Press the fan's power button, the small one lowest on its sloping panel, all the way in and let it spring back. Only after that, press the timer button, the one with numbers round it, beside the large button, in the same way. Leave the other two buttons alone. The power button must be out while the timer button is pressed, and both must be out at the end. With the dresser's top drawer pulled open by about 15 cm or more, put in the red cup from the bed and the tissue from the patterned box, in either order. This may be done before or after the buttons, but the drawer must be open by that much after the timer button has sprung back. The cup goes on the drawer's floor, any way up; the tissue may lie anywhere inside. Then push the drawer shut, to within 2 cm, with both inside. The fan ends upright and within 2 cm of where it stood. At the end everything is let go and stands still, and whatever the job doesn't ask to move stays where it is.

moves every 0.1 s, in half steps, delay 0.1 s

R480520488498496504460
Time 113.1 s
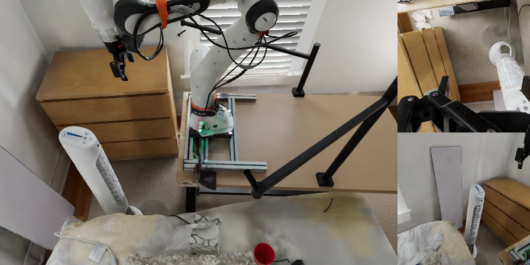C551 R433651446506598517486518403088e543594465

R461540478496494511460
R446556470493490514460
R439566462493488514460
R438570458492488515460
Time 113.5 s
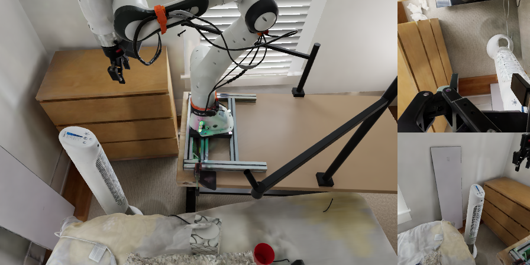C551 R428656444500599517487517402063e542594465

R437568456492488515460
R438568455492488515460
R437568454490486513460
R438566455490486513469
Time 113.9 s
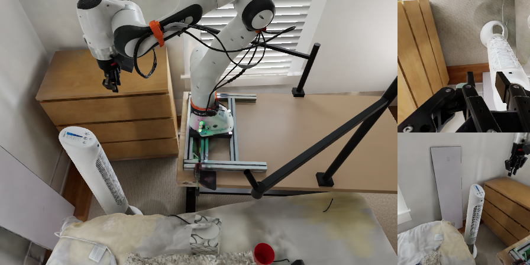C551 R418665439491599514491514401027e538592464

R438566455489486515477
R436568455489486515486
R438566455489486515495
R438568455490486513500
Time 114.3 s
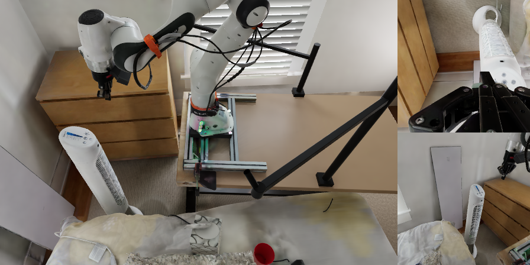C551 R408675434482598510496510401000e532589464

R438568455490486513500
R437566456490486513500
R434566459492486515500
R432566463492488515500
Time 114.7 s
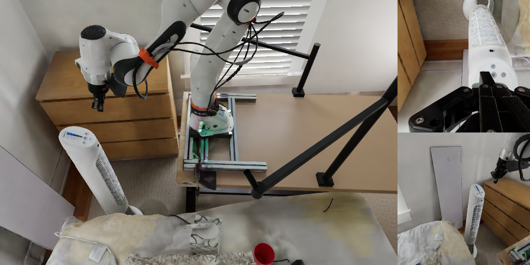C551 R401683428475597505501505400000e525587463

R434564469494488515500
R449548480498490510500
R455542483499492508500
R460532484499492508500
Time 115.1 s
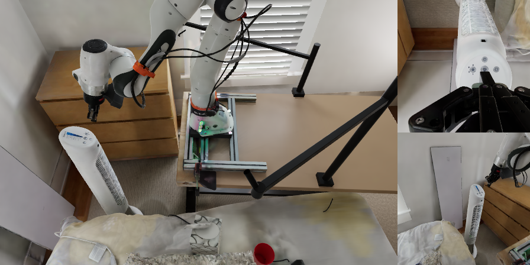C551 R392693423468595499506501400000e513584461

R460528484498494510500
R464524486499496508500
R468522487498498507500
R473518489500498506500
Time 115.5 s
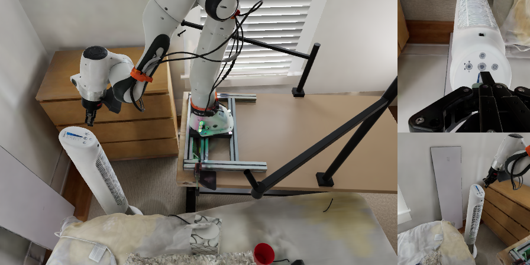C551 R388697421464593497510501400000e507584460

R474514488
R475512489500498506500
R474510488498498504500
R475508489498498504500
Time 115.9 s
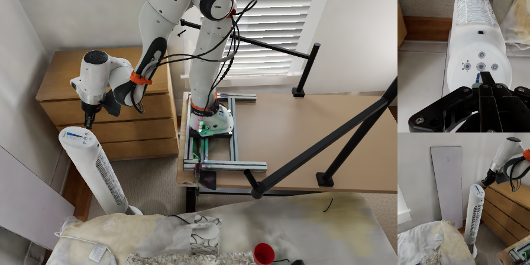C551 R386700420462593497511501401000e503584460

R479506491
R481502493
R485498494
R485496494
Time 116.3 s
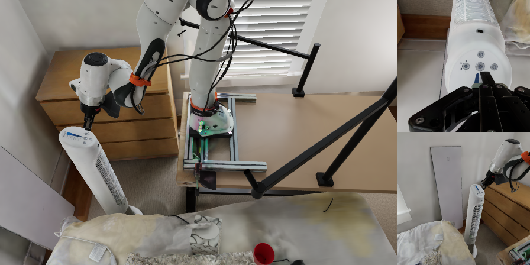C551 R384701419462592496512500401000e501584460

R486496496
R486496496
R489498496
R492498496
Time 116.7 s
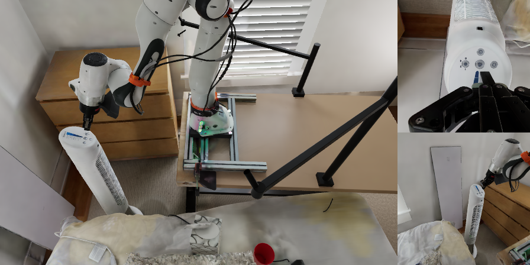C551 R383701419461592496512500401000e500584460

R496500498
hold
hold
hold
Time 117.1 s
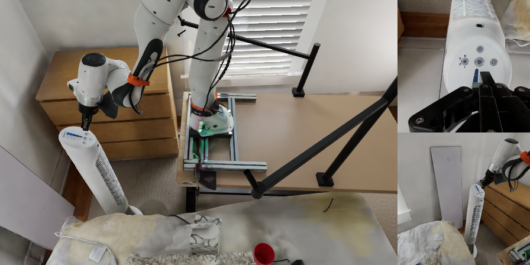C551 R382701418461592496512500401000e499584460

hold
R511514501
R521528500
R530542501
R535554504
R526558506
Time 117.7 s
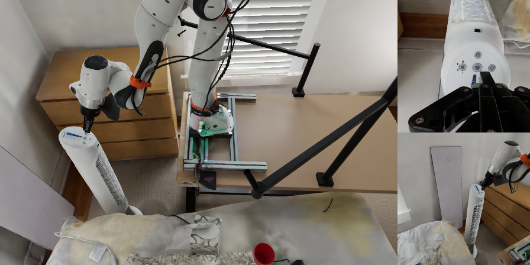C551 R384704417461592495512500401000e498584459

R516556507
R508544506
R501536504
R497530503
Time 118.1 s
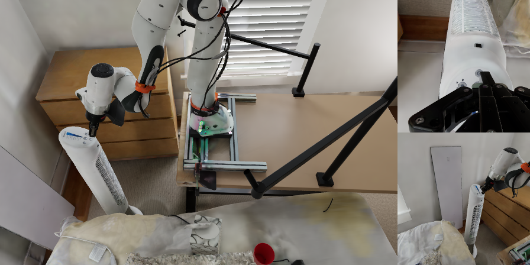C551 R386711418461592496512501401000e494584459

R496526501
R494522500
R493518498
R493514498
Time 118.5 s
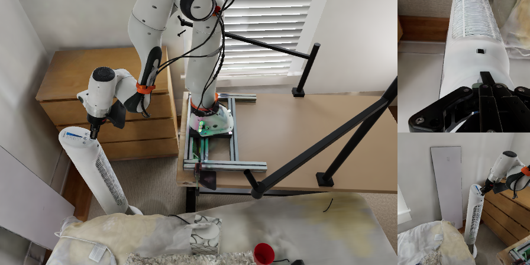C551 R386715418461592496512501401000e489585460

R493512498
R493512498
R493514498
R493514498
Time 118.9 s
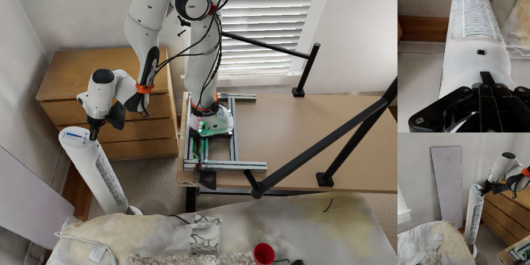C551 R385717418461592496512500401000e486585461

R494512500
R497510500
R500510500
R503510500
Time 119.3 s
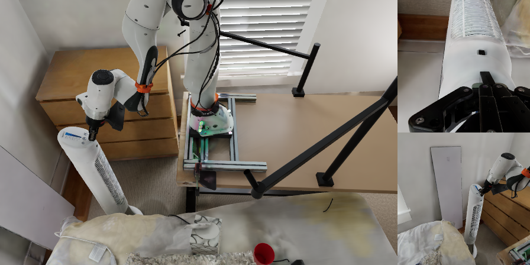C551 R384717418460591496512500401000e484586462

R506510500
R506510500
R506510500
R506510500
R513494502
R521478503
R511462522
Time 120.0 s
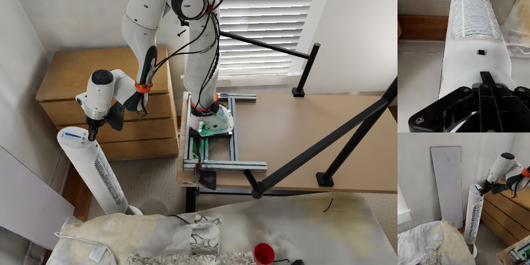C551 R383717418460592495511499401000e484586462

R501446541
R490446556505498503500
R484452561507500505500
R495466546505500503500
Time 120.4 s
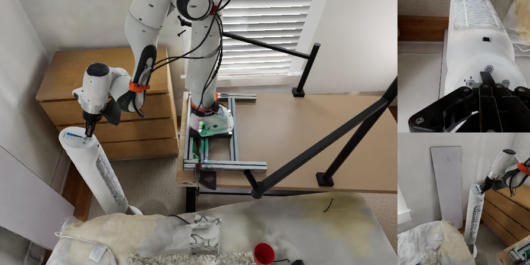C551 R381712421461592493511498401000e488585461

R502484530
R506496516
R508502509
R505508509
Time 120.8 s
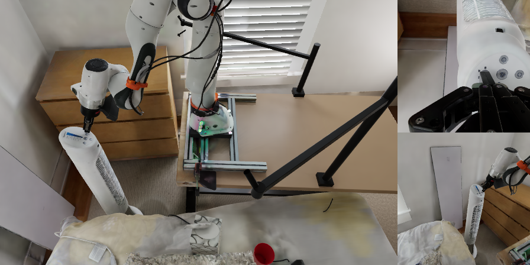C551 R379711424460592494511498401000e489585461

R502512509
R499512508
R497510505
R493508501
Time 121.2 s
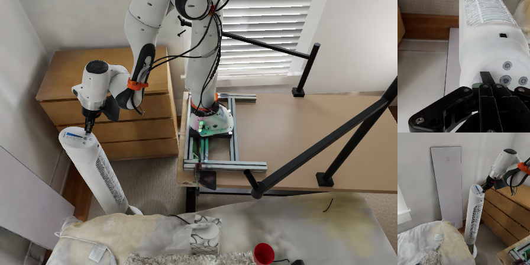C551 R380713425461592495511500401000e487585462

R492506499
R489504499
R489506499
R489508499
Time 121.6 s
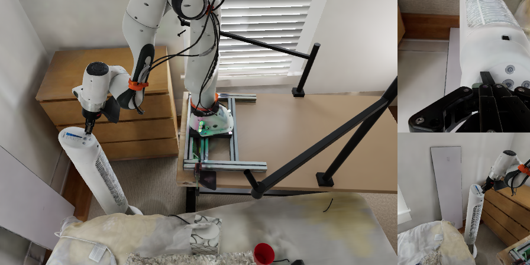C551 R379715425461592496511500401000e485585462

R492508499
R497508500
R500508500
R503508500
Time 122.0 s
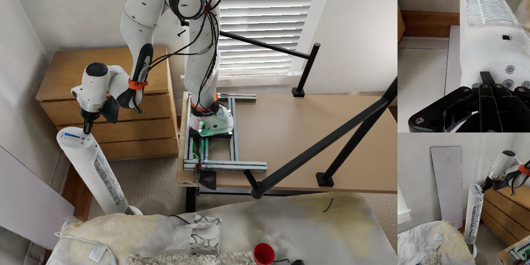C551 R377715425460591496511500401000e483586463

R506508500
R506508500
R506508500
R506508500
R523484515505500493500
R530478517505500493500
R554448533512500490500
R569454560522500486500
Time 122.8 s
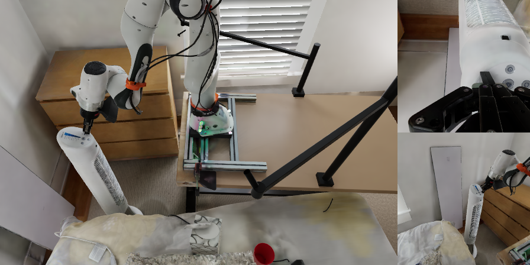C551 R378714425462592495511499401000e485585462

R577464582530500485500
R573476590531500484500
R573490595533500483540
R570500595531500481540
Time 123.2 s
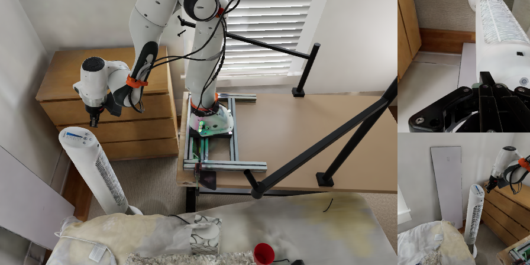C551 R386713434471595507511510401001e494584460

R565502592531500481540
R559506597533500483540
R556510600532500486540
R556514600532502486540
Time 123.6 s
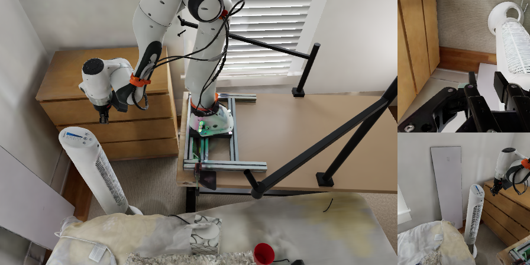C551 R394716446481596520512523403032e497584459

R542506574525502489540
R540510571525504492540
R536516574526504494535
R540526584530504493526
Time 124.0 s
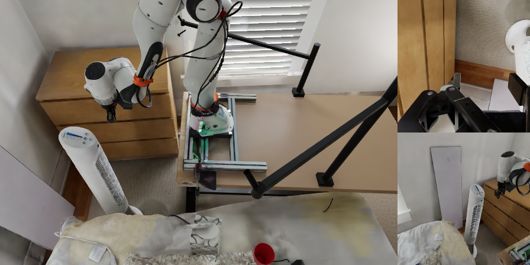C551 R400719457488594532514533407065e496584459

R533522567523504493518
R530530566522504495510
R527536569522504495500
R528544579526504496500
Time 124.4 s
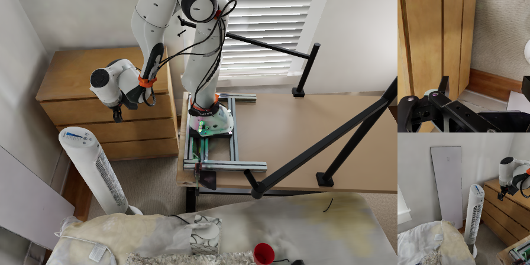C551 R404724467490590543514544411088e493584460

R525536560519504497500
R522540560519504497500
R520542564520504499500
R518548574524504501500
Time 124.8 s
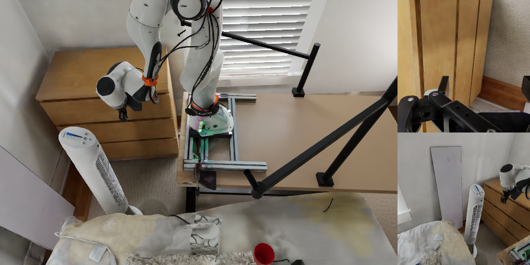C551 R407730477492585552514552416088e485585464

R514540556518504500500
R511544556517506499500
R506548563518506500500
R504554576523504502500
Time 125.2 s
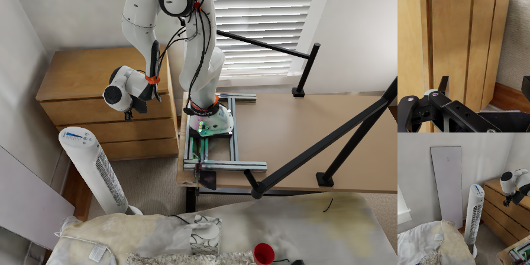C551 R410737485491580560513560421088e476588471

R504546560517504501500
R505552561517506501500
R505552564520504502500
R505556574524504503500
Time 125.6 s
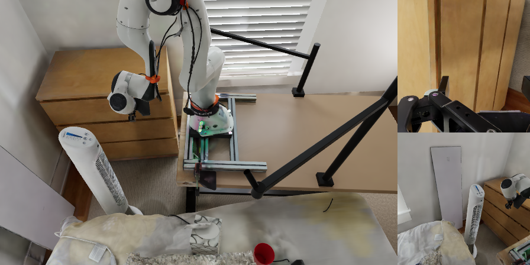C551 R411745494491574566512567426088e466592479

R504544557520504502500
R504548557520504502500
R502550561521502503500
R504554573525502502500
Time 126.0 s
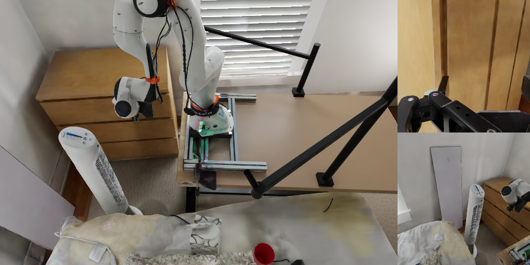C551 R412753503491569572509573432088e456599486

R505542559520502502500
R505546559521502500500
R502548564523502502500
R502552574527502504500
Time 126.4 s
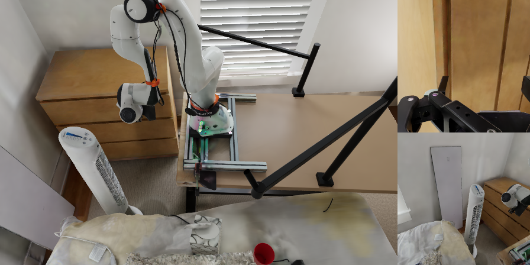C551 R413760512490562578508578438088e447608490

R504540560523502502500
R503544563521502500500
R499546567524500501500
R497546574525500502500
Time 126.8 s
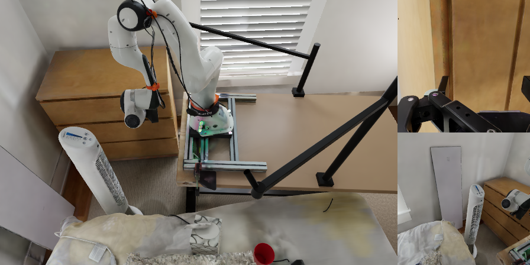C551 R414768520491555583506583445088e440618494

R498538562523500502500
R497534555521500500500
R492526549520500502500
R489520546518498500500
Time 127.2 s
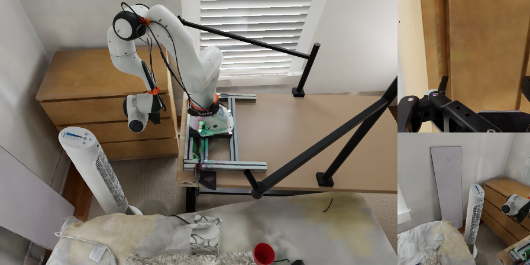C551 R415776528490548587505588452088e434628496

R488514542517498501500
R490508537516498500500
R492502533516500500500
R491498529514500501500
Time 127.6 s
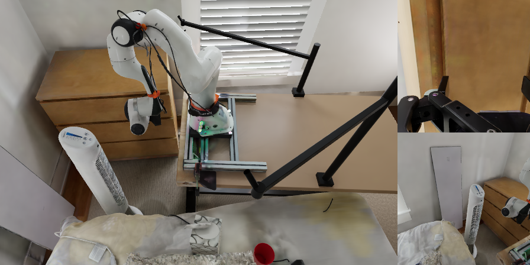C551 R415781533490544589504590456088e431634497

R489496527513498500500
R491496526513498500500
R492494528513498500500
R492490525513498500500
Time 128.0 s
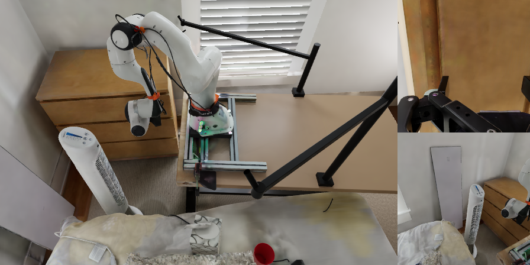C551 R414783535490542590504591458088e430638497

R493486519510498499500
R492482515510498499500
R490480513508498501500
R492478515508498501500
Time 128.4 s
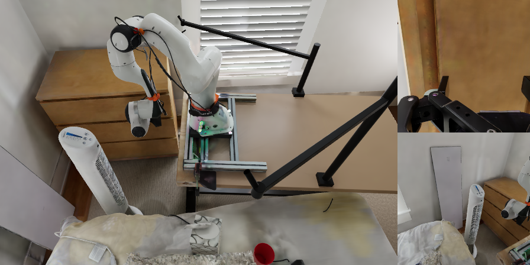C551 R414784536491541591504591459088e429640497

R493478514507498499500
R493480511507498499500
R497482505
R500486503
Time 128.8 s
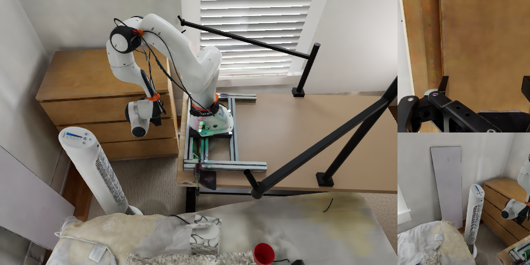C551 R413783537489538592504592462088e429640496

R501488502
R504490502
R506492500
R507496499
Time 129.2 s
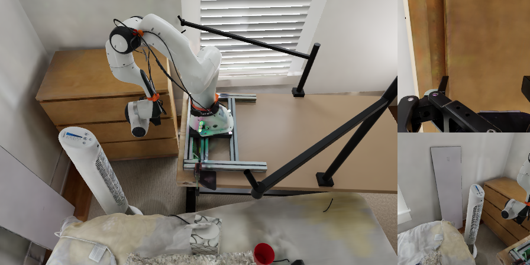C551 R412782538488537592504593463088e428640495

R509498498
R507500496
R505500496
hold
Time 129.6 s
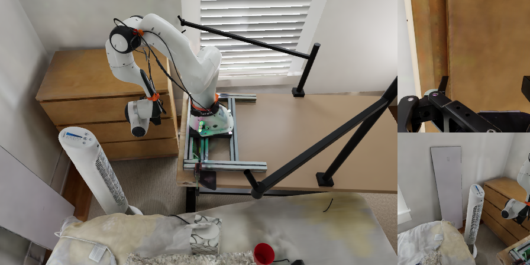C551 R413781538489537592504593464088e429639495

hold
hold
R499502498
R499504498
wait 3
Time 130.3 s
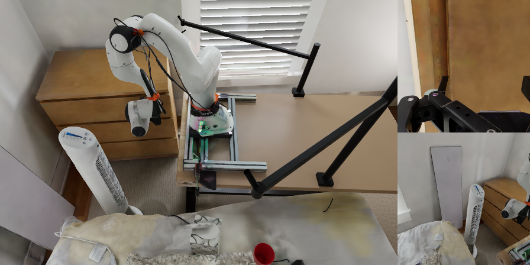C551 R414781538490537592504593463088e429639495

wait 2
R497500515508500501500
R496500532516500500500
R493504545520500502500
R493512551523500502500
R493520545520500502500
R494524539517498501500
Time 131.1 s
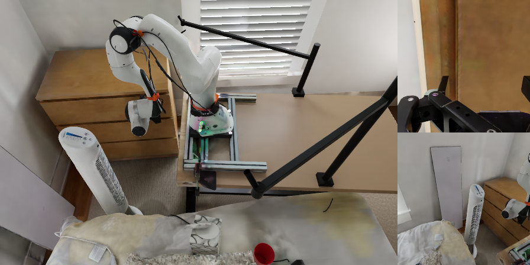C551 R413780543490532594503595468088e428640495

R492522533513498502500
R492520531510498502500
R489518530507496502500
R491520529507496502500
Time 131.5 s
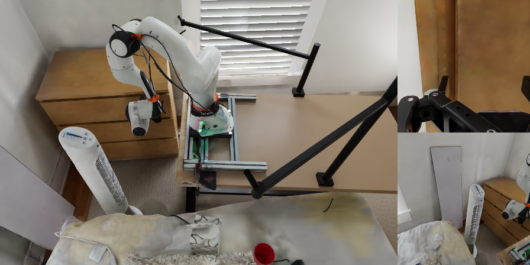C551 R413781547491528595503596472088e427644495

R489522527506494500500
R489524527504494502500
R488524529504494502500
R489524530504494502500
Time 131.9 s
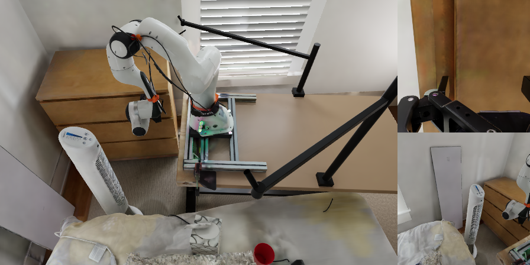C551 R413783548492528596503596472088e427645496

R489528527504496502500
R489530525504496502500
R490528522504496502500
R491524518504494502500
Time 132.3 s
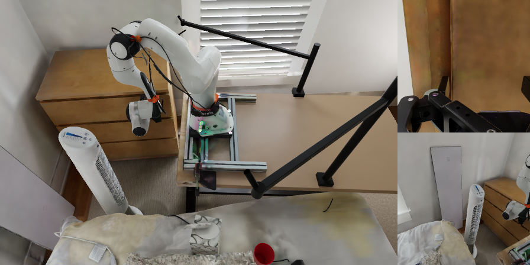C551 R413784550492527596503596473088e427647496

R492522512504494502500
R492520509503494500500
R492520509501494502500
R492518509501494502500
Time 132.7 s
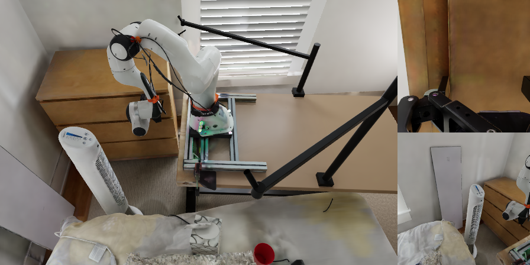C551 R413785551492527596503596473088e427648496

R494516508
R497514505
R498514501
R500514500
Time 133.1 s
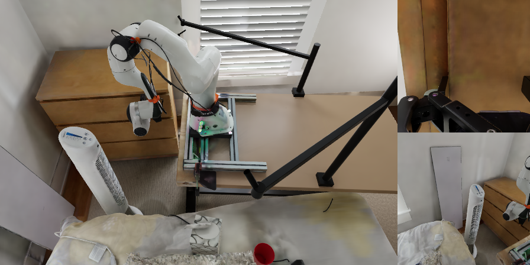C551 R412785552490526596504597474088e427649496

R499524498
R499536498
R500544494
R501554489
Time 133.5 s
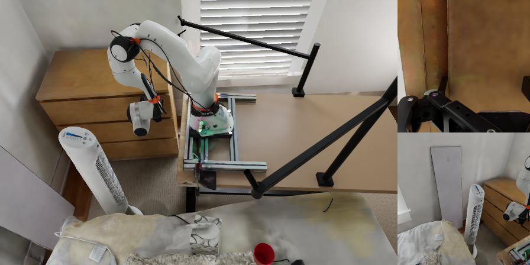C551 R412785552489524596504597476088e426650496

R503556476
R505556462493500501500
R506556440492500499500
R510554416489502499500
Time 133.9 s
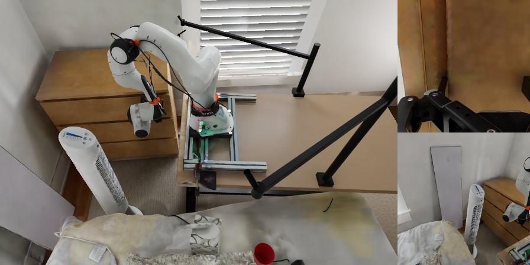C551 R412785553489521597503598479088e426652496

R514554386480502498500
R516552361472502498500
R517552360466500497500
R518550351459500495500
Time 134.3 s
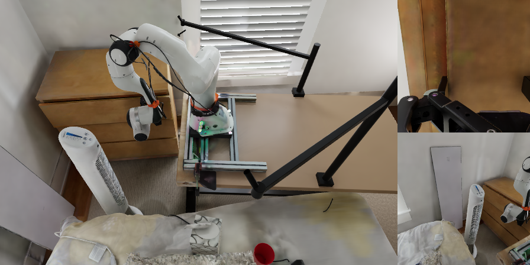C551 R412785546489521597502598479088e425652493

R520548350455500493500
R519546353452500493500
R518544351451500495500
R520542350449500493500
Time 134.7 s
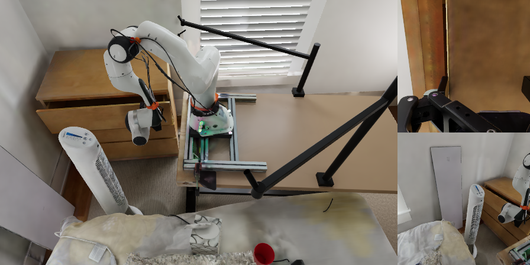C551 R414785532489531594503595469088e425647490

R519540353451500495500
R520538350451502495500
R520536350449502493500
R521536354452502493500
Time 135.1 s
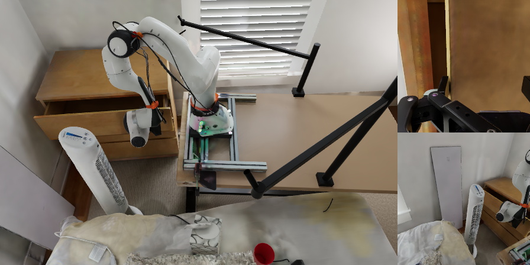C551 R415785517489543589504590457088e426641488

R521534354451502492500
R521532354451502492500
R520530357453502490500
R520528365455502491500
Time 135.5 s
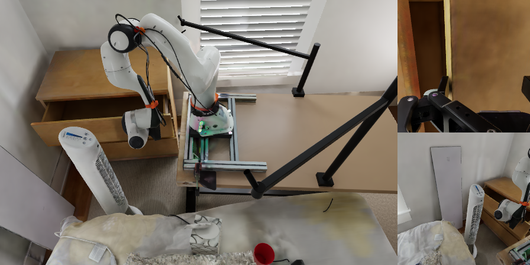C551 R417785503489555583505583445088e428635487

R519528371457502492500
R518528391462500493500
R516528410467502492500
R514514433472502492500
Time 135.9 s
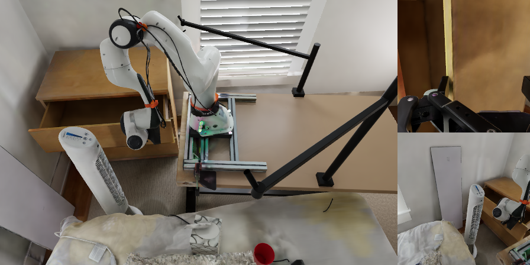C551 R418784490489564576506576436088e429631486

R511502448475502492500
R512484461478502492500
R510466468478502492500
R510424468479502494500
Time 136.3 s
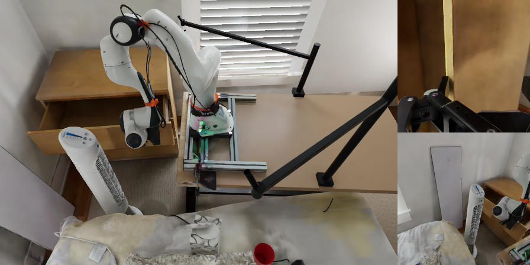C551 R418784486490570571507572431088e431628487

R511384470479502494500
R514390483489500496500
R517408501
R523438512
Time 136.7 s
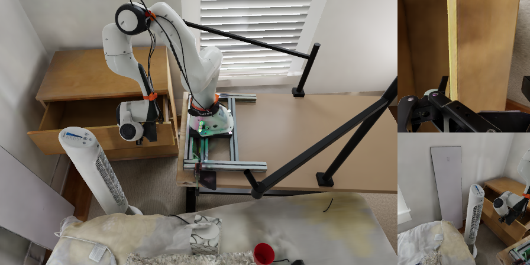C551 R416776480492577563507564423088e437619489

R527462511
R525472508
R516476507
R505480506
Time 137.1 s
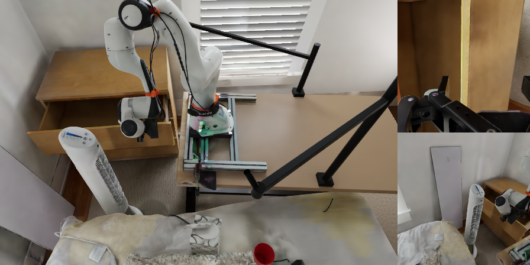C551 R419772481493577564508564424088e441614487

R500486506
R497494503
hold
R499504498
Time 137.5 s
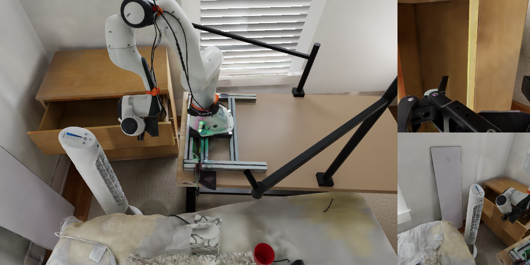C551 R420769482492576564508565424088e443611487

R500506497
R500506497
R500506497
R500506497
R500506497
R500506497
R500506497
R500506497
R499504498
R496504498
R494502500
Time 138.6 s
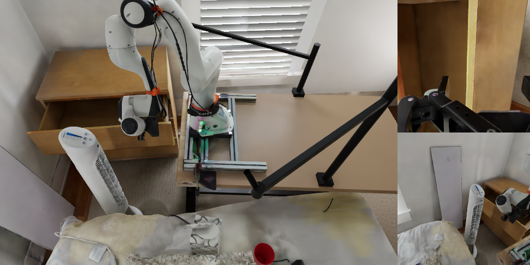C551 R420769482493576564509564424088e443611487

R494500500
hold
hold
hold
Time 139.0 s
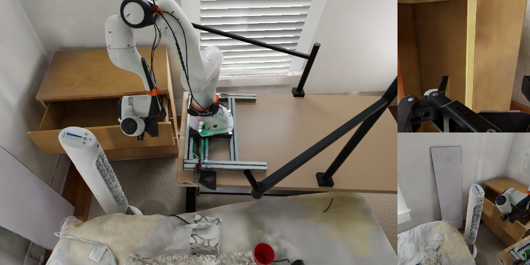C551 R420770482493577564508564424088e442612487

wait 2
R500500497e500500497
R500498487500496497500e500498487
R500496469499492493500e500494472
R498494444497486490500e498490452
R497490419497480487500e501484431
R497484398496474485500e507478410
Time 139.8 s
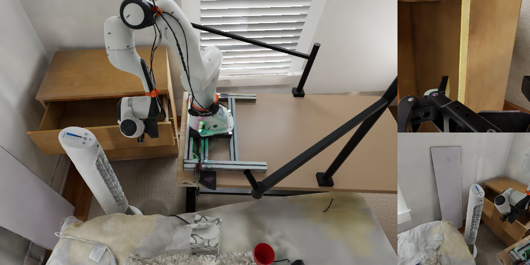C551 R420770477493578563513563423088e442612484

R499476381496470483500e517470394
R501470365494464484500e530462383
R503462348491460484500e544456376
R511458333489456483500e560452373
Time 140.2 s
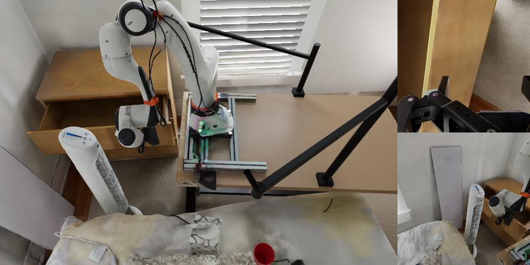C551 R422769457493581558530557424088e442610471

R522452316487454485500e574450374
R535448303484450485500e588450378
R552444289480448486500e600450386
R569438282478444487500e612450397
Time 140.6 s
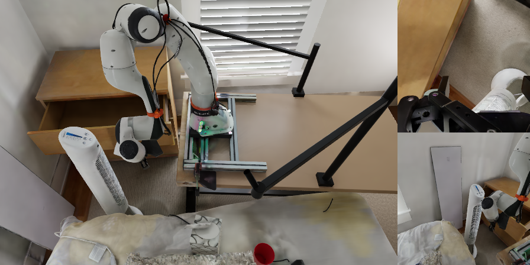C551 R427765428490587549552547429088e449606453

R588432279474442488500e619452412
R608426278471442488500e625452428
R626422283470442486500e628454444
R642416293468442487500e627458461
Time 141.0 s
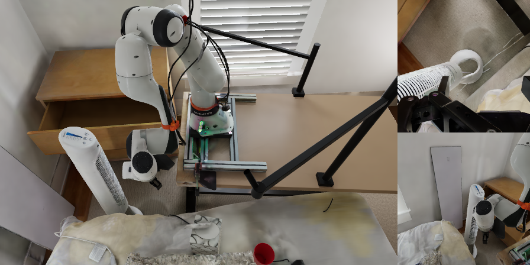C551 R443758392487594532574531441088e464601438

R655412306467442489500e624460476
R667408322467442489500e617462490
R672406341467444489500e609466502
R672406362468448490500e600468513
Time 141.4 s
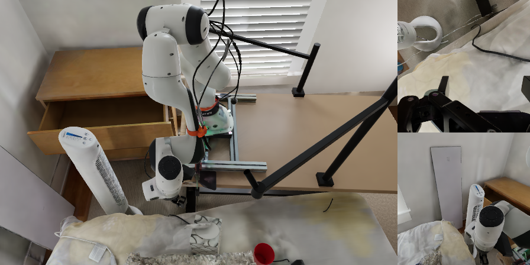C551 R470747360489599512591515461088e480597432

R666408386468452490500e588472520
R652412408472458492500e574474526
R634420429475462492500e563478528
R609430447479470494500e549482527
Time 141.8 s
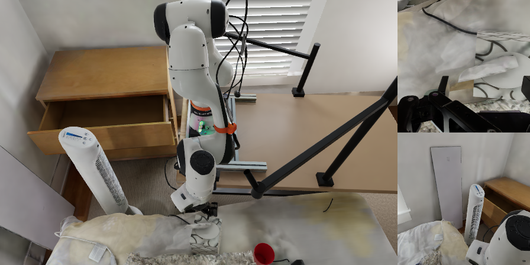C551 R498735341495600494598504482088e493593432

R581444463483476496500e536484524
R550460479489484496500e525488521
R519476492494490500500e514492517
R500486497496496501500
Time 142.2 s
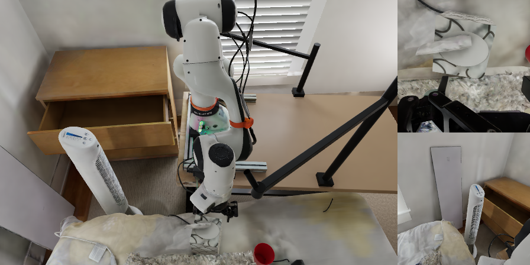C551 R512728335499599486600500494088e498592434

R491490502
R491490502
R493492504
R494492505
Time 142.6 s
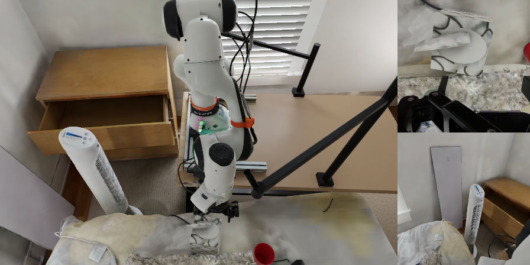C551 R512727334500599485600499495088e499592435

R497492505
R498492507
R498496507
R499498508
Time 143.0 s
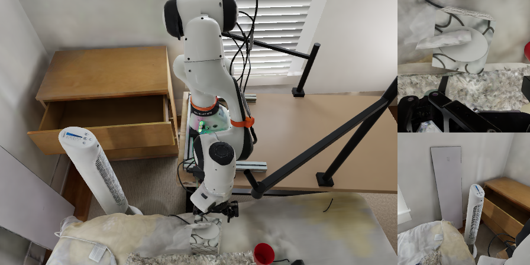C551 R512726334499599484600500495088e499591435

R498500507
hold
hold
hold
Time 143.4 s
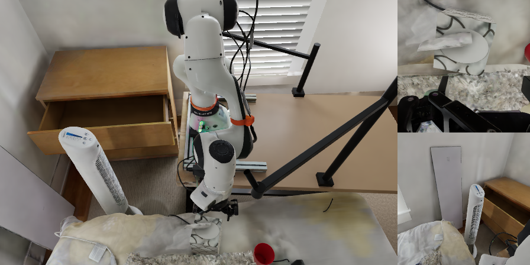C551 R511726335499599484600500495088e499591436

hold
hold
R494508500502516499472
R488514502503532497472
R484520506505546496474
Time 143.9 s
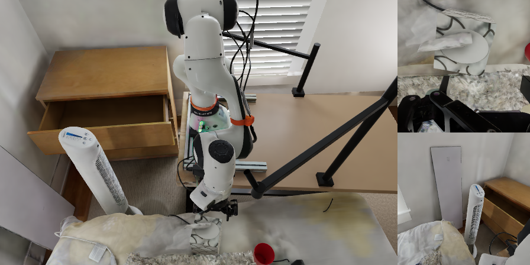C551 R511726335499599484600500492081e499591436

R484524506506554495484
R485528507509556495493
R487530506509558495500
R487532506509558495500
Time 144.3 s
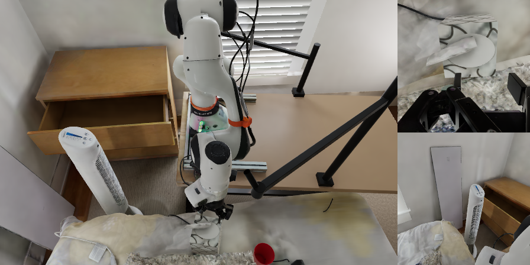C551 R508728336498599485595498469060e499591436

R487532503509560495500
R487532503510560494500
R487532503512560495500
R486532502512560495500
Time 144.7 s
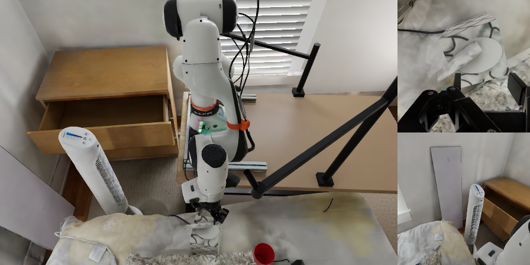C551 R505731338497599488582496443060e499592434

R486530499510558497500
R486532496510558497500
R486532496510560497500
R486534496512560495500
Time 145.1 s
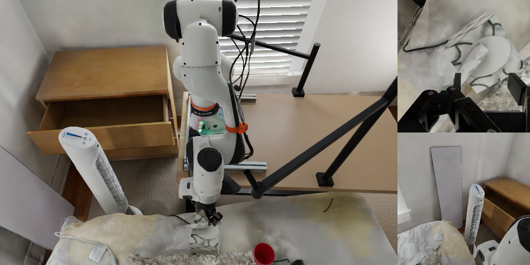C551 R503733340497600492563495423060e499593433

R486534496512560495500
R486540496512560495500
R485544497512560495500
R489554496510552497500
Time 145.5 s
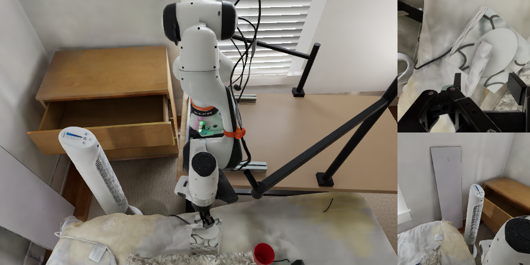C551 R500737341498600495539496408060e498594430

R492560496510542497500
R496560493509532498500
R498558488506526498500
R500546484504520499500
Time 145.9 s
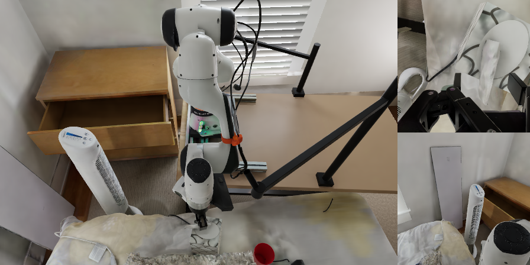C551 R498743342500600499521499402060e498596426

R501540483503514500500
R503536485503508500500
R504534483501506502500
R504534486
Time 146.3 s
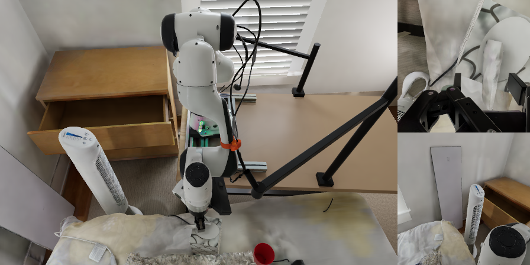C551 R497746342500600499516499401060e497598423

R504536486
R504536486
R501532486
R501526486
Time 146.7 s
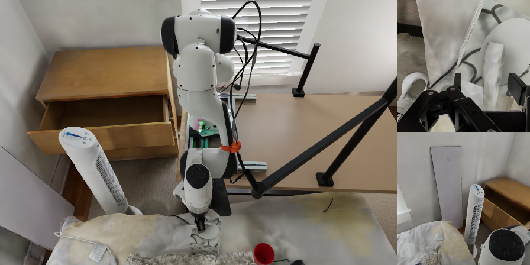C551 R498749342500600499515499401060e498599422

R501520486
R501518486
R502516487
R502516487
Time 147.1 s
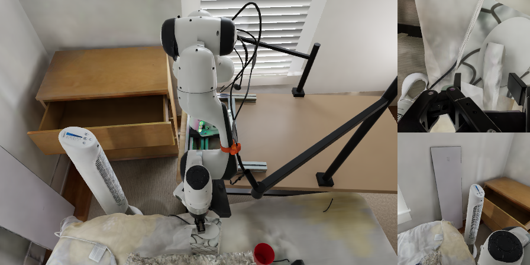C551 R498750342500600499514499401060e497600421

R501512492
R499508496
R497502500
R497498503
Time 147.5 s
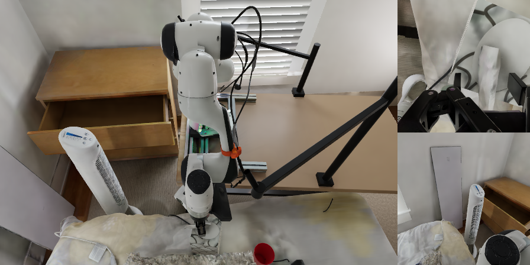C551 R498752340500600500513500401060e498602419

R498496504
R498494504
R498494504
R498494504
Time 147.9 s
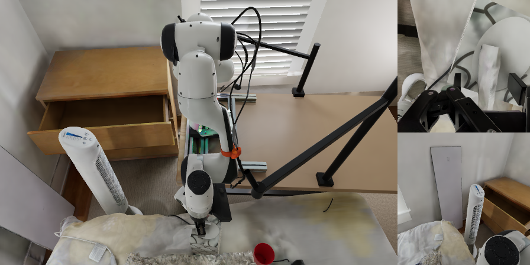C551 R498753340499600500513500401060e498602418

R500494506
R501494504
R501494504
R500494503
R500494503
R500496503
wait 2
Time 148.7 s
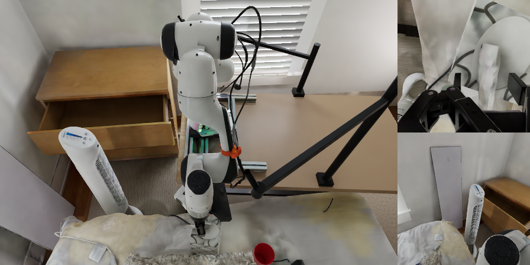C551 R498752340499600500513500401060e498602419

R501502504
R501502504
R501502504
hold
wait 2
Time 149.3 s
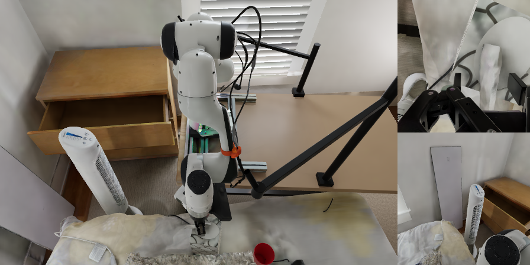C551 R498752340499600500513500401060e498602419

hold
hold
R500504494499500498488
R501510492499500498488
R501510492499500498460
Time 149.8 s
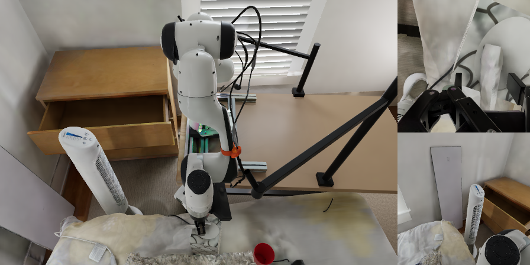C551 R498752341499600500513501401054e498602419

R501510492499500498460
R501510492499500498460
R501510492499500498461
R501510492499500498470
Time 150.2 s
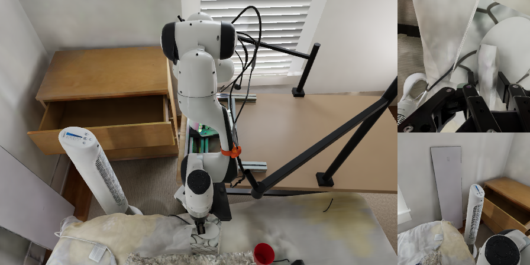C551 R498752341499600500513500401026e498602419

R501510492499500498478
R502510493500500500480
R500510494500500500480
R500510494502500499480
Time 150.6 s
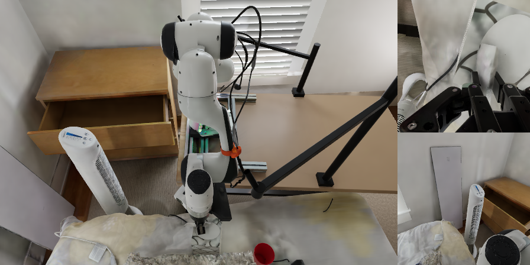C551 R498752340500600500513500401020e498602419

R500510494
R500508494
R502508496
R502508496
R500470503
R501432510
R503420537
R503414563
R505420583
R506440579
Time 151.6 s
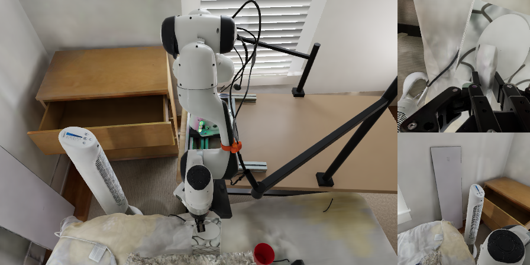C551 R498746341499600499513499401020e498599423

R505452577
R504460570
R505466564
R505468559
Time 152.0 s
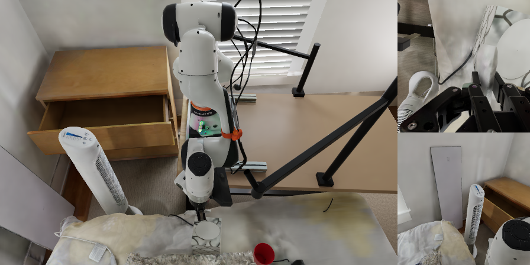C551 R498742349499600500514500401020e498594430

R506468550
R506470545
R505470540
R504472539
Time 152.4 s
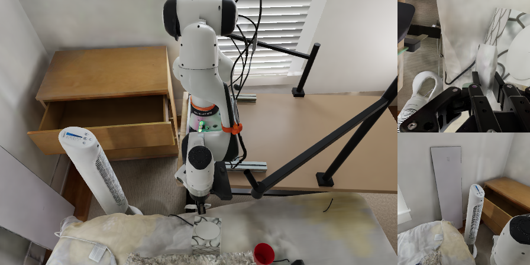C551 R498740354499600501514501401020e499592434

R504472539
R503474534
R503476529
R504478523
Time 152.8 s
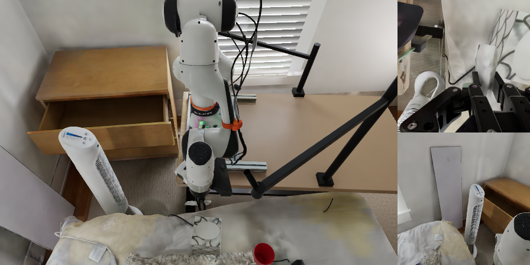C551 R498739357499600501514501401020e499590437

R504480520
R504480517
R503482516
R502486512
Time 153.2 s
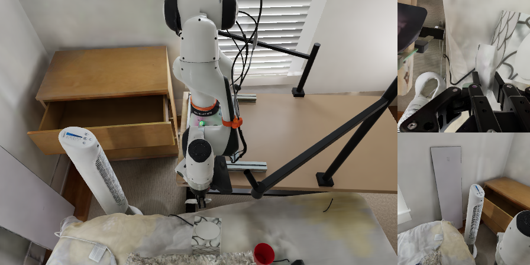C551 R499738358500600500514500401020e499590439

R501492507
R501498504
hold
R499504498
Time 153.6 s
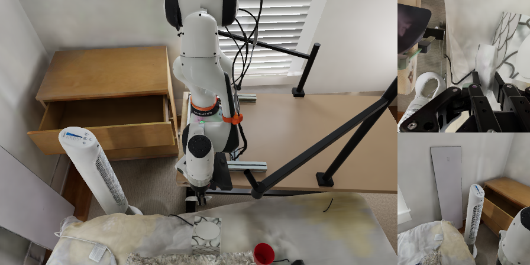C551 R499736360500600500514500401020e499588442

R500504497
R499504496
R499504496
R500504494
R500504494
R500504494
R500504494
R500504494
R500504494
R500502497
hold
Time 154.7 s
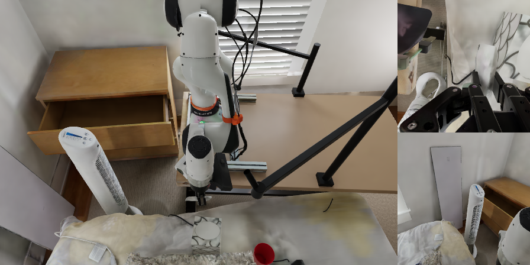C551 R499737360500600500513500401020e499589441

hold
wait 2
R494500502e498500501
R477502504e494500502
R451506510500502500490e487500503
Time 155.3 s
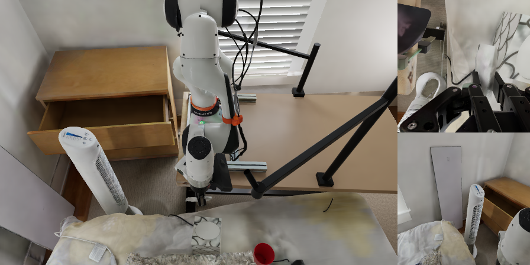C551 R499737360500600501513501401020e499589441

R420510518500504500490e480500504
R391514529500506500490e471500506
R364518544500508500490e464500510
R345522561497510500490e458500515
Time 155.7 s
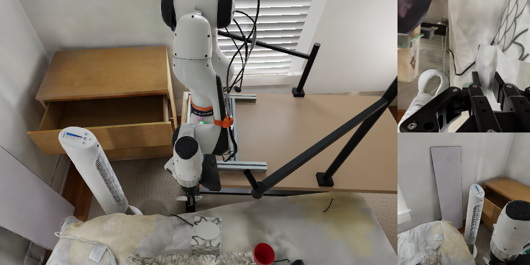C551 R487738361500600501511501401020e496589441

R330524581497510500490e453498519
R321526602496510501490e450498524
R318526623496512501490e449498530
R319526643496512501490e447498537
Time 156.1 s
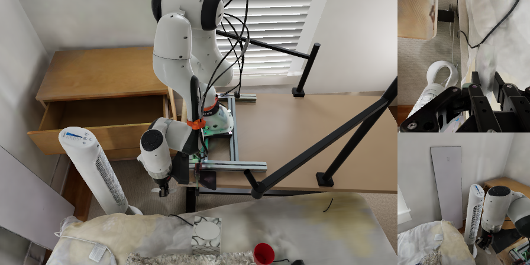C551 R461741373501600502506502400020e488589443

R326526666494512502490e448498544
R337526685494514502490e449498548
R355526704494514502490e453498556
R376526718495514504490e458498559
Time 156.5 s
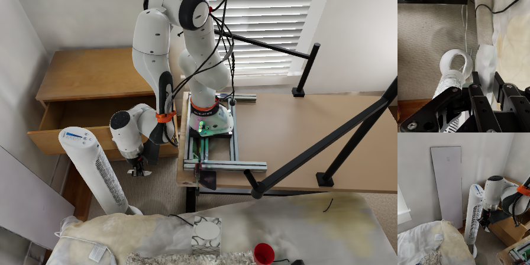C551 R433745397502600502498502400019e480589449

R399524730495514504490e462498564
R424524735497514505490e470498567
R449522737498514504490e476498570
R475520733498514504490e484498571
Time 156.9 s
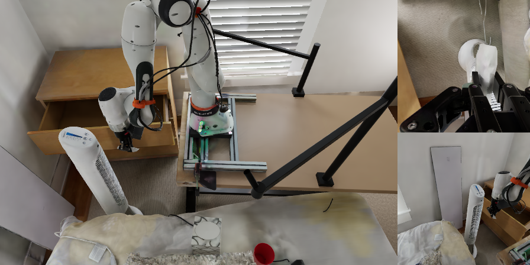C551 R417748428503600501491501400019e473590457

R497516725500514506490e491498570
R518514713500512506490e499498569
R535512699500512506490e504498567
R549512681500510506490e510498562
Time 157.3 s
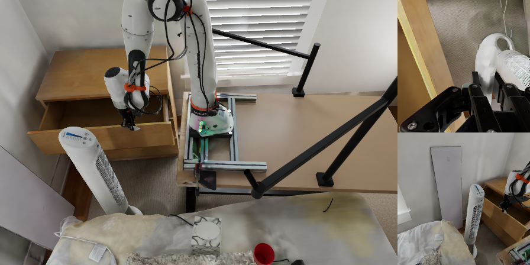C551 R414751467503600500482500402019e470590469

R559510662501510507490e514498556
R565508642501510507490e516498550
R567506619502508506490e518498543
R563504599502506506490e517498535
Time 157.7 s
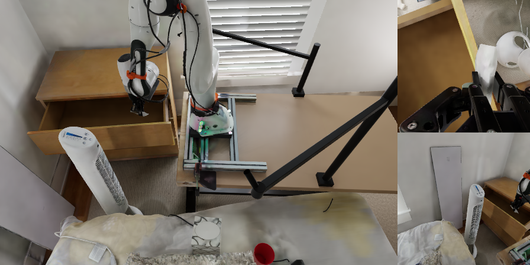C551 R421753493502600499476500403019e471590478

R555502577502504506490e516498528
R545502556502504506490e515498521
R533500535502502506490e513498512
R520498517e510498505
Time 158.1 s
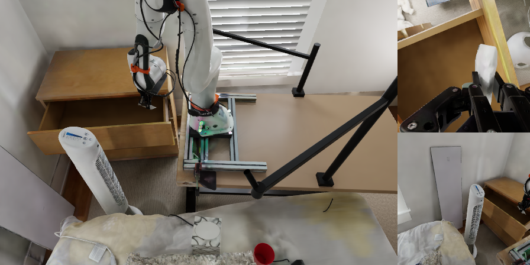C551 R429754505502600499473500404019e473590483

R511498504
R506498498
R505498496
R503498497
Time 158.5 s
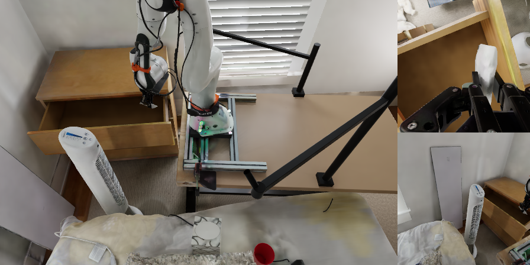C551 R430754507502600499473500404019e473590484

R503498497
R505498496
R505498496
R502496499
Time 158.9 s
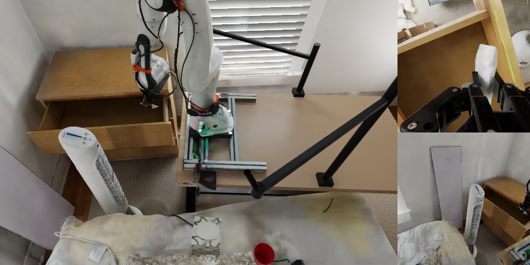C551 R431754507500600500473500404019e473590484

R500496500
R498496501
R498496501
R498496501
R498496501
R498496501
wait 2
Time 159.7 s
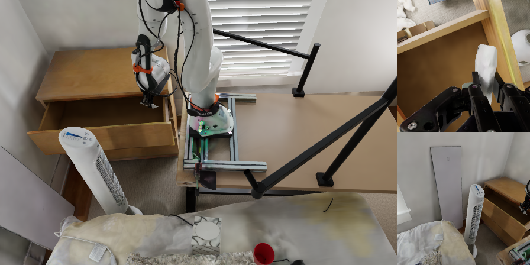C551 R431754507500600500473500404019e473590484

hold
R493522516
R484544534
R477556543
R470578554
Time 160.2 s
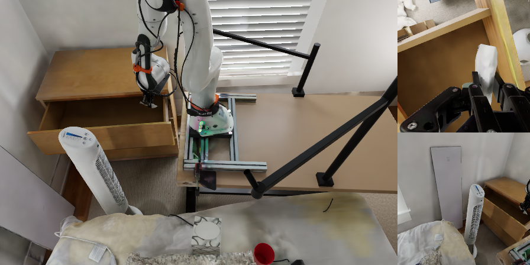C551 R430755508499600500473500404019e472590485

R467596560
R467598557
R470608551
R472616545
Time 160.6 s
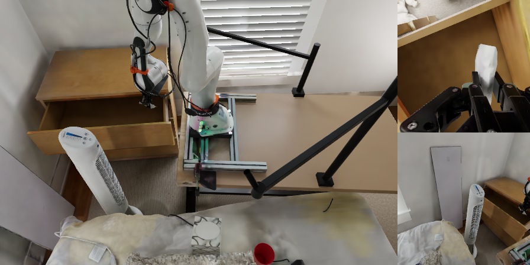C551 R426762515499600500473500404019e463597492

R477610538
R484618527
R488624523
R491616518
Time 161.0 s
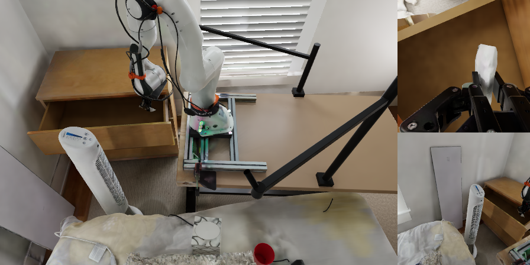C551 R424774519499600500473500404019e453607500

R494622515
R498626513
R498618513
R499622511
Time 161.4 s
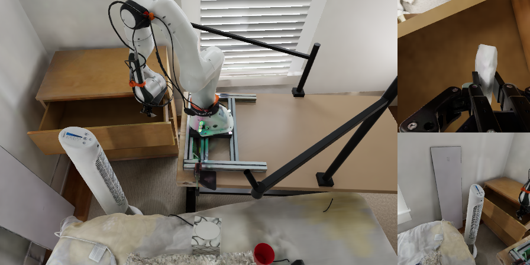C551 R423787519500600500473500404019e444619505

R498624510
R499618508
R499612508
R501602507
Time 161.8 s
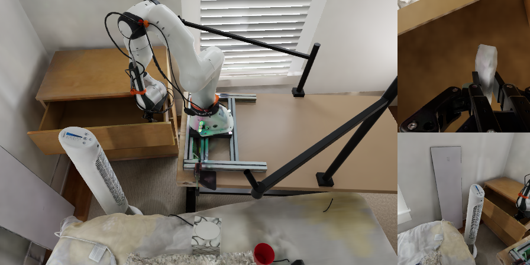C551 R423800520500600500472500404019e439632509

R501588507
R501578507
R502568506
R502560506
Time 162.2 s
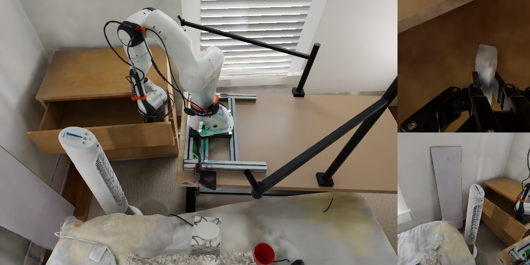C551 R423809520500600500472500404019e436641511

R504550505
R504546505
R505544503
R505544503
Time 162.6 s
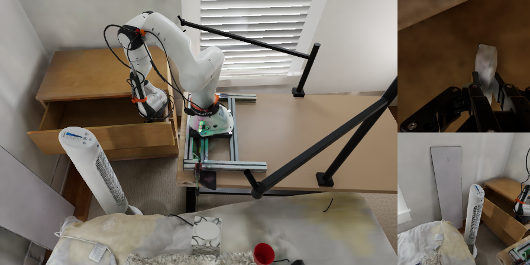C551 R422813520500600500472500404019e435645512

R507544502
R507544502
R508540504
R507536502
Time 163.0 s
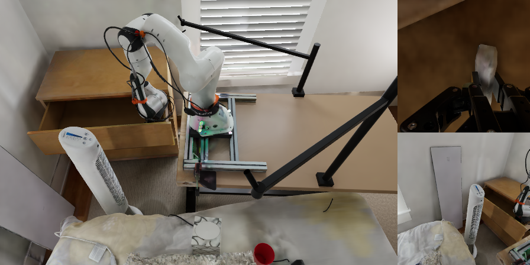C551 R422815520500600500472500404019e434647512

R507530502
R507528502
R508526504
R510526502
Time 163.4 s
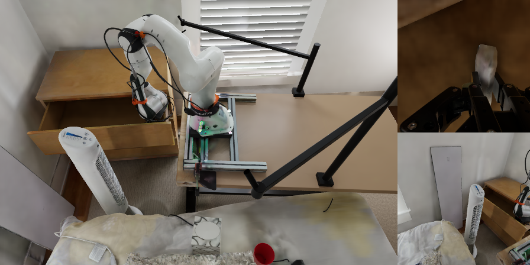C551 R422816520500600500472500404019e434648512

R508524501
R506518500
R502510499
R499506498
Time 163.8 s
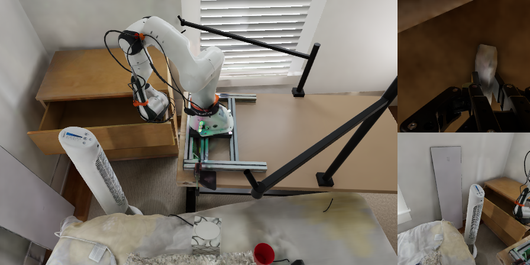C551 R423819521500600500473500404019e434651512

R500506500
R498506501500500500526
R498506501500500500526
R498506501500500500526
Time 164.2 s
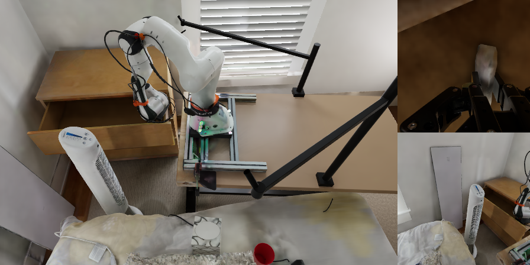C551 R423819521500600500473500404023e434651512

R498506501500500500518
R498506501500500500510
R498506501
R498506501
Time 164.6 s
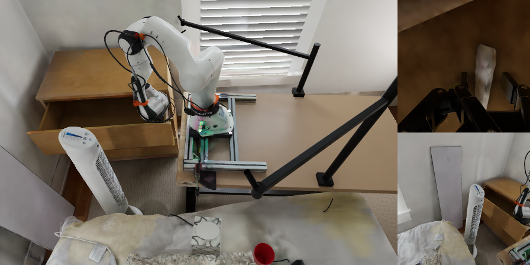C551 R423819521500600500473500404045e434650512

R498506501
R498506501
R498506501
R498506501
R498506501
R498506501
R498460501
R498416501
R500370500
R503332495
R509352489
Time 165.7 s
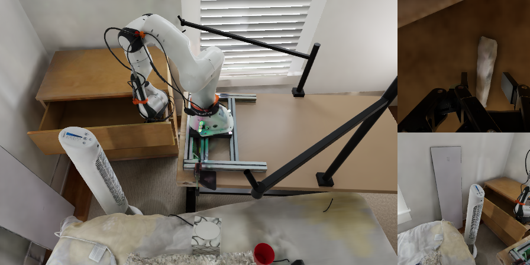C551 R421813522498600501473501404045e435645512

R518344484496502495500
R524338482496502493500
R526326481496502493500
R527358482496502493500
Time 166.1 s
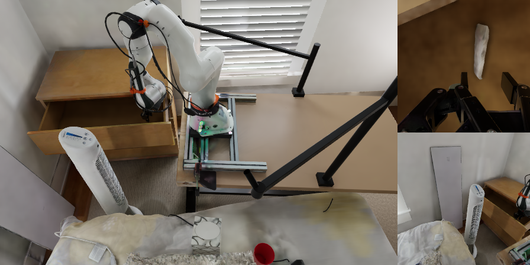C551 R420795523497600502474501404045e440628508

R529350481496502495500
R534348463496502495500
R538338449496502495500
R537368451
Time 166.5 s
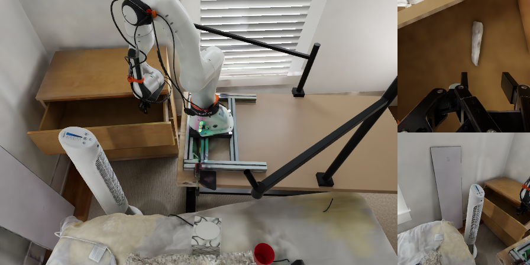C551 R420778522498600501474501404045e450611502

R545378423
R553388395
R557402381496504495500
R557408378
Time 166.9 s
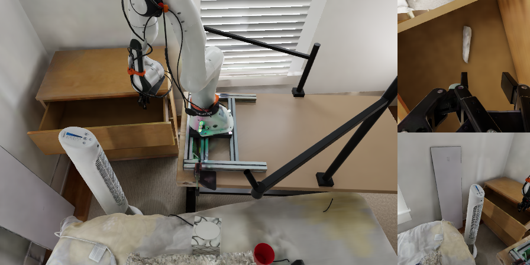C551 R422764515498600501474500403045e461598493

R554418391
R549434419
R547444434
R544452444500506497500
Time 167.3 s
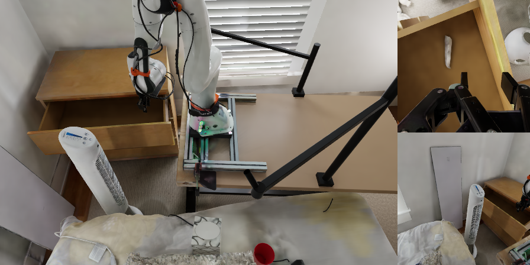C551 R426755501499600500475500403045e470591483

R540456448500506497500
R537460451
R535464457
R534468463
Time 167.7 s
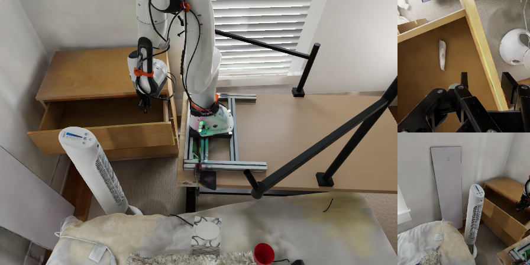C551 R428751496499600500474500403045e476588479

R533470467
R532472470
R531474469
R531474469
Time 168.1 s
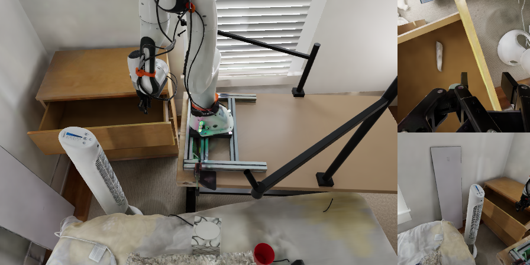C551 R429749493499600501475500403045e480586476

R531478474
R529482481499506496500
R527484485499506496500
R525486486499506496500
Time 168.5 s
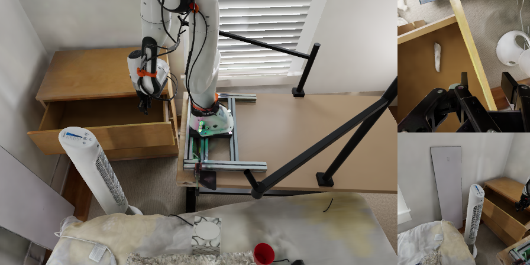C551 R429748491499600501475500403045e483586475

R525486486499506498500
R525488486499506498500
R519486489
R512488492
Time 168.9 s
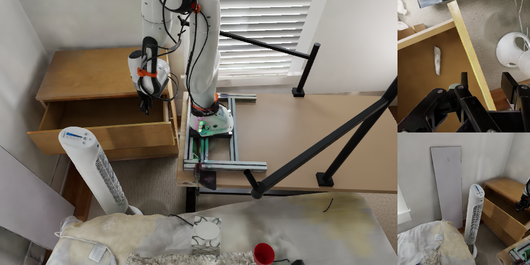C551 R432748490500600500473500404045e484585474

R504490499
R500494500
hold
hold
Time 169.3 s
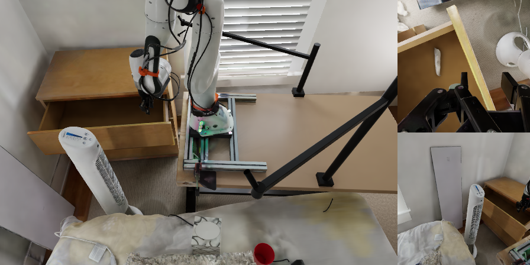C551 R433746489499600500473500404045e488584473

R500506500
R498506501
R497504500
R496504501
R496504501
R496504501
R496504501
R496504501
R496504501
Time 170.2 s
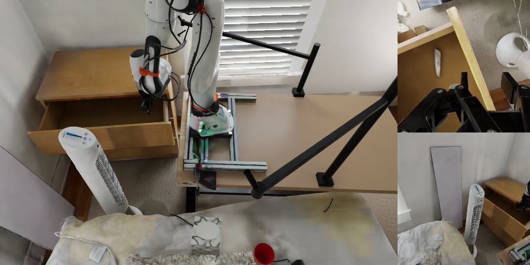C551 R433746489500600500472500404045e488584473

R494502502
R496502501
hold
hold
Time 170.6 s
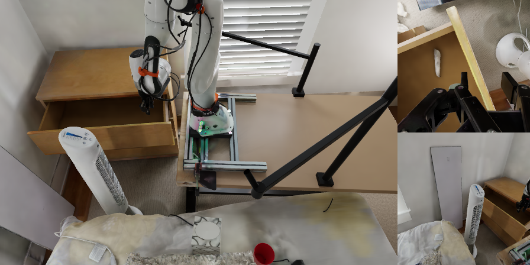C551 R433746489500600500472500404045e487585473

hold
hold
R496498498500498500500e500500500
R487498488500492500500e496500498
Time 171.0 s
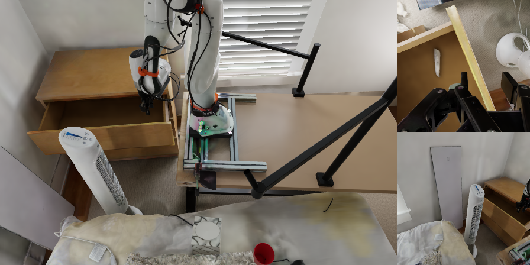C551 R432746489500600500473500404045e487585473

R471498469500486500500e489502496
R455500447500476497500e478504492
R440500420500468497500e467508489
R429502392500460494500e457510484
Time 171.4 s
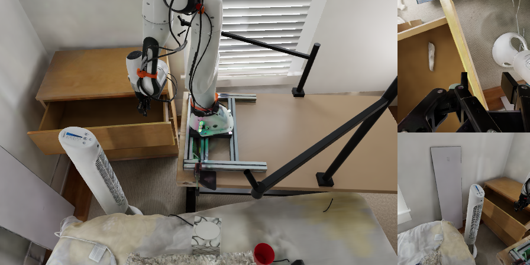C551 R429746486499600500478500402045e486585473

R425502365499452493500e449512477
R424504336501446492500e443516470
R429504308502440493500e441520458
R443506278504436492500e439524444
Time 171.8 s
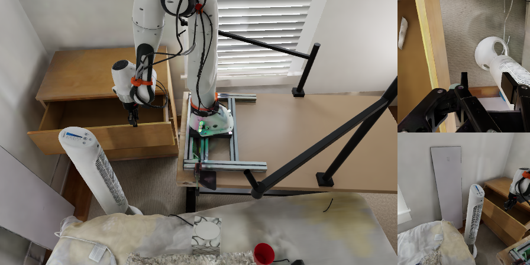C551 R417745463499600499506499400045e480586468

R463508256505432493500e442528429
R488510235506428495500e446532415
R519510222507426496500e456536401
R554512211510424497500e468540391
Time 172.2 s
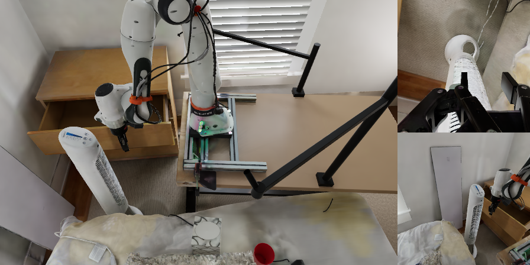C551 R412745429500600498537499407045e474589460

R543510301509446498500e478532419
R571510296510446499500e489534413
R603508290508440501500e504538405
R652506256510430502500e521544388
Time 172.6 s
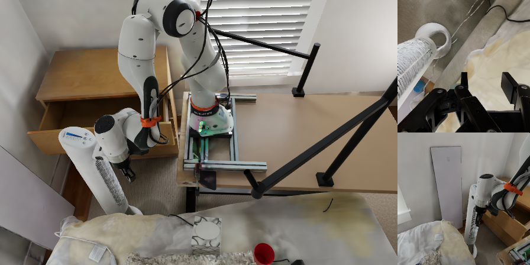C551 R424746385501600500570499428045e471594444

R625504316508448504500e520534412
R656506316508448506500e535538408
R679506327506444508500e547542407
R728506320508436509500e568548398
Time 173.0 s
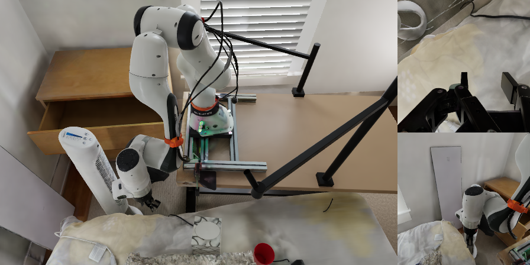C551 R450747353501600501589499454045e476599430

R674504368506452508500e555538422
R697504380506452510500e567542425
R709504397505450512500e578544431
R744502404503446513500e592548432
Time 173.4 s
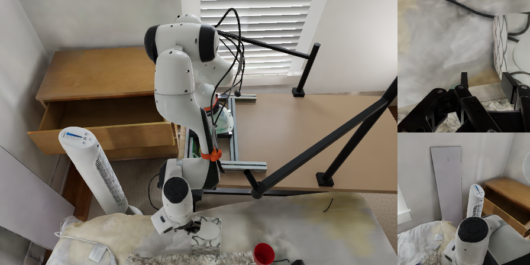C551 R486747331500600501598500482045e487605418

R775502419500446513500e609550437
R776502442500448513500e612550447
R750502464499454514500e608548458
R713500479499460514500e598544470
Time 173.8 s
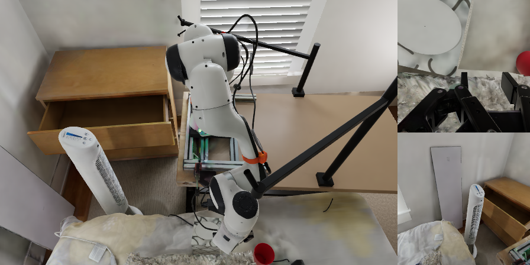C551 R532748321498600500599502512045e502611410

R674500489496466514500e584540479
R633500493498474513500e568534484
R593498492496480511500e552528490
R549496490496488511500e530520493
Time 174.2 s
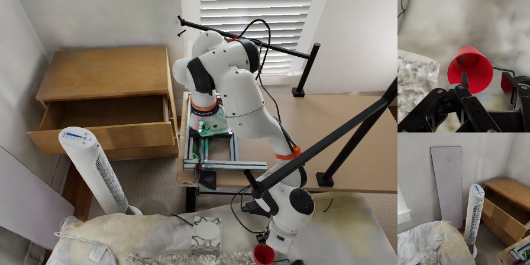C551 R564748323496600499595504531045e516616407

R510496484496496511500e515512496
R484494482498500510500
R473492481498502510500
R472492482498502510500
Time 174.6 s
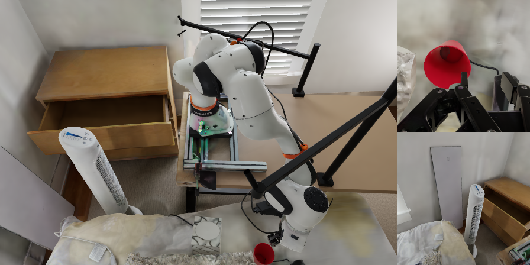C551 R572749323496600498594504535045e520618406

R470492483498502510500
R471492485498502510500
R476492487498504507500
R484494490500502506500
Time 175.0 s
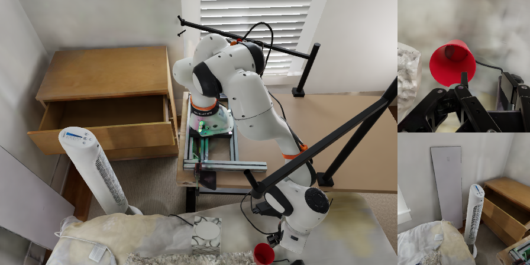C551 R570748322494600497593507535045e519618406

R492498496
hold
hold
R504502502
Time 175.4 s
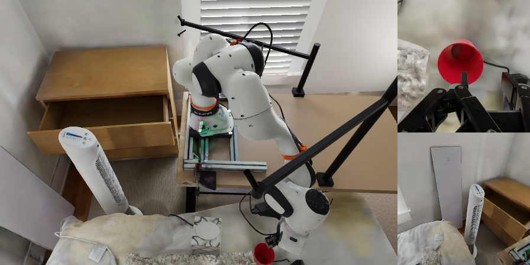C551 R568748321491600497594509534045e519618406

R504500502
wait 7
R500528500
R502554499
R503552497
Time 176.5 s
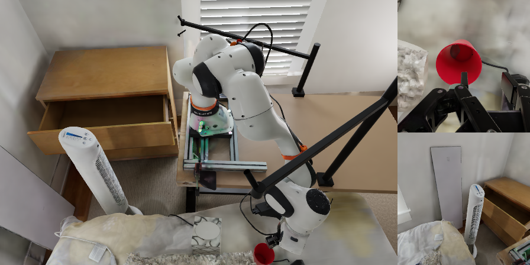C551 R568748321491600497594509534045e519618406

R504562492
R505560488
R504558486
R504542486
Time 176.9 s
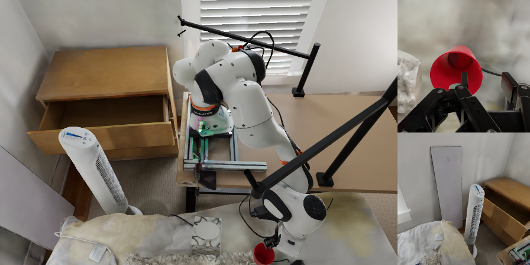C551 R568757322491600499594509534045e521623403

R504536486495500497500
R502530487495500497500
R502528487495500497500
R501526489
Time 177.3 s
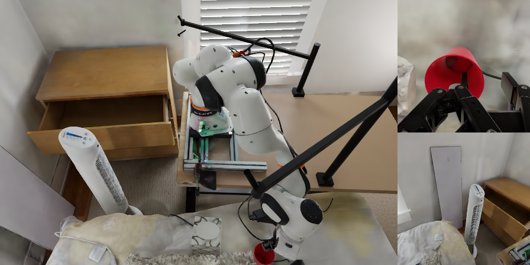C551 R568763322491600499594509534045e521626401

R501526489
R501524489
R502524490
R504522489
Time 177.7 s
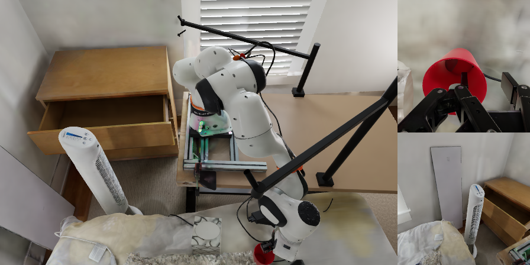C551 R567766322491600499594509534045e522628400

R504516489
R504510489
R504504489
R502502490
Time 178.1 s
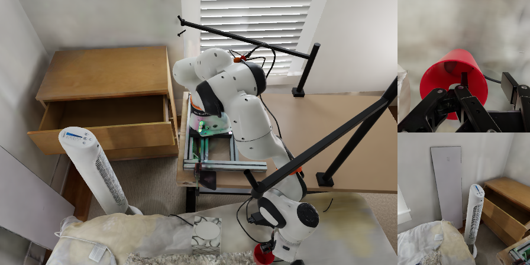C551 R567768321491600499594509534045e522630399

R502502493
hold
hold
hold
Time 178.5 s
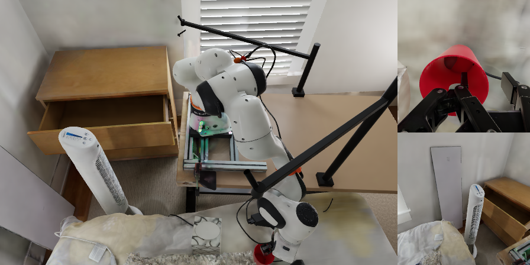C551 R568768320492600497594508534045e522630399

hold
hold
hold
R500500503500500500460
R500500503500500500460
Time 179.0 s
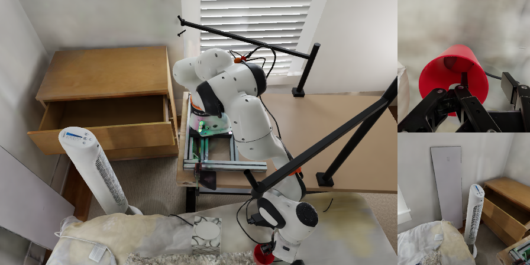C551 R568768320492600497594508534044e522630399

R500500503500500500460
R500500503500500500466
R500500503500500500475
R498500501500500500484
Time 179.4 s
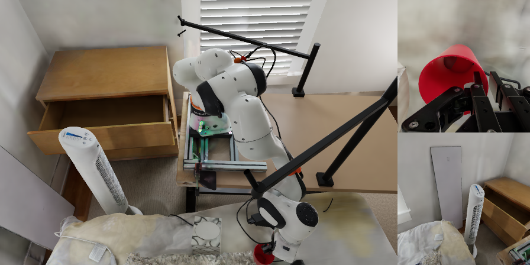C551 R568768320492600497594508534011e522630399

R498500501500500500493
R500500503501500502495
R501500504501500502495
R501500504501500502495
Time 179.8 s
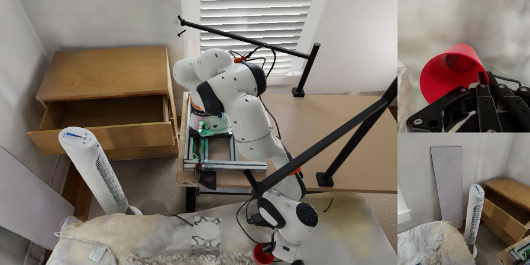C551 R568768320492600497594509534005e522630399

R501500504
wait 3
R497458521
R497416539
R489378559
R481350574500500500495
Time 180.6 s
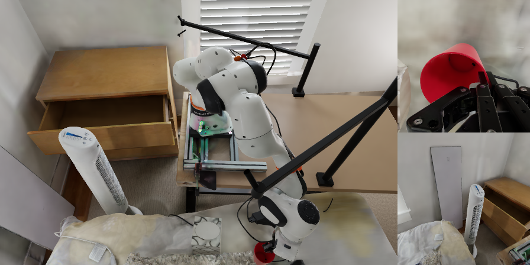C551 R568765321491600496594509534005e522627401

R478376563
R453382571497504497495
R434390580496508495495
R411394586492510494495
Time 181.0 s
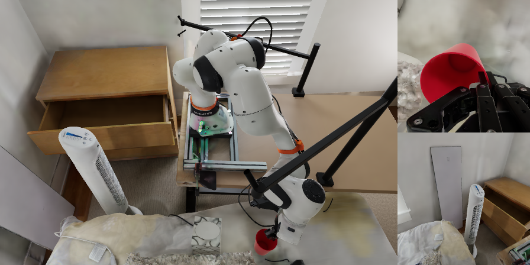C551 R566748328490599494593511534005e519613410

R396392591488510492495
R387394593485512492495
R416418577489508493495
R417420578488508495495
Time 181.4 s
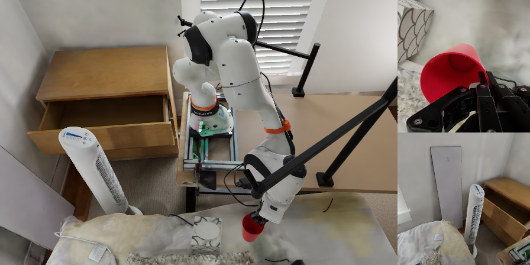C551 R553736337491599490595511528005e513599423

R417418578486508493495
R407412582484508493495
R391404585481508493495
R385398587479508494495
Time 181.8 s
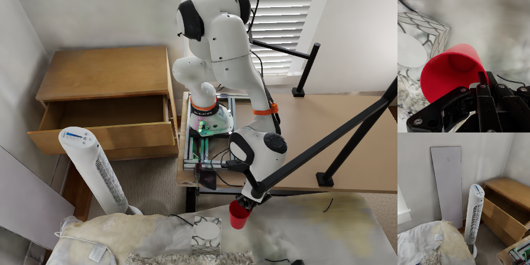C551 R541727346492599485597511522005e508590439

R413420568483504496495
R445444547487500498495
R475466526493498498495
R491482511
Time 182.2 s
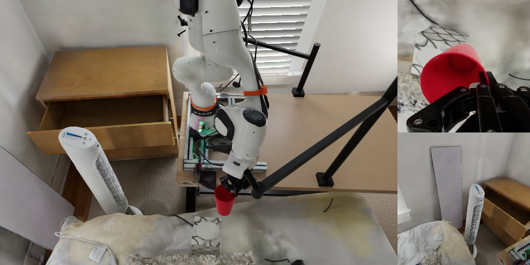C551 R529717355493597479598511518005e506584457

R496490501
R497492497
R497492497
R496492498
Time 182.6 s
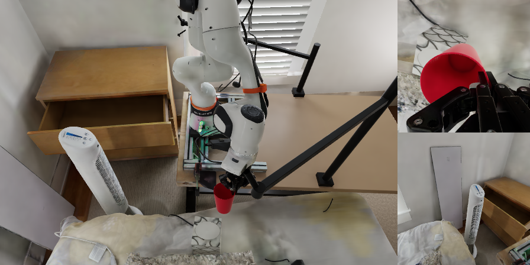C551 R529716356494597478598510518005e506584459

R497494500
R498496501
hold
hold
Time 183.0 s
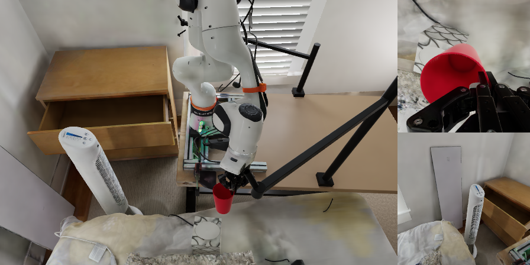C551 R528715356494597478598510519005e506584460

hold
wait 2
R494502500e500500497
R476504497500506500495e497500497
R445508494501512502495e495500494
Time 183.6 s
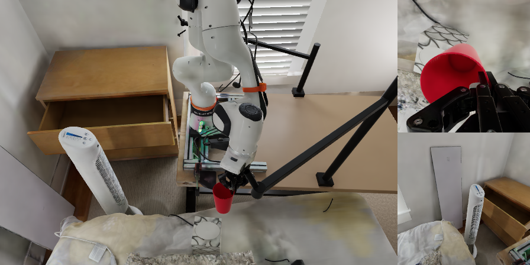C551 R528715356494597478598510519005e506584460

R410512493503520500495e491500492
R374518494503528500495e487500490
R341522501503536500495e481502487
R313528511506542500495e477502485
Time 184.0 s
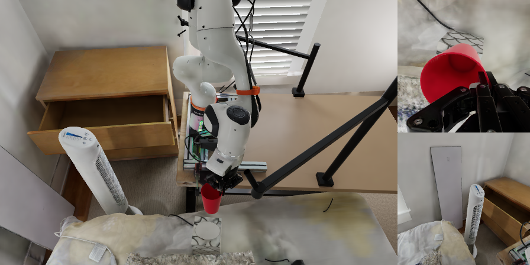C551 R515717356492597479599510508005e505584460

R290532528506546500495e471502485
R272534546506552500495e469502485
R260538570506556500495e464502486
R255542597507560499495e460504487
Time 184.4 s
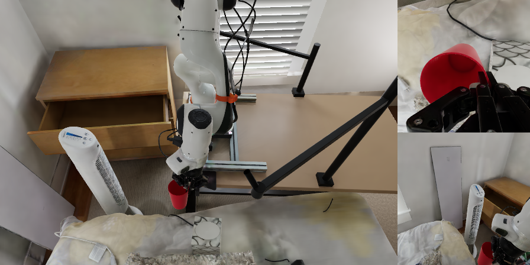C551 R483720360487598485598510483005e501584459

R255544626507564499495e457504489
R262546655509566498495e454504492
R337538614507546499495e463504490
R348538634507546499495e461504494
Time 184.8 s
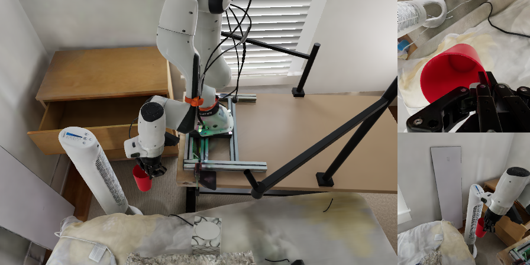C551 R446725380485599493587510451005e496584460

R356538658506552498495e459504501
R345542704507564496495e455504509
R383534662506548498495e463504505
R397536679506550498495e461504510
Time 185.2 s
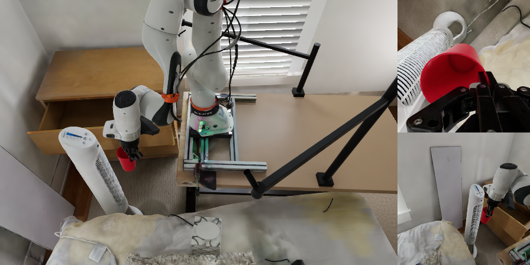C551 R424729405486599500569510429005e492584462

R416538695505554496495e460506515
R427540732506564495495e460506524
R442542759506568495495e461506531
R467540761505568493495e463506534
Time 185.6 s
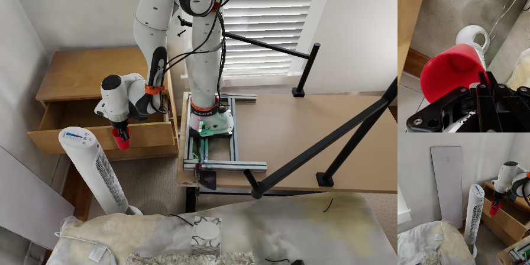C551 R411733436489599506545510411005e489584465

R494538749503566495495e467506536
R518536731503562495495e471506537
R537534710502558493495e476506536
R550532689502554493495e480506535
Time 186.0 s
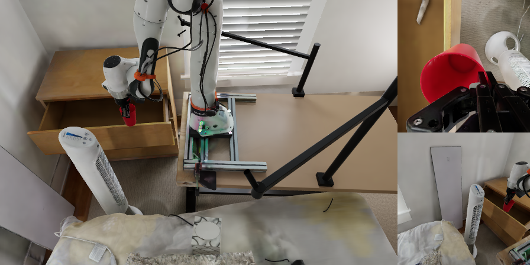C551 R409737470494599509515510402005e486585470

R557528667500548494495e483506535
R561526643502542496495e486504533
R560524620502536496495e488504529
R555522595502528496495e488504523
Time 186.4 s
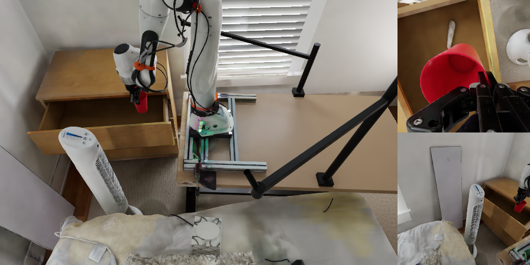C551 R418740499500599510485510402005e486585476

R542518572500522497495e487504519
R529516546500514497495e486504514
R514514525500506497495e485504510
R505512509
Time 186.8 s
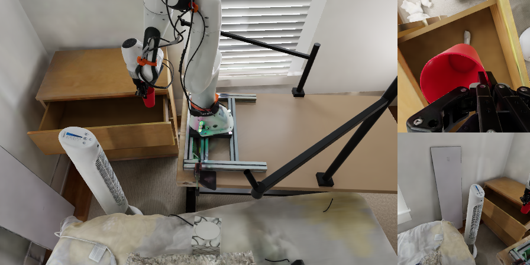C551 R425741510502600510473510404005e486585478

R500512503
R498510501
R498510501
R500510503
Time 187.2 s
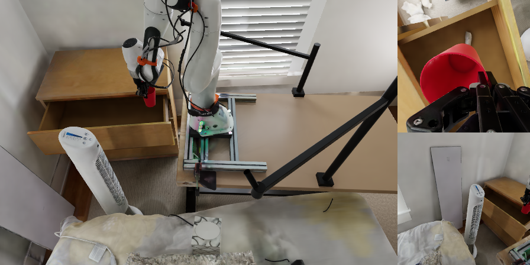C551 R425741510502599510473510404005e486585478

R498510504
R498508504
R495504504
R494502505
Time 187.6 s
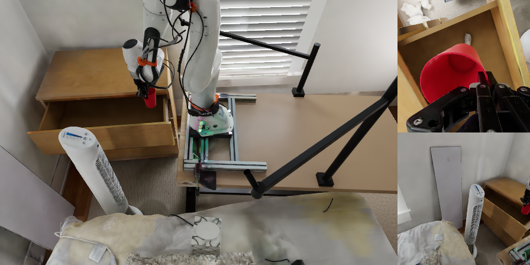C551 R426743510503600509473510404005e485585479

R494498505
R495498504
hold
hold
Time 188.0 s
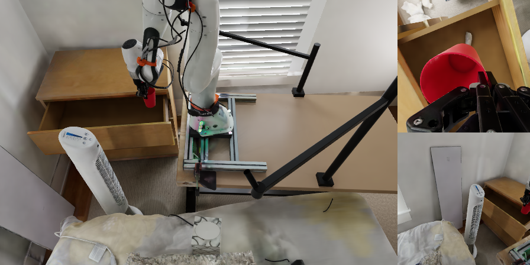C551 R425743511503599510474510404005e484586479

hold
R483522501
R464546504
R457554505
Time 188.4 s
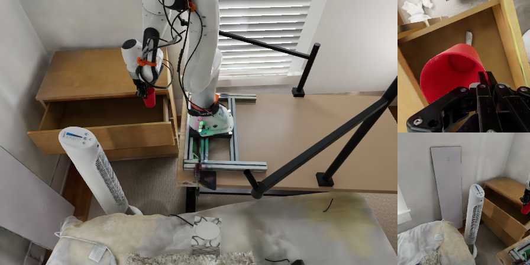C551 R424743511503599510473511404005e483586480

R447570506
R439580505
R443572504
R440578504
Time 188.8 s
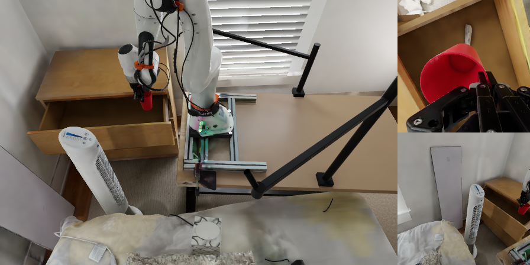C551 R418751512503599510473510404005e471591485

R436580505
R443570507
R440572509
R438576510
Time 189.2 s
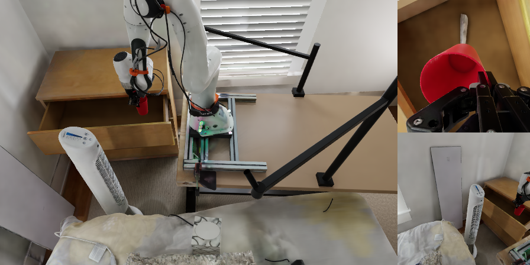C551 R410761512503600509473510404005e459598489

R444566511
R441572511
R439576512
R445568510
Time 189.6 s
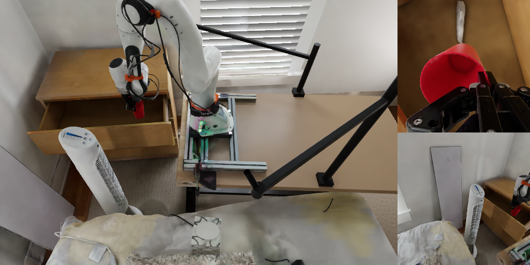C551 R403770513503600509473510404005e449607492

R448576510
R451582507
R458576506
R468574506
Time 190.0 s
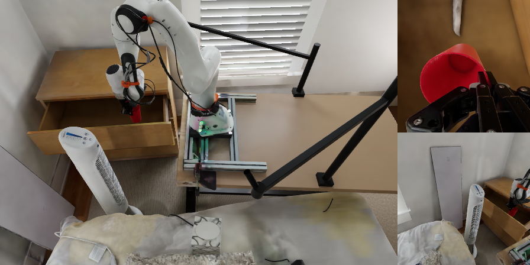C551 R397780514504600509474509404005e441616494

R480568507
R487556506
R490548506
R490538506
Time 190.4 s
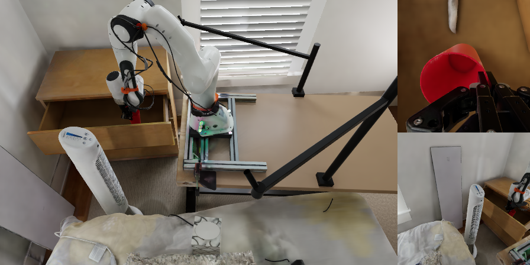C551 R395790514504600508474509404005e435625495

R490530506
R491520505
R491516505
R491514505
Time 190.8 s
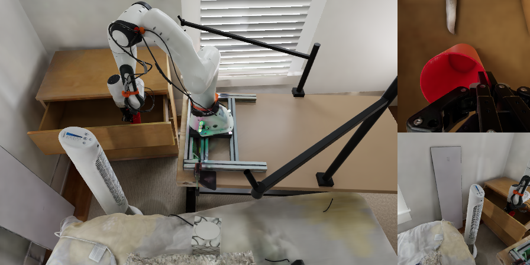C551 R395795514504600508474509404005e433629495

R491514505
R493514504
R493516504
R493510504
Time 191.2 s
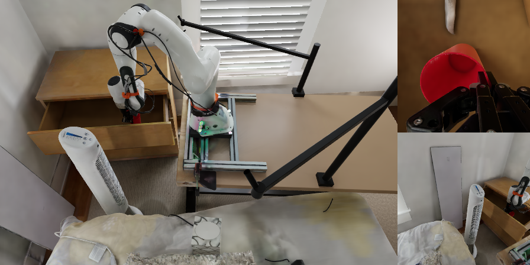C551 R394797514504600508474509404005e432631495

R494506505
R494502505
R494498505
R494498505
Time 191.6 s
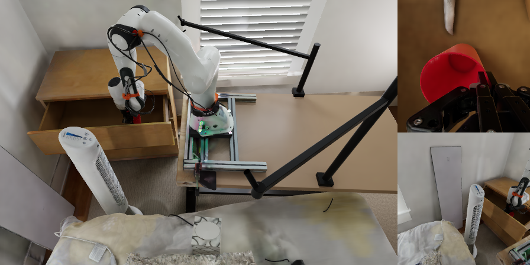C551 R394799514504600508474509404005e431633495

R494496505
R494498502
hold
hold
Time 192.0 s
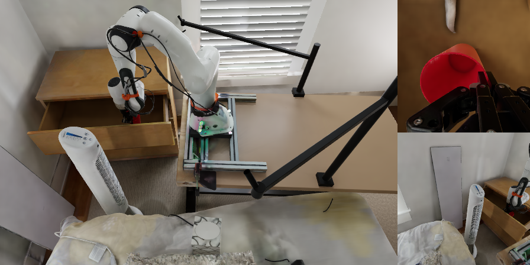C551 R394798515503599510473510404005e431633494

hold
hold
hold
hold
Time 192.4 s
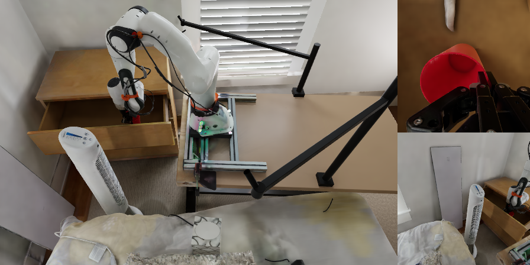C551 R393798515503599510473511404005e431633493

hold
hold
R500498500500500500521
R500498500500500500521
R500498500500500500520
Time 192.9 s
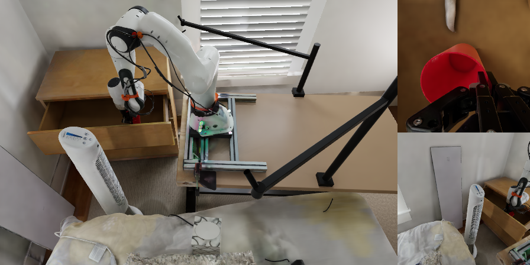C551 R393799515503599510473511404010e431633493

R502498499500500500511
R502498499
hold
hold
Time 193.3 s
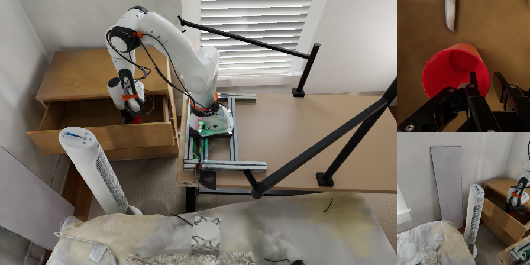C551 R393798515503599510473511404026e431632493

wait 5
R502452499
R502406499
R506362495498506501500
R514330488496514501500
R521362488495512497500
R530376477490524498500
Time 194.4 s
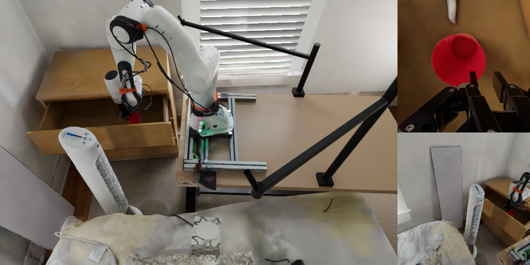C551 R391784515500599510469510405025e437622492

R535392470487534500500
R538412458486544502500
R537422451488550502500
R536438441490554501500
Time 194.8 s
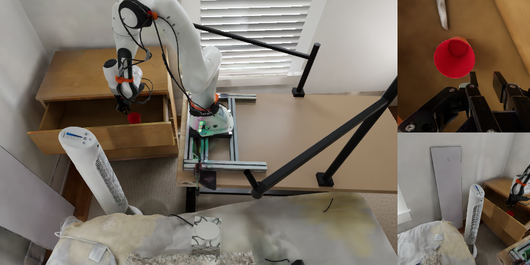C551 R393771511499600504455504411025e447609493

R532450433493554501500
R532462426494556500500
R528470424496556501500
R522478421497558503500
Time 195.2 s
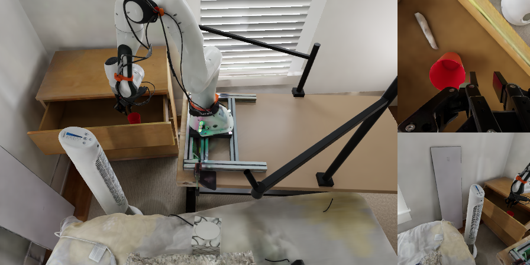C551 R397765502499600500433500426025e452604489

R520482418498558504500
R518486419500558503500
R518486422500558503500
R518488425500558503500
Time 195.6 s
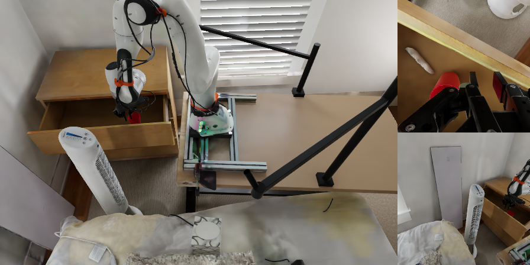C551 R399765490497600499415498447025e452602483

R517490428501558504500
R517506436501556504500
R516522442501556504500
R512520461500542503500
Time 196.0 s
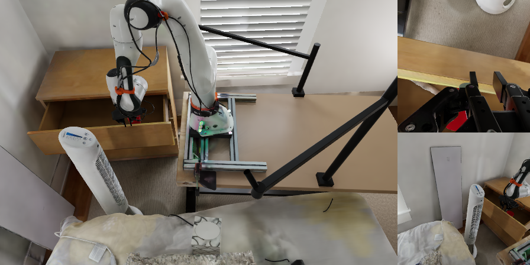C551 R402765479495600500404496472025e451601475

R506536485501528502500
R498544504501516502500
R496550514501512502500
R493550514500510500500
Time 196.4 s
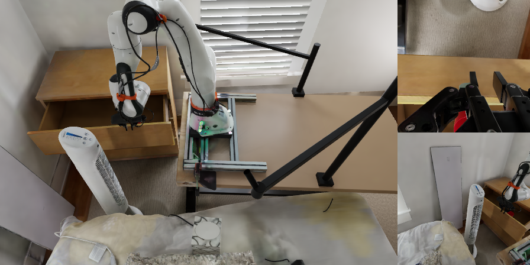C551 R404769476494600501401494484025e448604472

R489546509500508500500
R485540507500508500500
R483534504498506501500
R484532503498506501500
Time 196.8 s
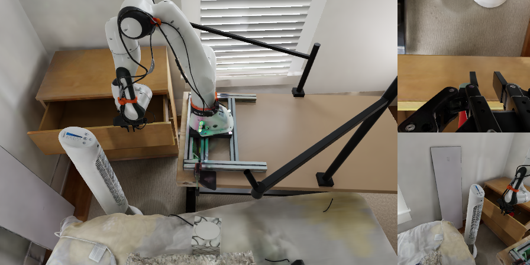C551 R404774478494600502401494486025e444608473

R486530502498506501500
R486530502497506500500
R487524500
R487518498
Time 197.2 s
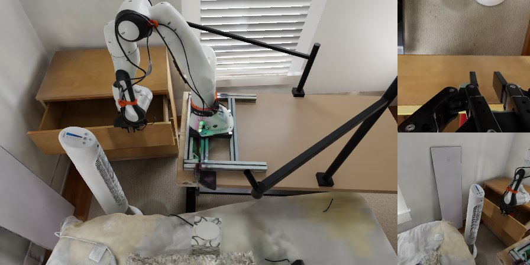C551 R404777479494600503401494487025e441611473

R486514496
R486510493
R488508492
R488508492
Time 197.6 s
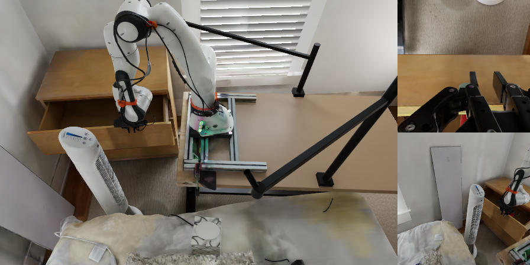C551 R404778480494600503401494488025e440612474

R491508492
R492506494
R496504495
hold
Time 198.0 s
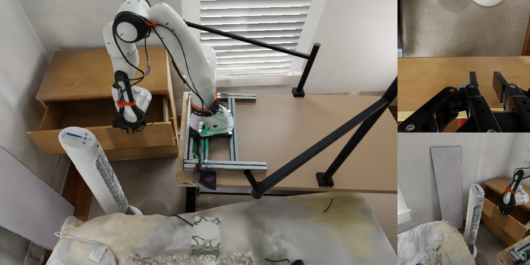C551 R402779479493600502401494489025e440613475

hold
hold
hold
hold
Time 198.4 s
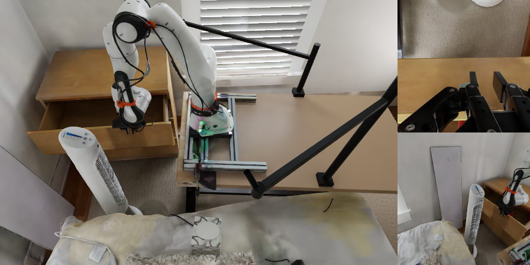C551 R402779479493600502401494489025e439613475

hold
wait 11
R499498511
R498498523503500503500
R498498528
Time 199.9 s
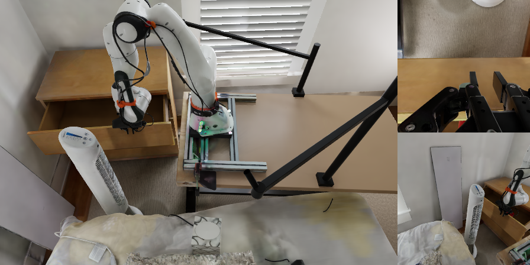C551 R402779479494600502401494489025e439613475

R497498531
R495498531
R493498532502498506500
R491498536504496507500
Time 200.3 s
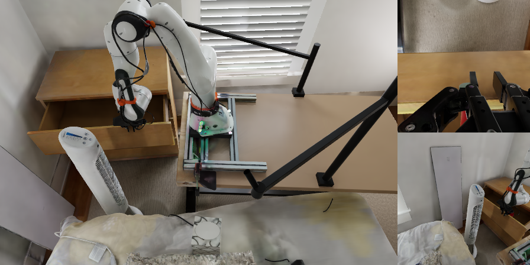C551 R403779483494600502401494491025e439613477

R488498539504496507500
R487498556505496509500
R485498575506498510500
R482500599509498514500
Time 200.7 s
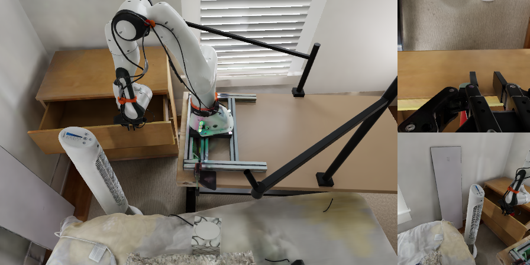C551 R402779486493600502401493490025e440613479

R480500619510500515500
R482504618512500514500
R478506623512500514500
R478508623513500512500
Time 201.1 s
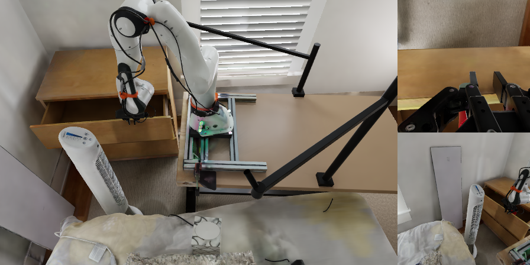C551 R401778497489599505401490490025e441613485

R477512609512498511500
R477512609512498511500
R475514610512498511500
R476514602512498511500
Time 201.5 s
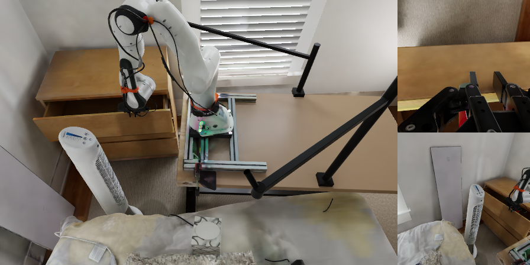C551 R400777511486599509401487491025e441614491

R476514607512498511500
R475514616515498511500
R476514607513498510500
R477514606513498510500
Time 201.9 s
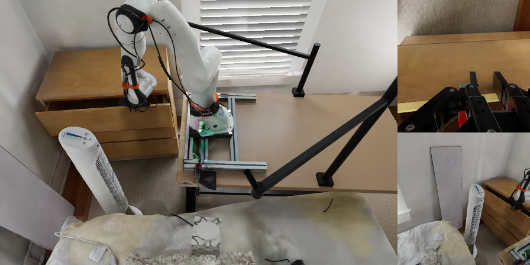C551 R399777523483598512402484491025e442616496

R476514599513498510500
R479514581511498509500
R480514569509498508500
R481514561509498508500
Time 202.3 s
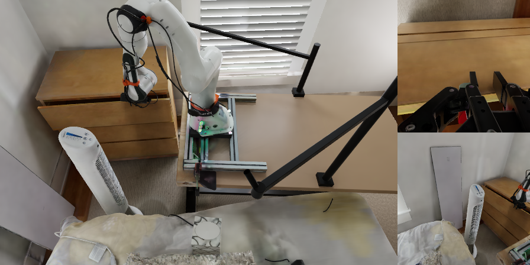C551 R398778534481597516402483491025e442618500

R483514551508496506500
R483514548510496505500
R485514544508496506500
R484514543508496506500
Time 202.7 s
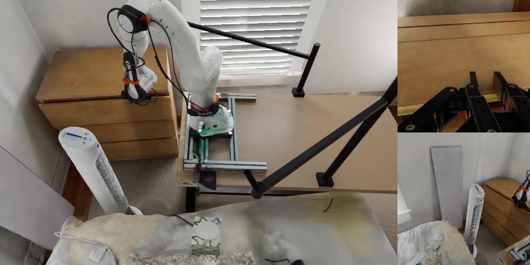C551 R397778538481597517402482491025e442619502

R484514537508496506500
R484514540508496506500
R485512541508496506500
R485512541508496506500
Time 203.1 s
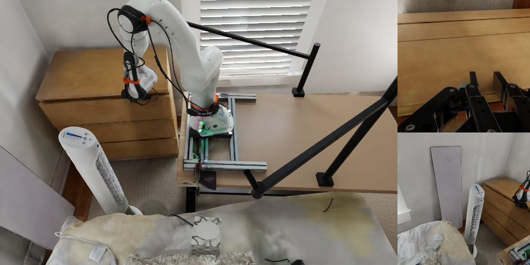C551 R397778541480596518402481491025e442620503

R485512539507496505500
R484512534507498505500
R486512530507498505500
R486512527507496505500
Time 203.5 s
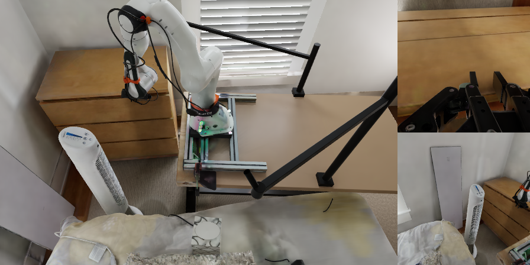C551 R396778542480596519402481491025e442620504

R487512524507496505500
R487512524507496505500
R487512522505498503500
R488510520505498503500
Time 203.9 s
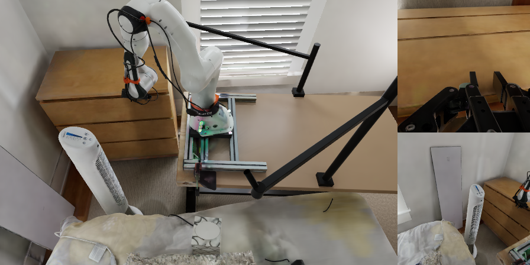C551 R396778543479596519402481491025e442621504

R491508518
R492506515
R495506512
R495504512
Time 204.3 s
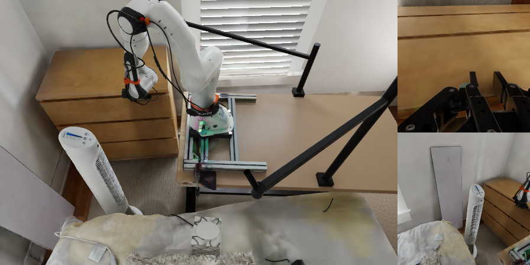C551 R396779544478596520403480489025e442622504

R495502512
R496478493
R500454472
R501430452503500500540
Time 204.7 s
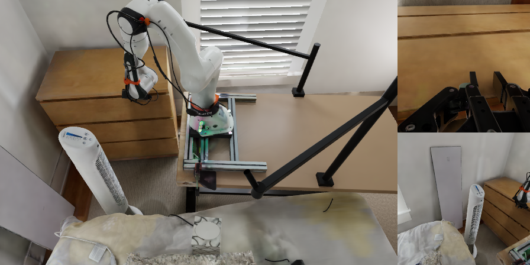C551 R395779544478595520403480489025e441622504

R507410434501502502540
R517398415499502498540
R527396401497502497540
R532422418496502495540
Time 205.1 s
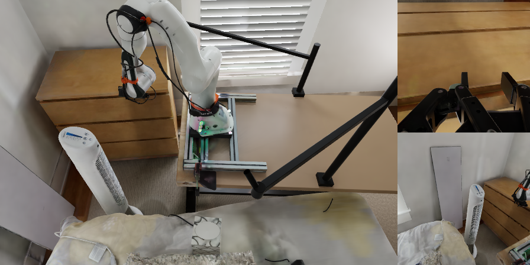C551 R392770540475594523403478488049e443616497

R535448436495504494535
R535472455493504495526
R534486469493506495518
R531492474495506494509
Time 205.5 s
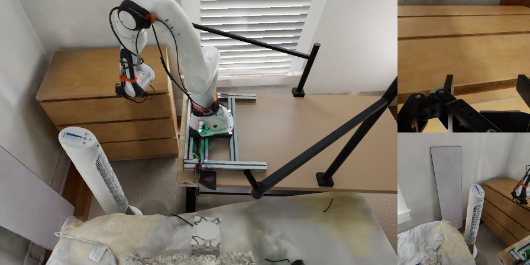C551 R393763534475594523403478487082e446609491

R526492472493504495500
R521490475495504497500
R510490478
R504492483
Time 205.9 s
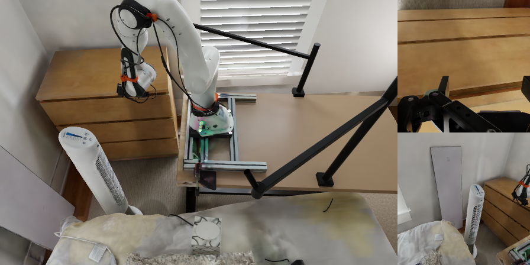C551 R396763532477595522403479489088e448608490

R499496490
R496500495
R496504501
R497504503
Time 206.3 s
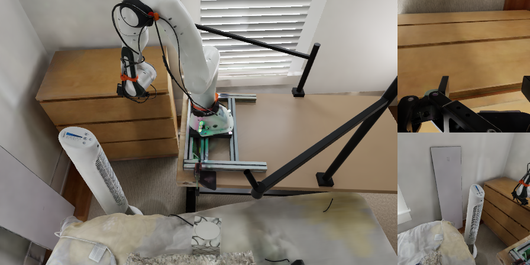C551 R397761530478595521403479490088e449606490

R497506503
R497504503
R497504503
R497504503
R497504503
R497504503
R497504503
R497504503
R497504503
R497504503
R497504503
R497504503
hold
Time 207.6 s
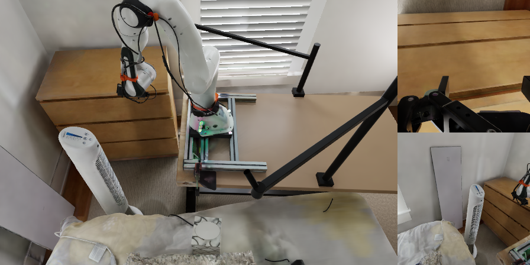C551 R397762531478595521403479490088e449606490

hold
hold
hold
hold
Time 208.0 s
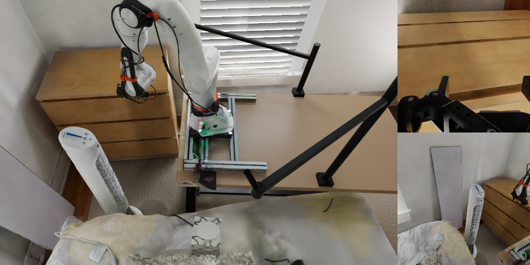C551 R396762531478595521403480490088e448607490

hold
hold
hold
hold
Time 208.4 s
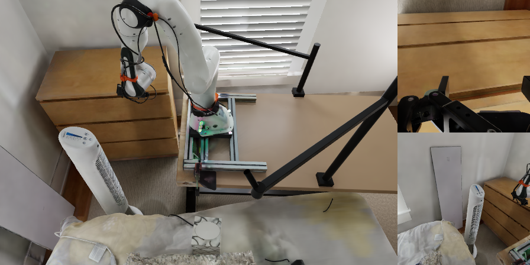C551 R396762531478595521403480490088e448607490

hold
hold
hold
hold
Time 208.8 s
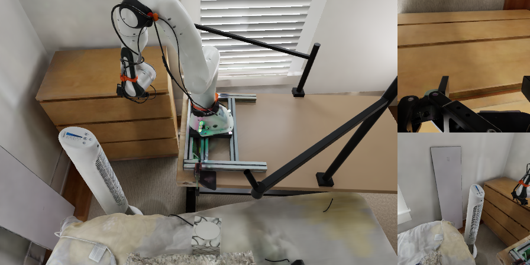C551 R396762531478595521403479490088e448607490

done
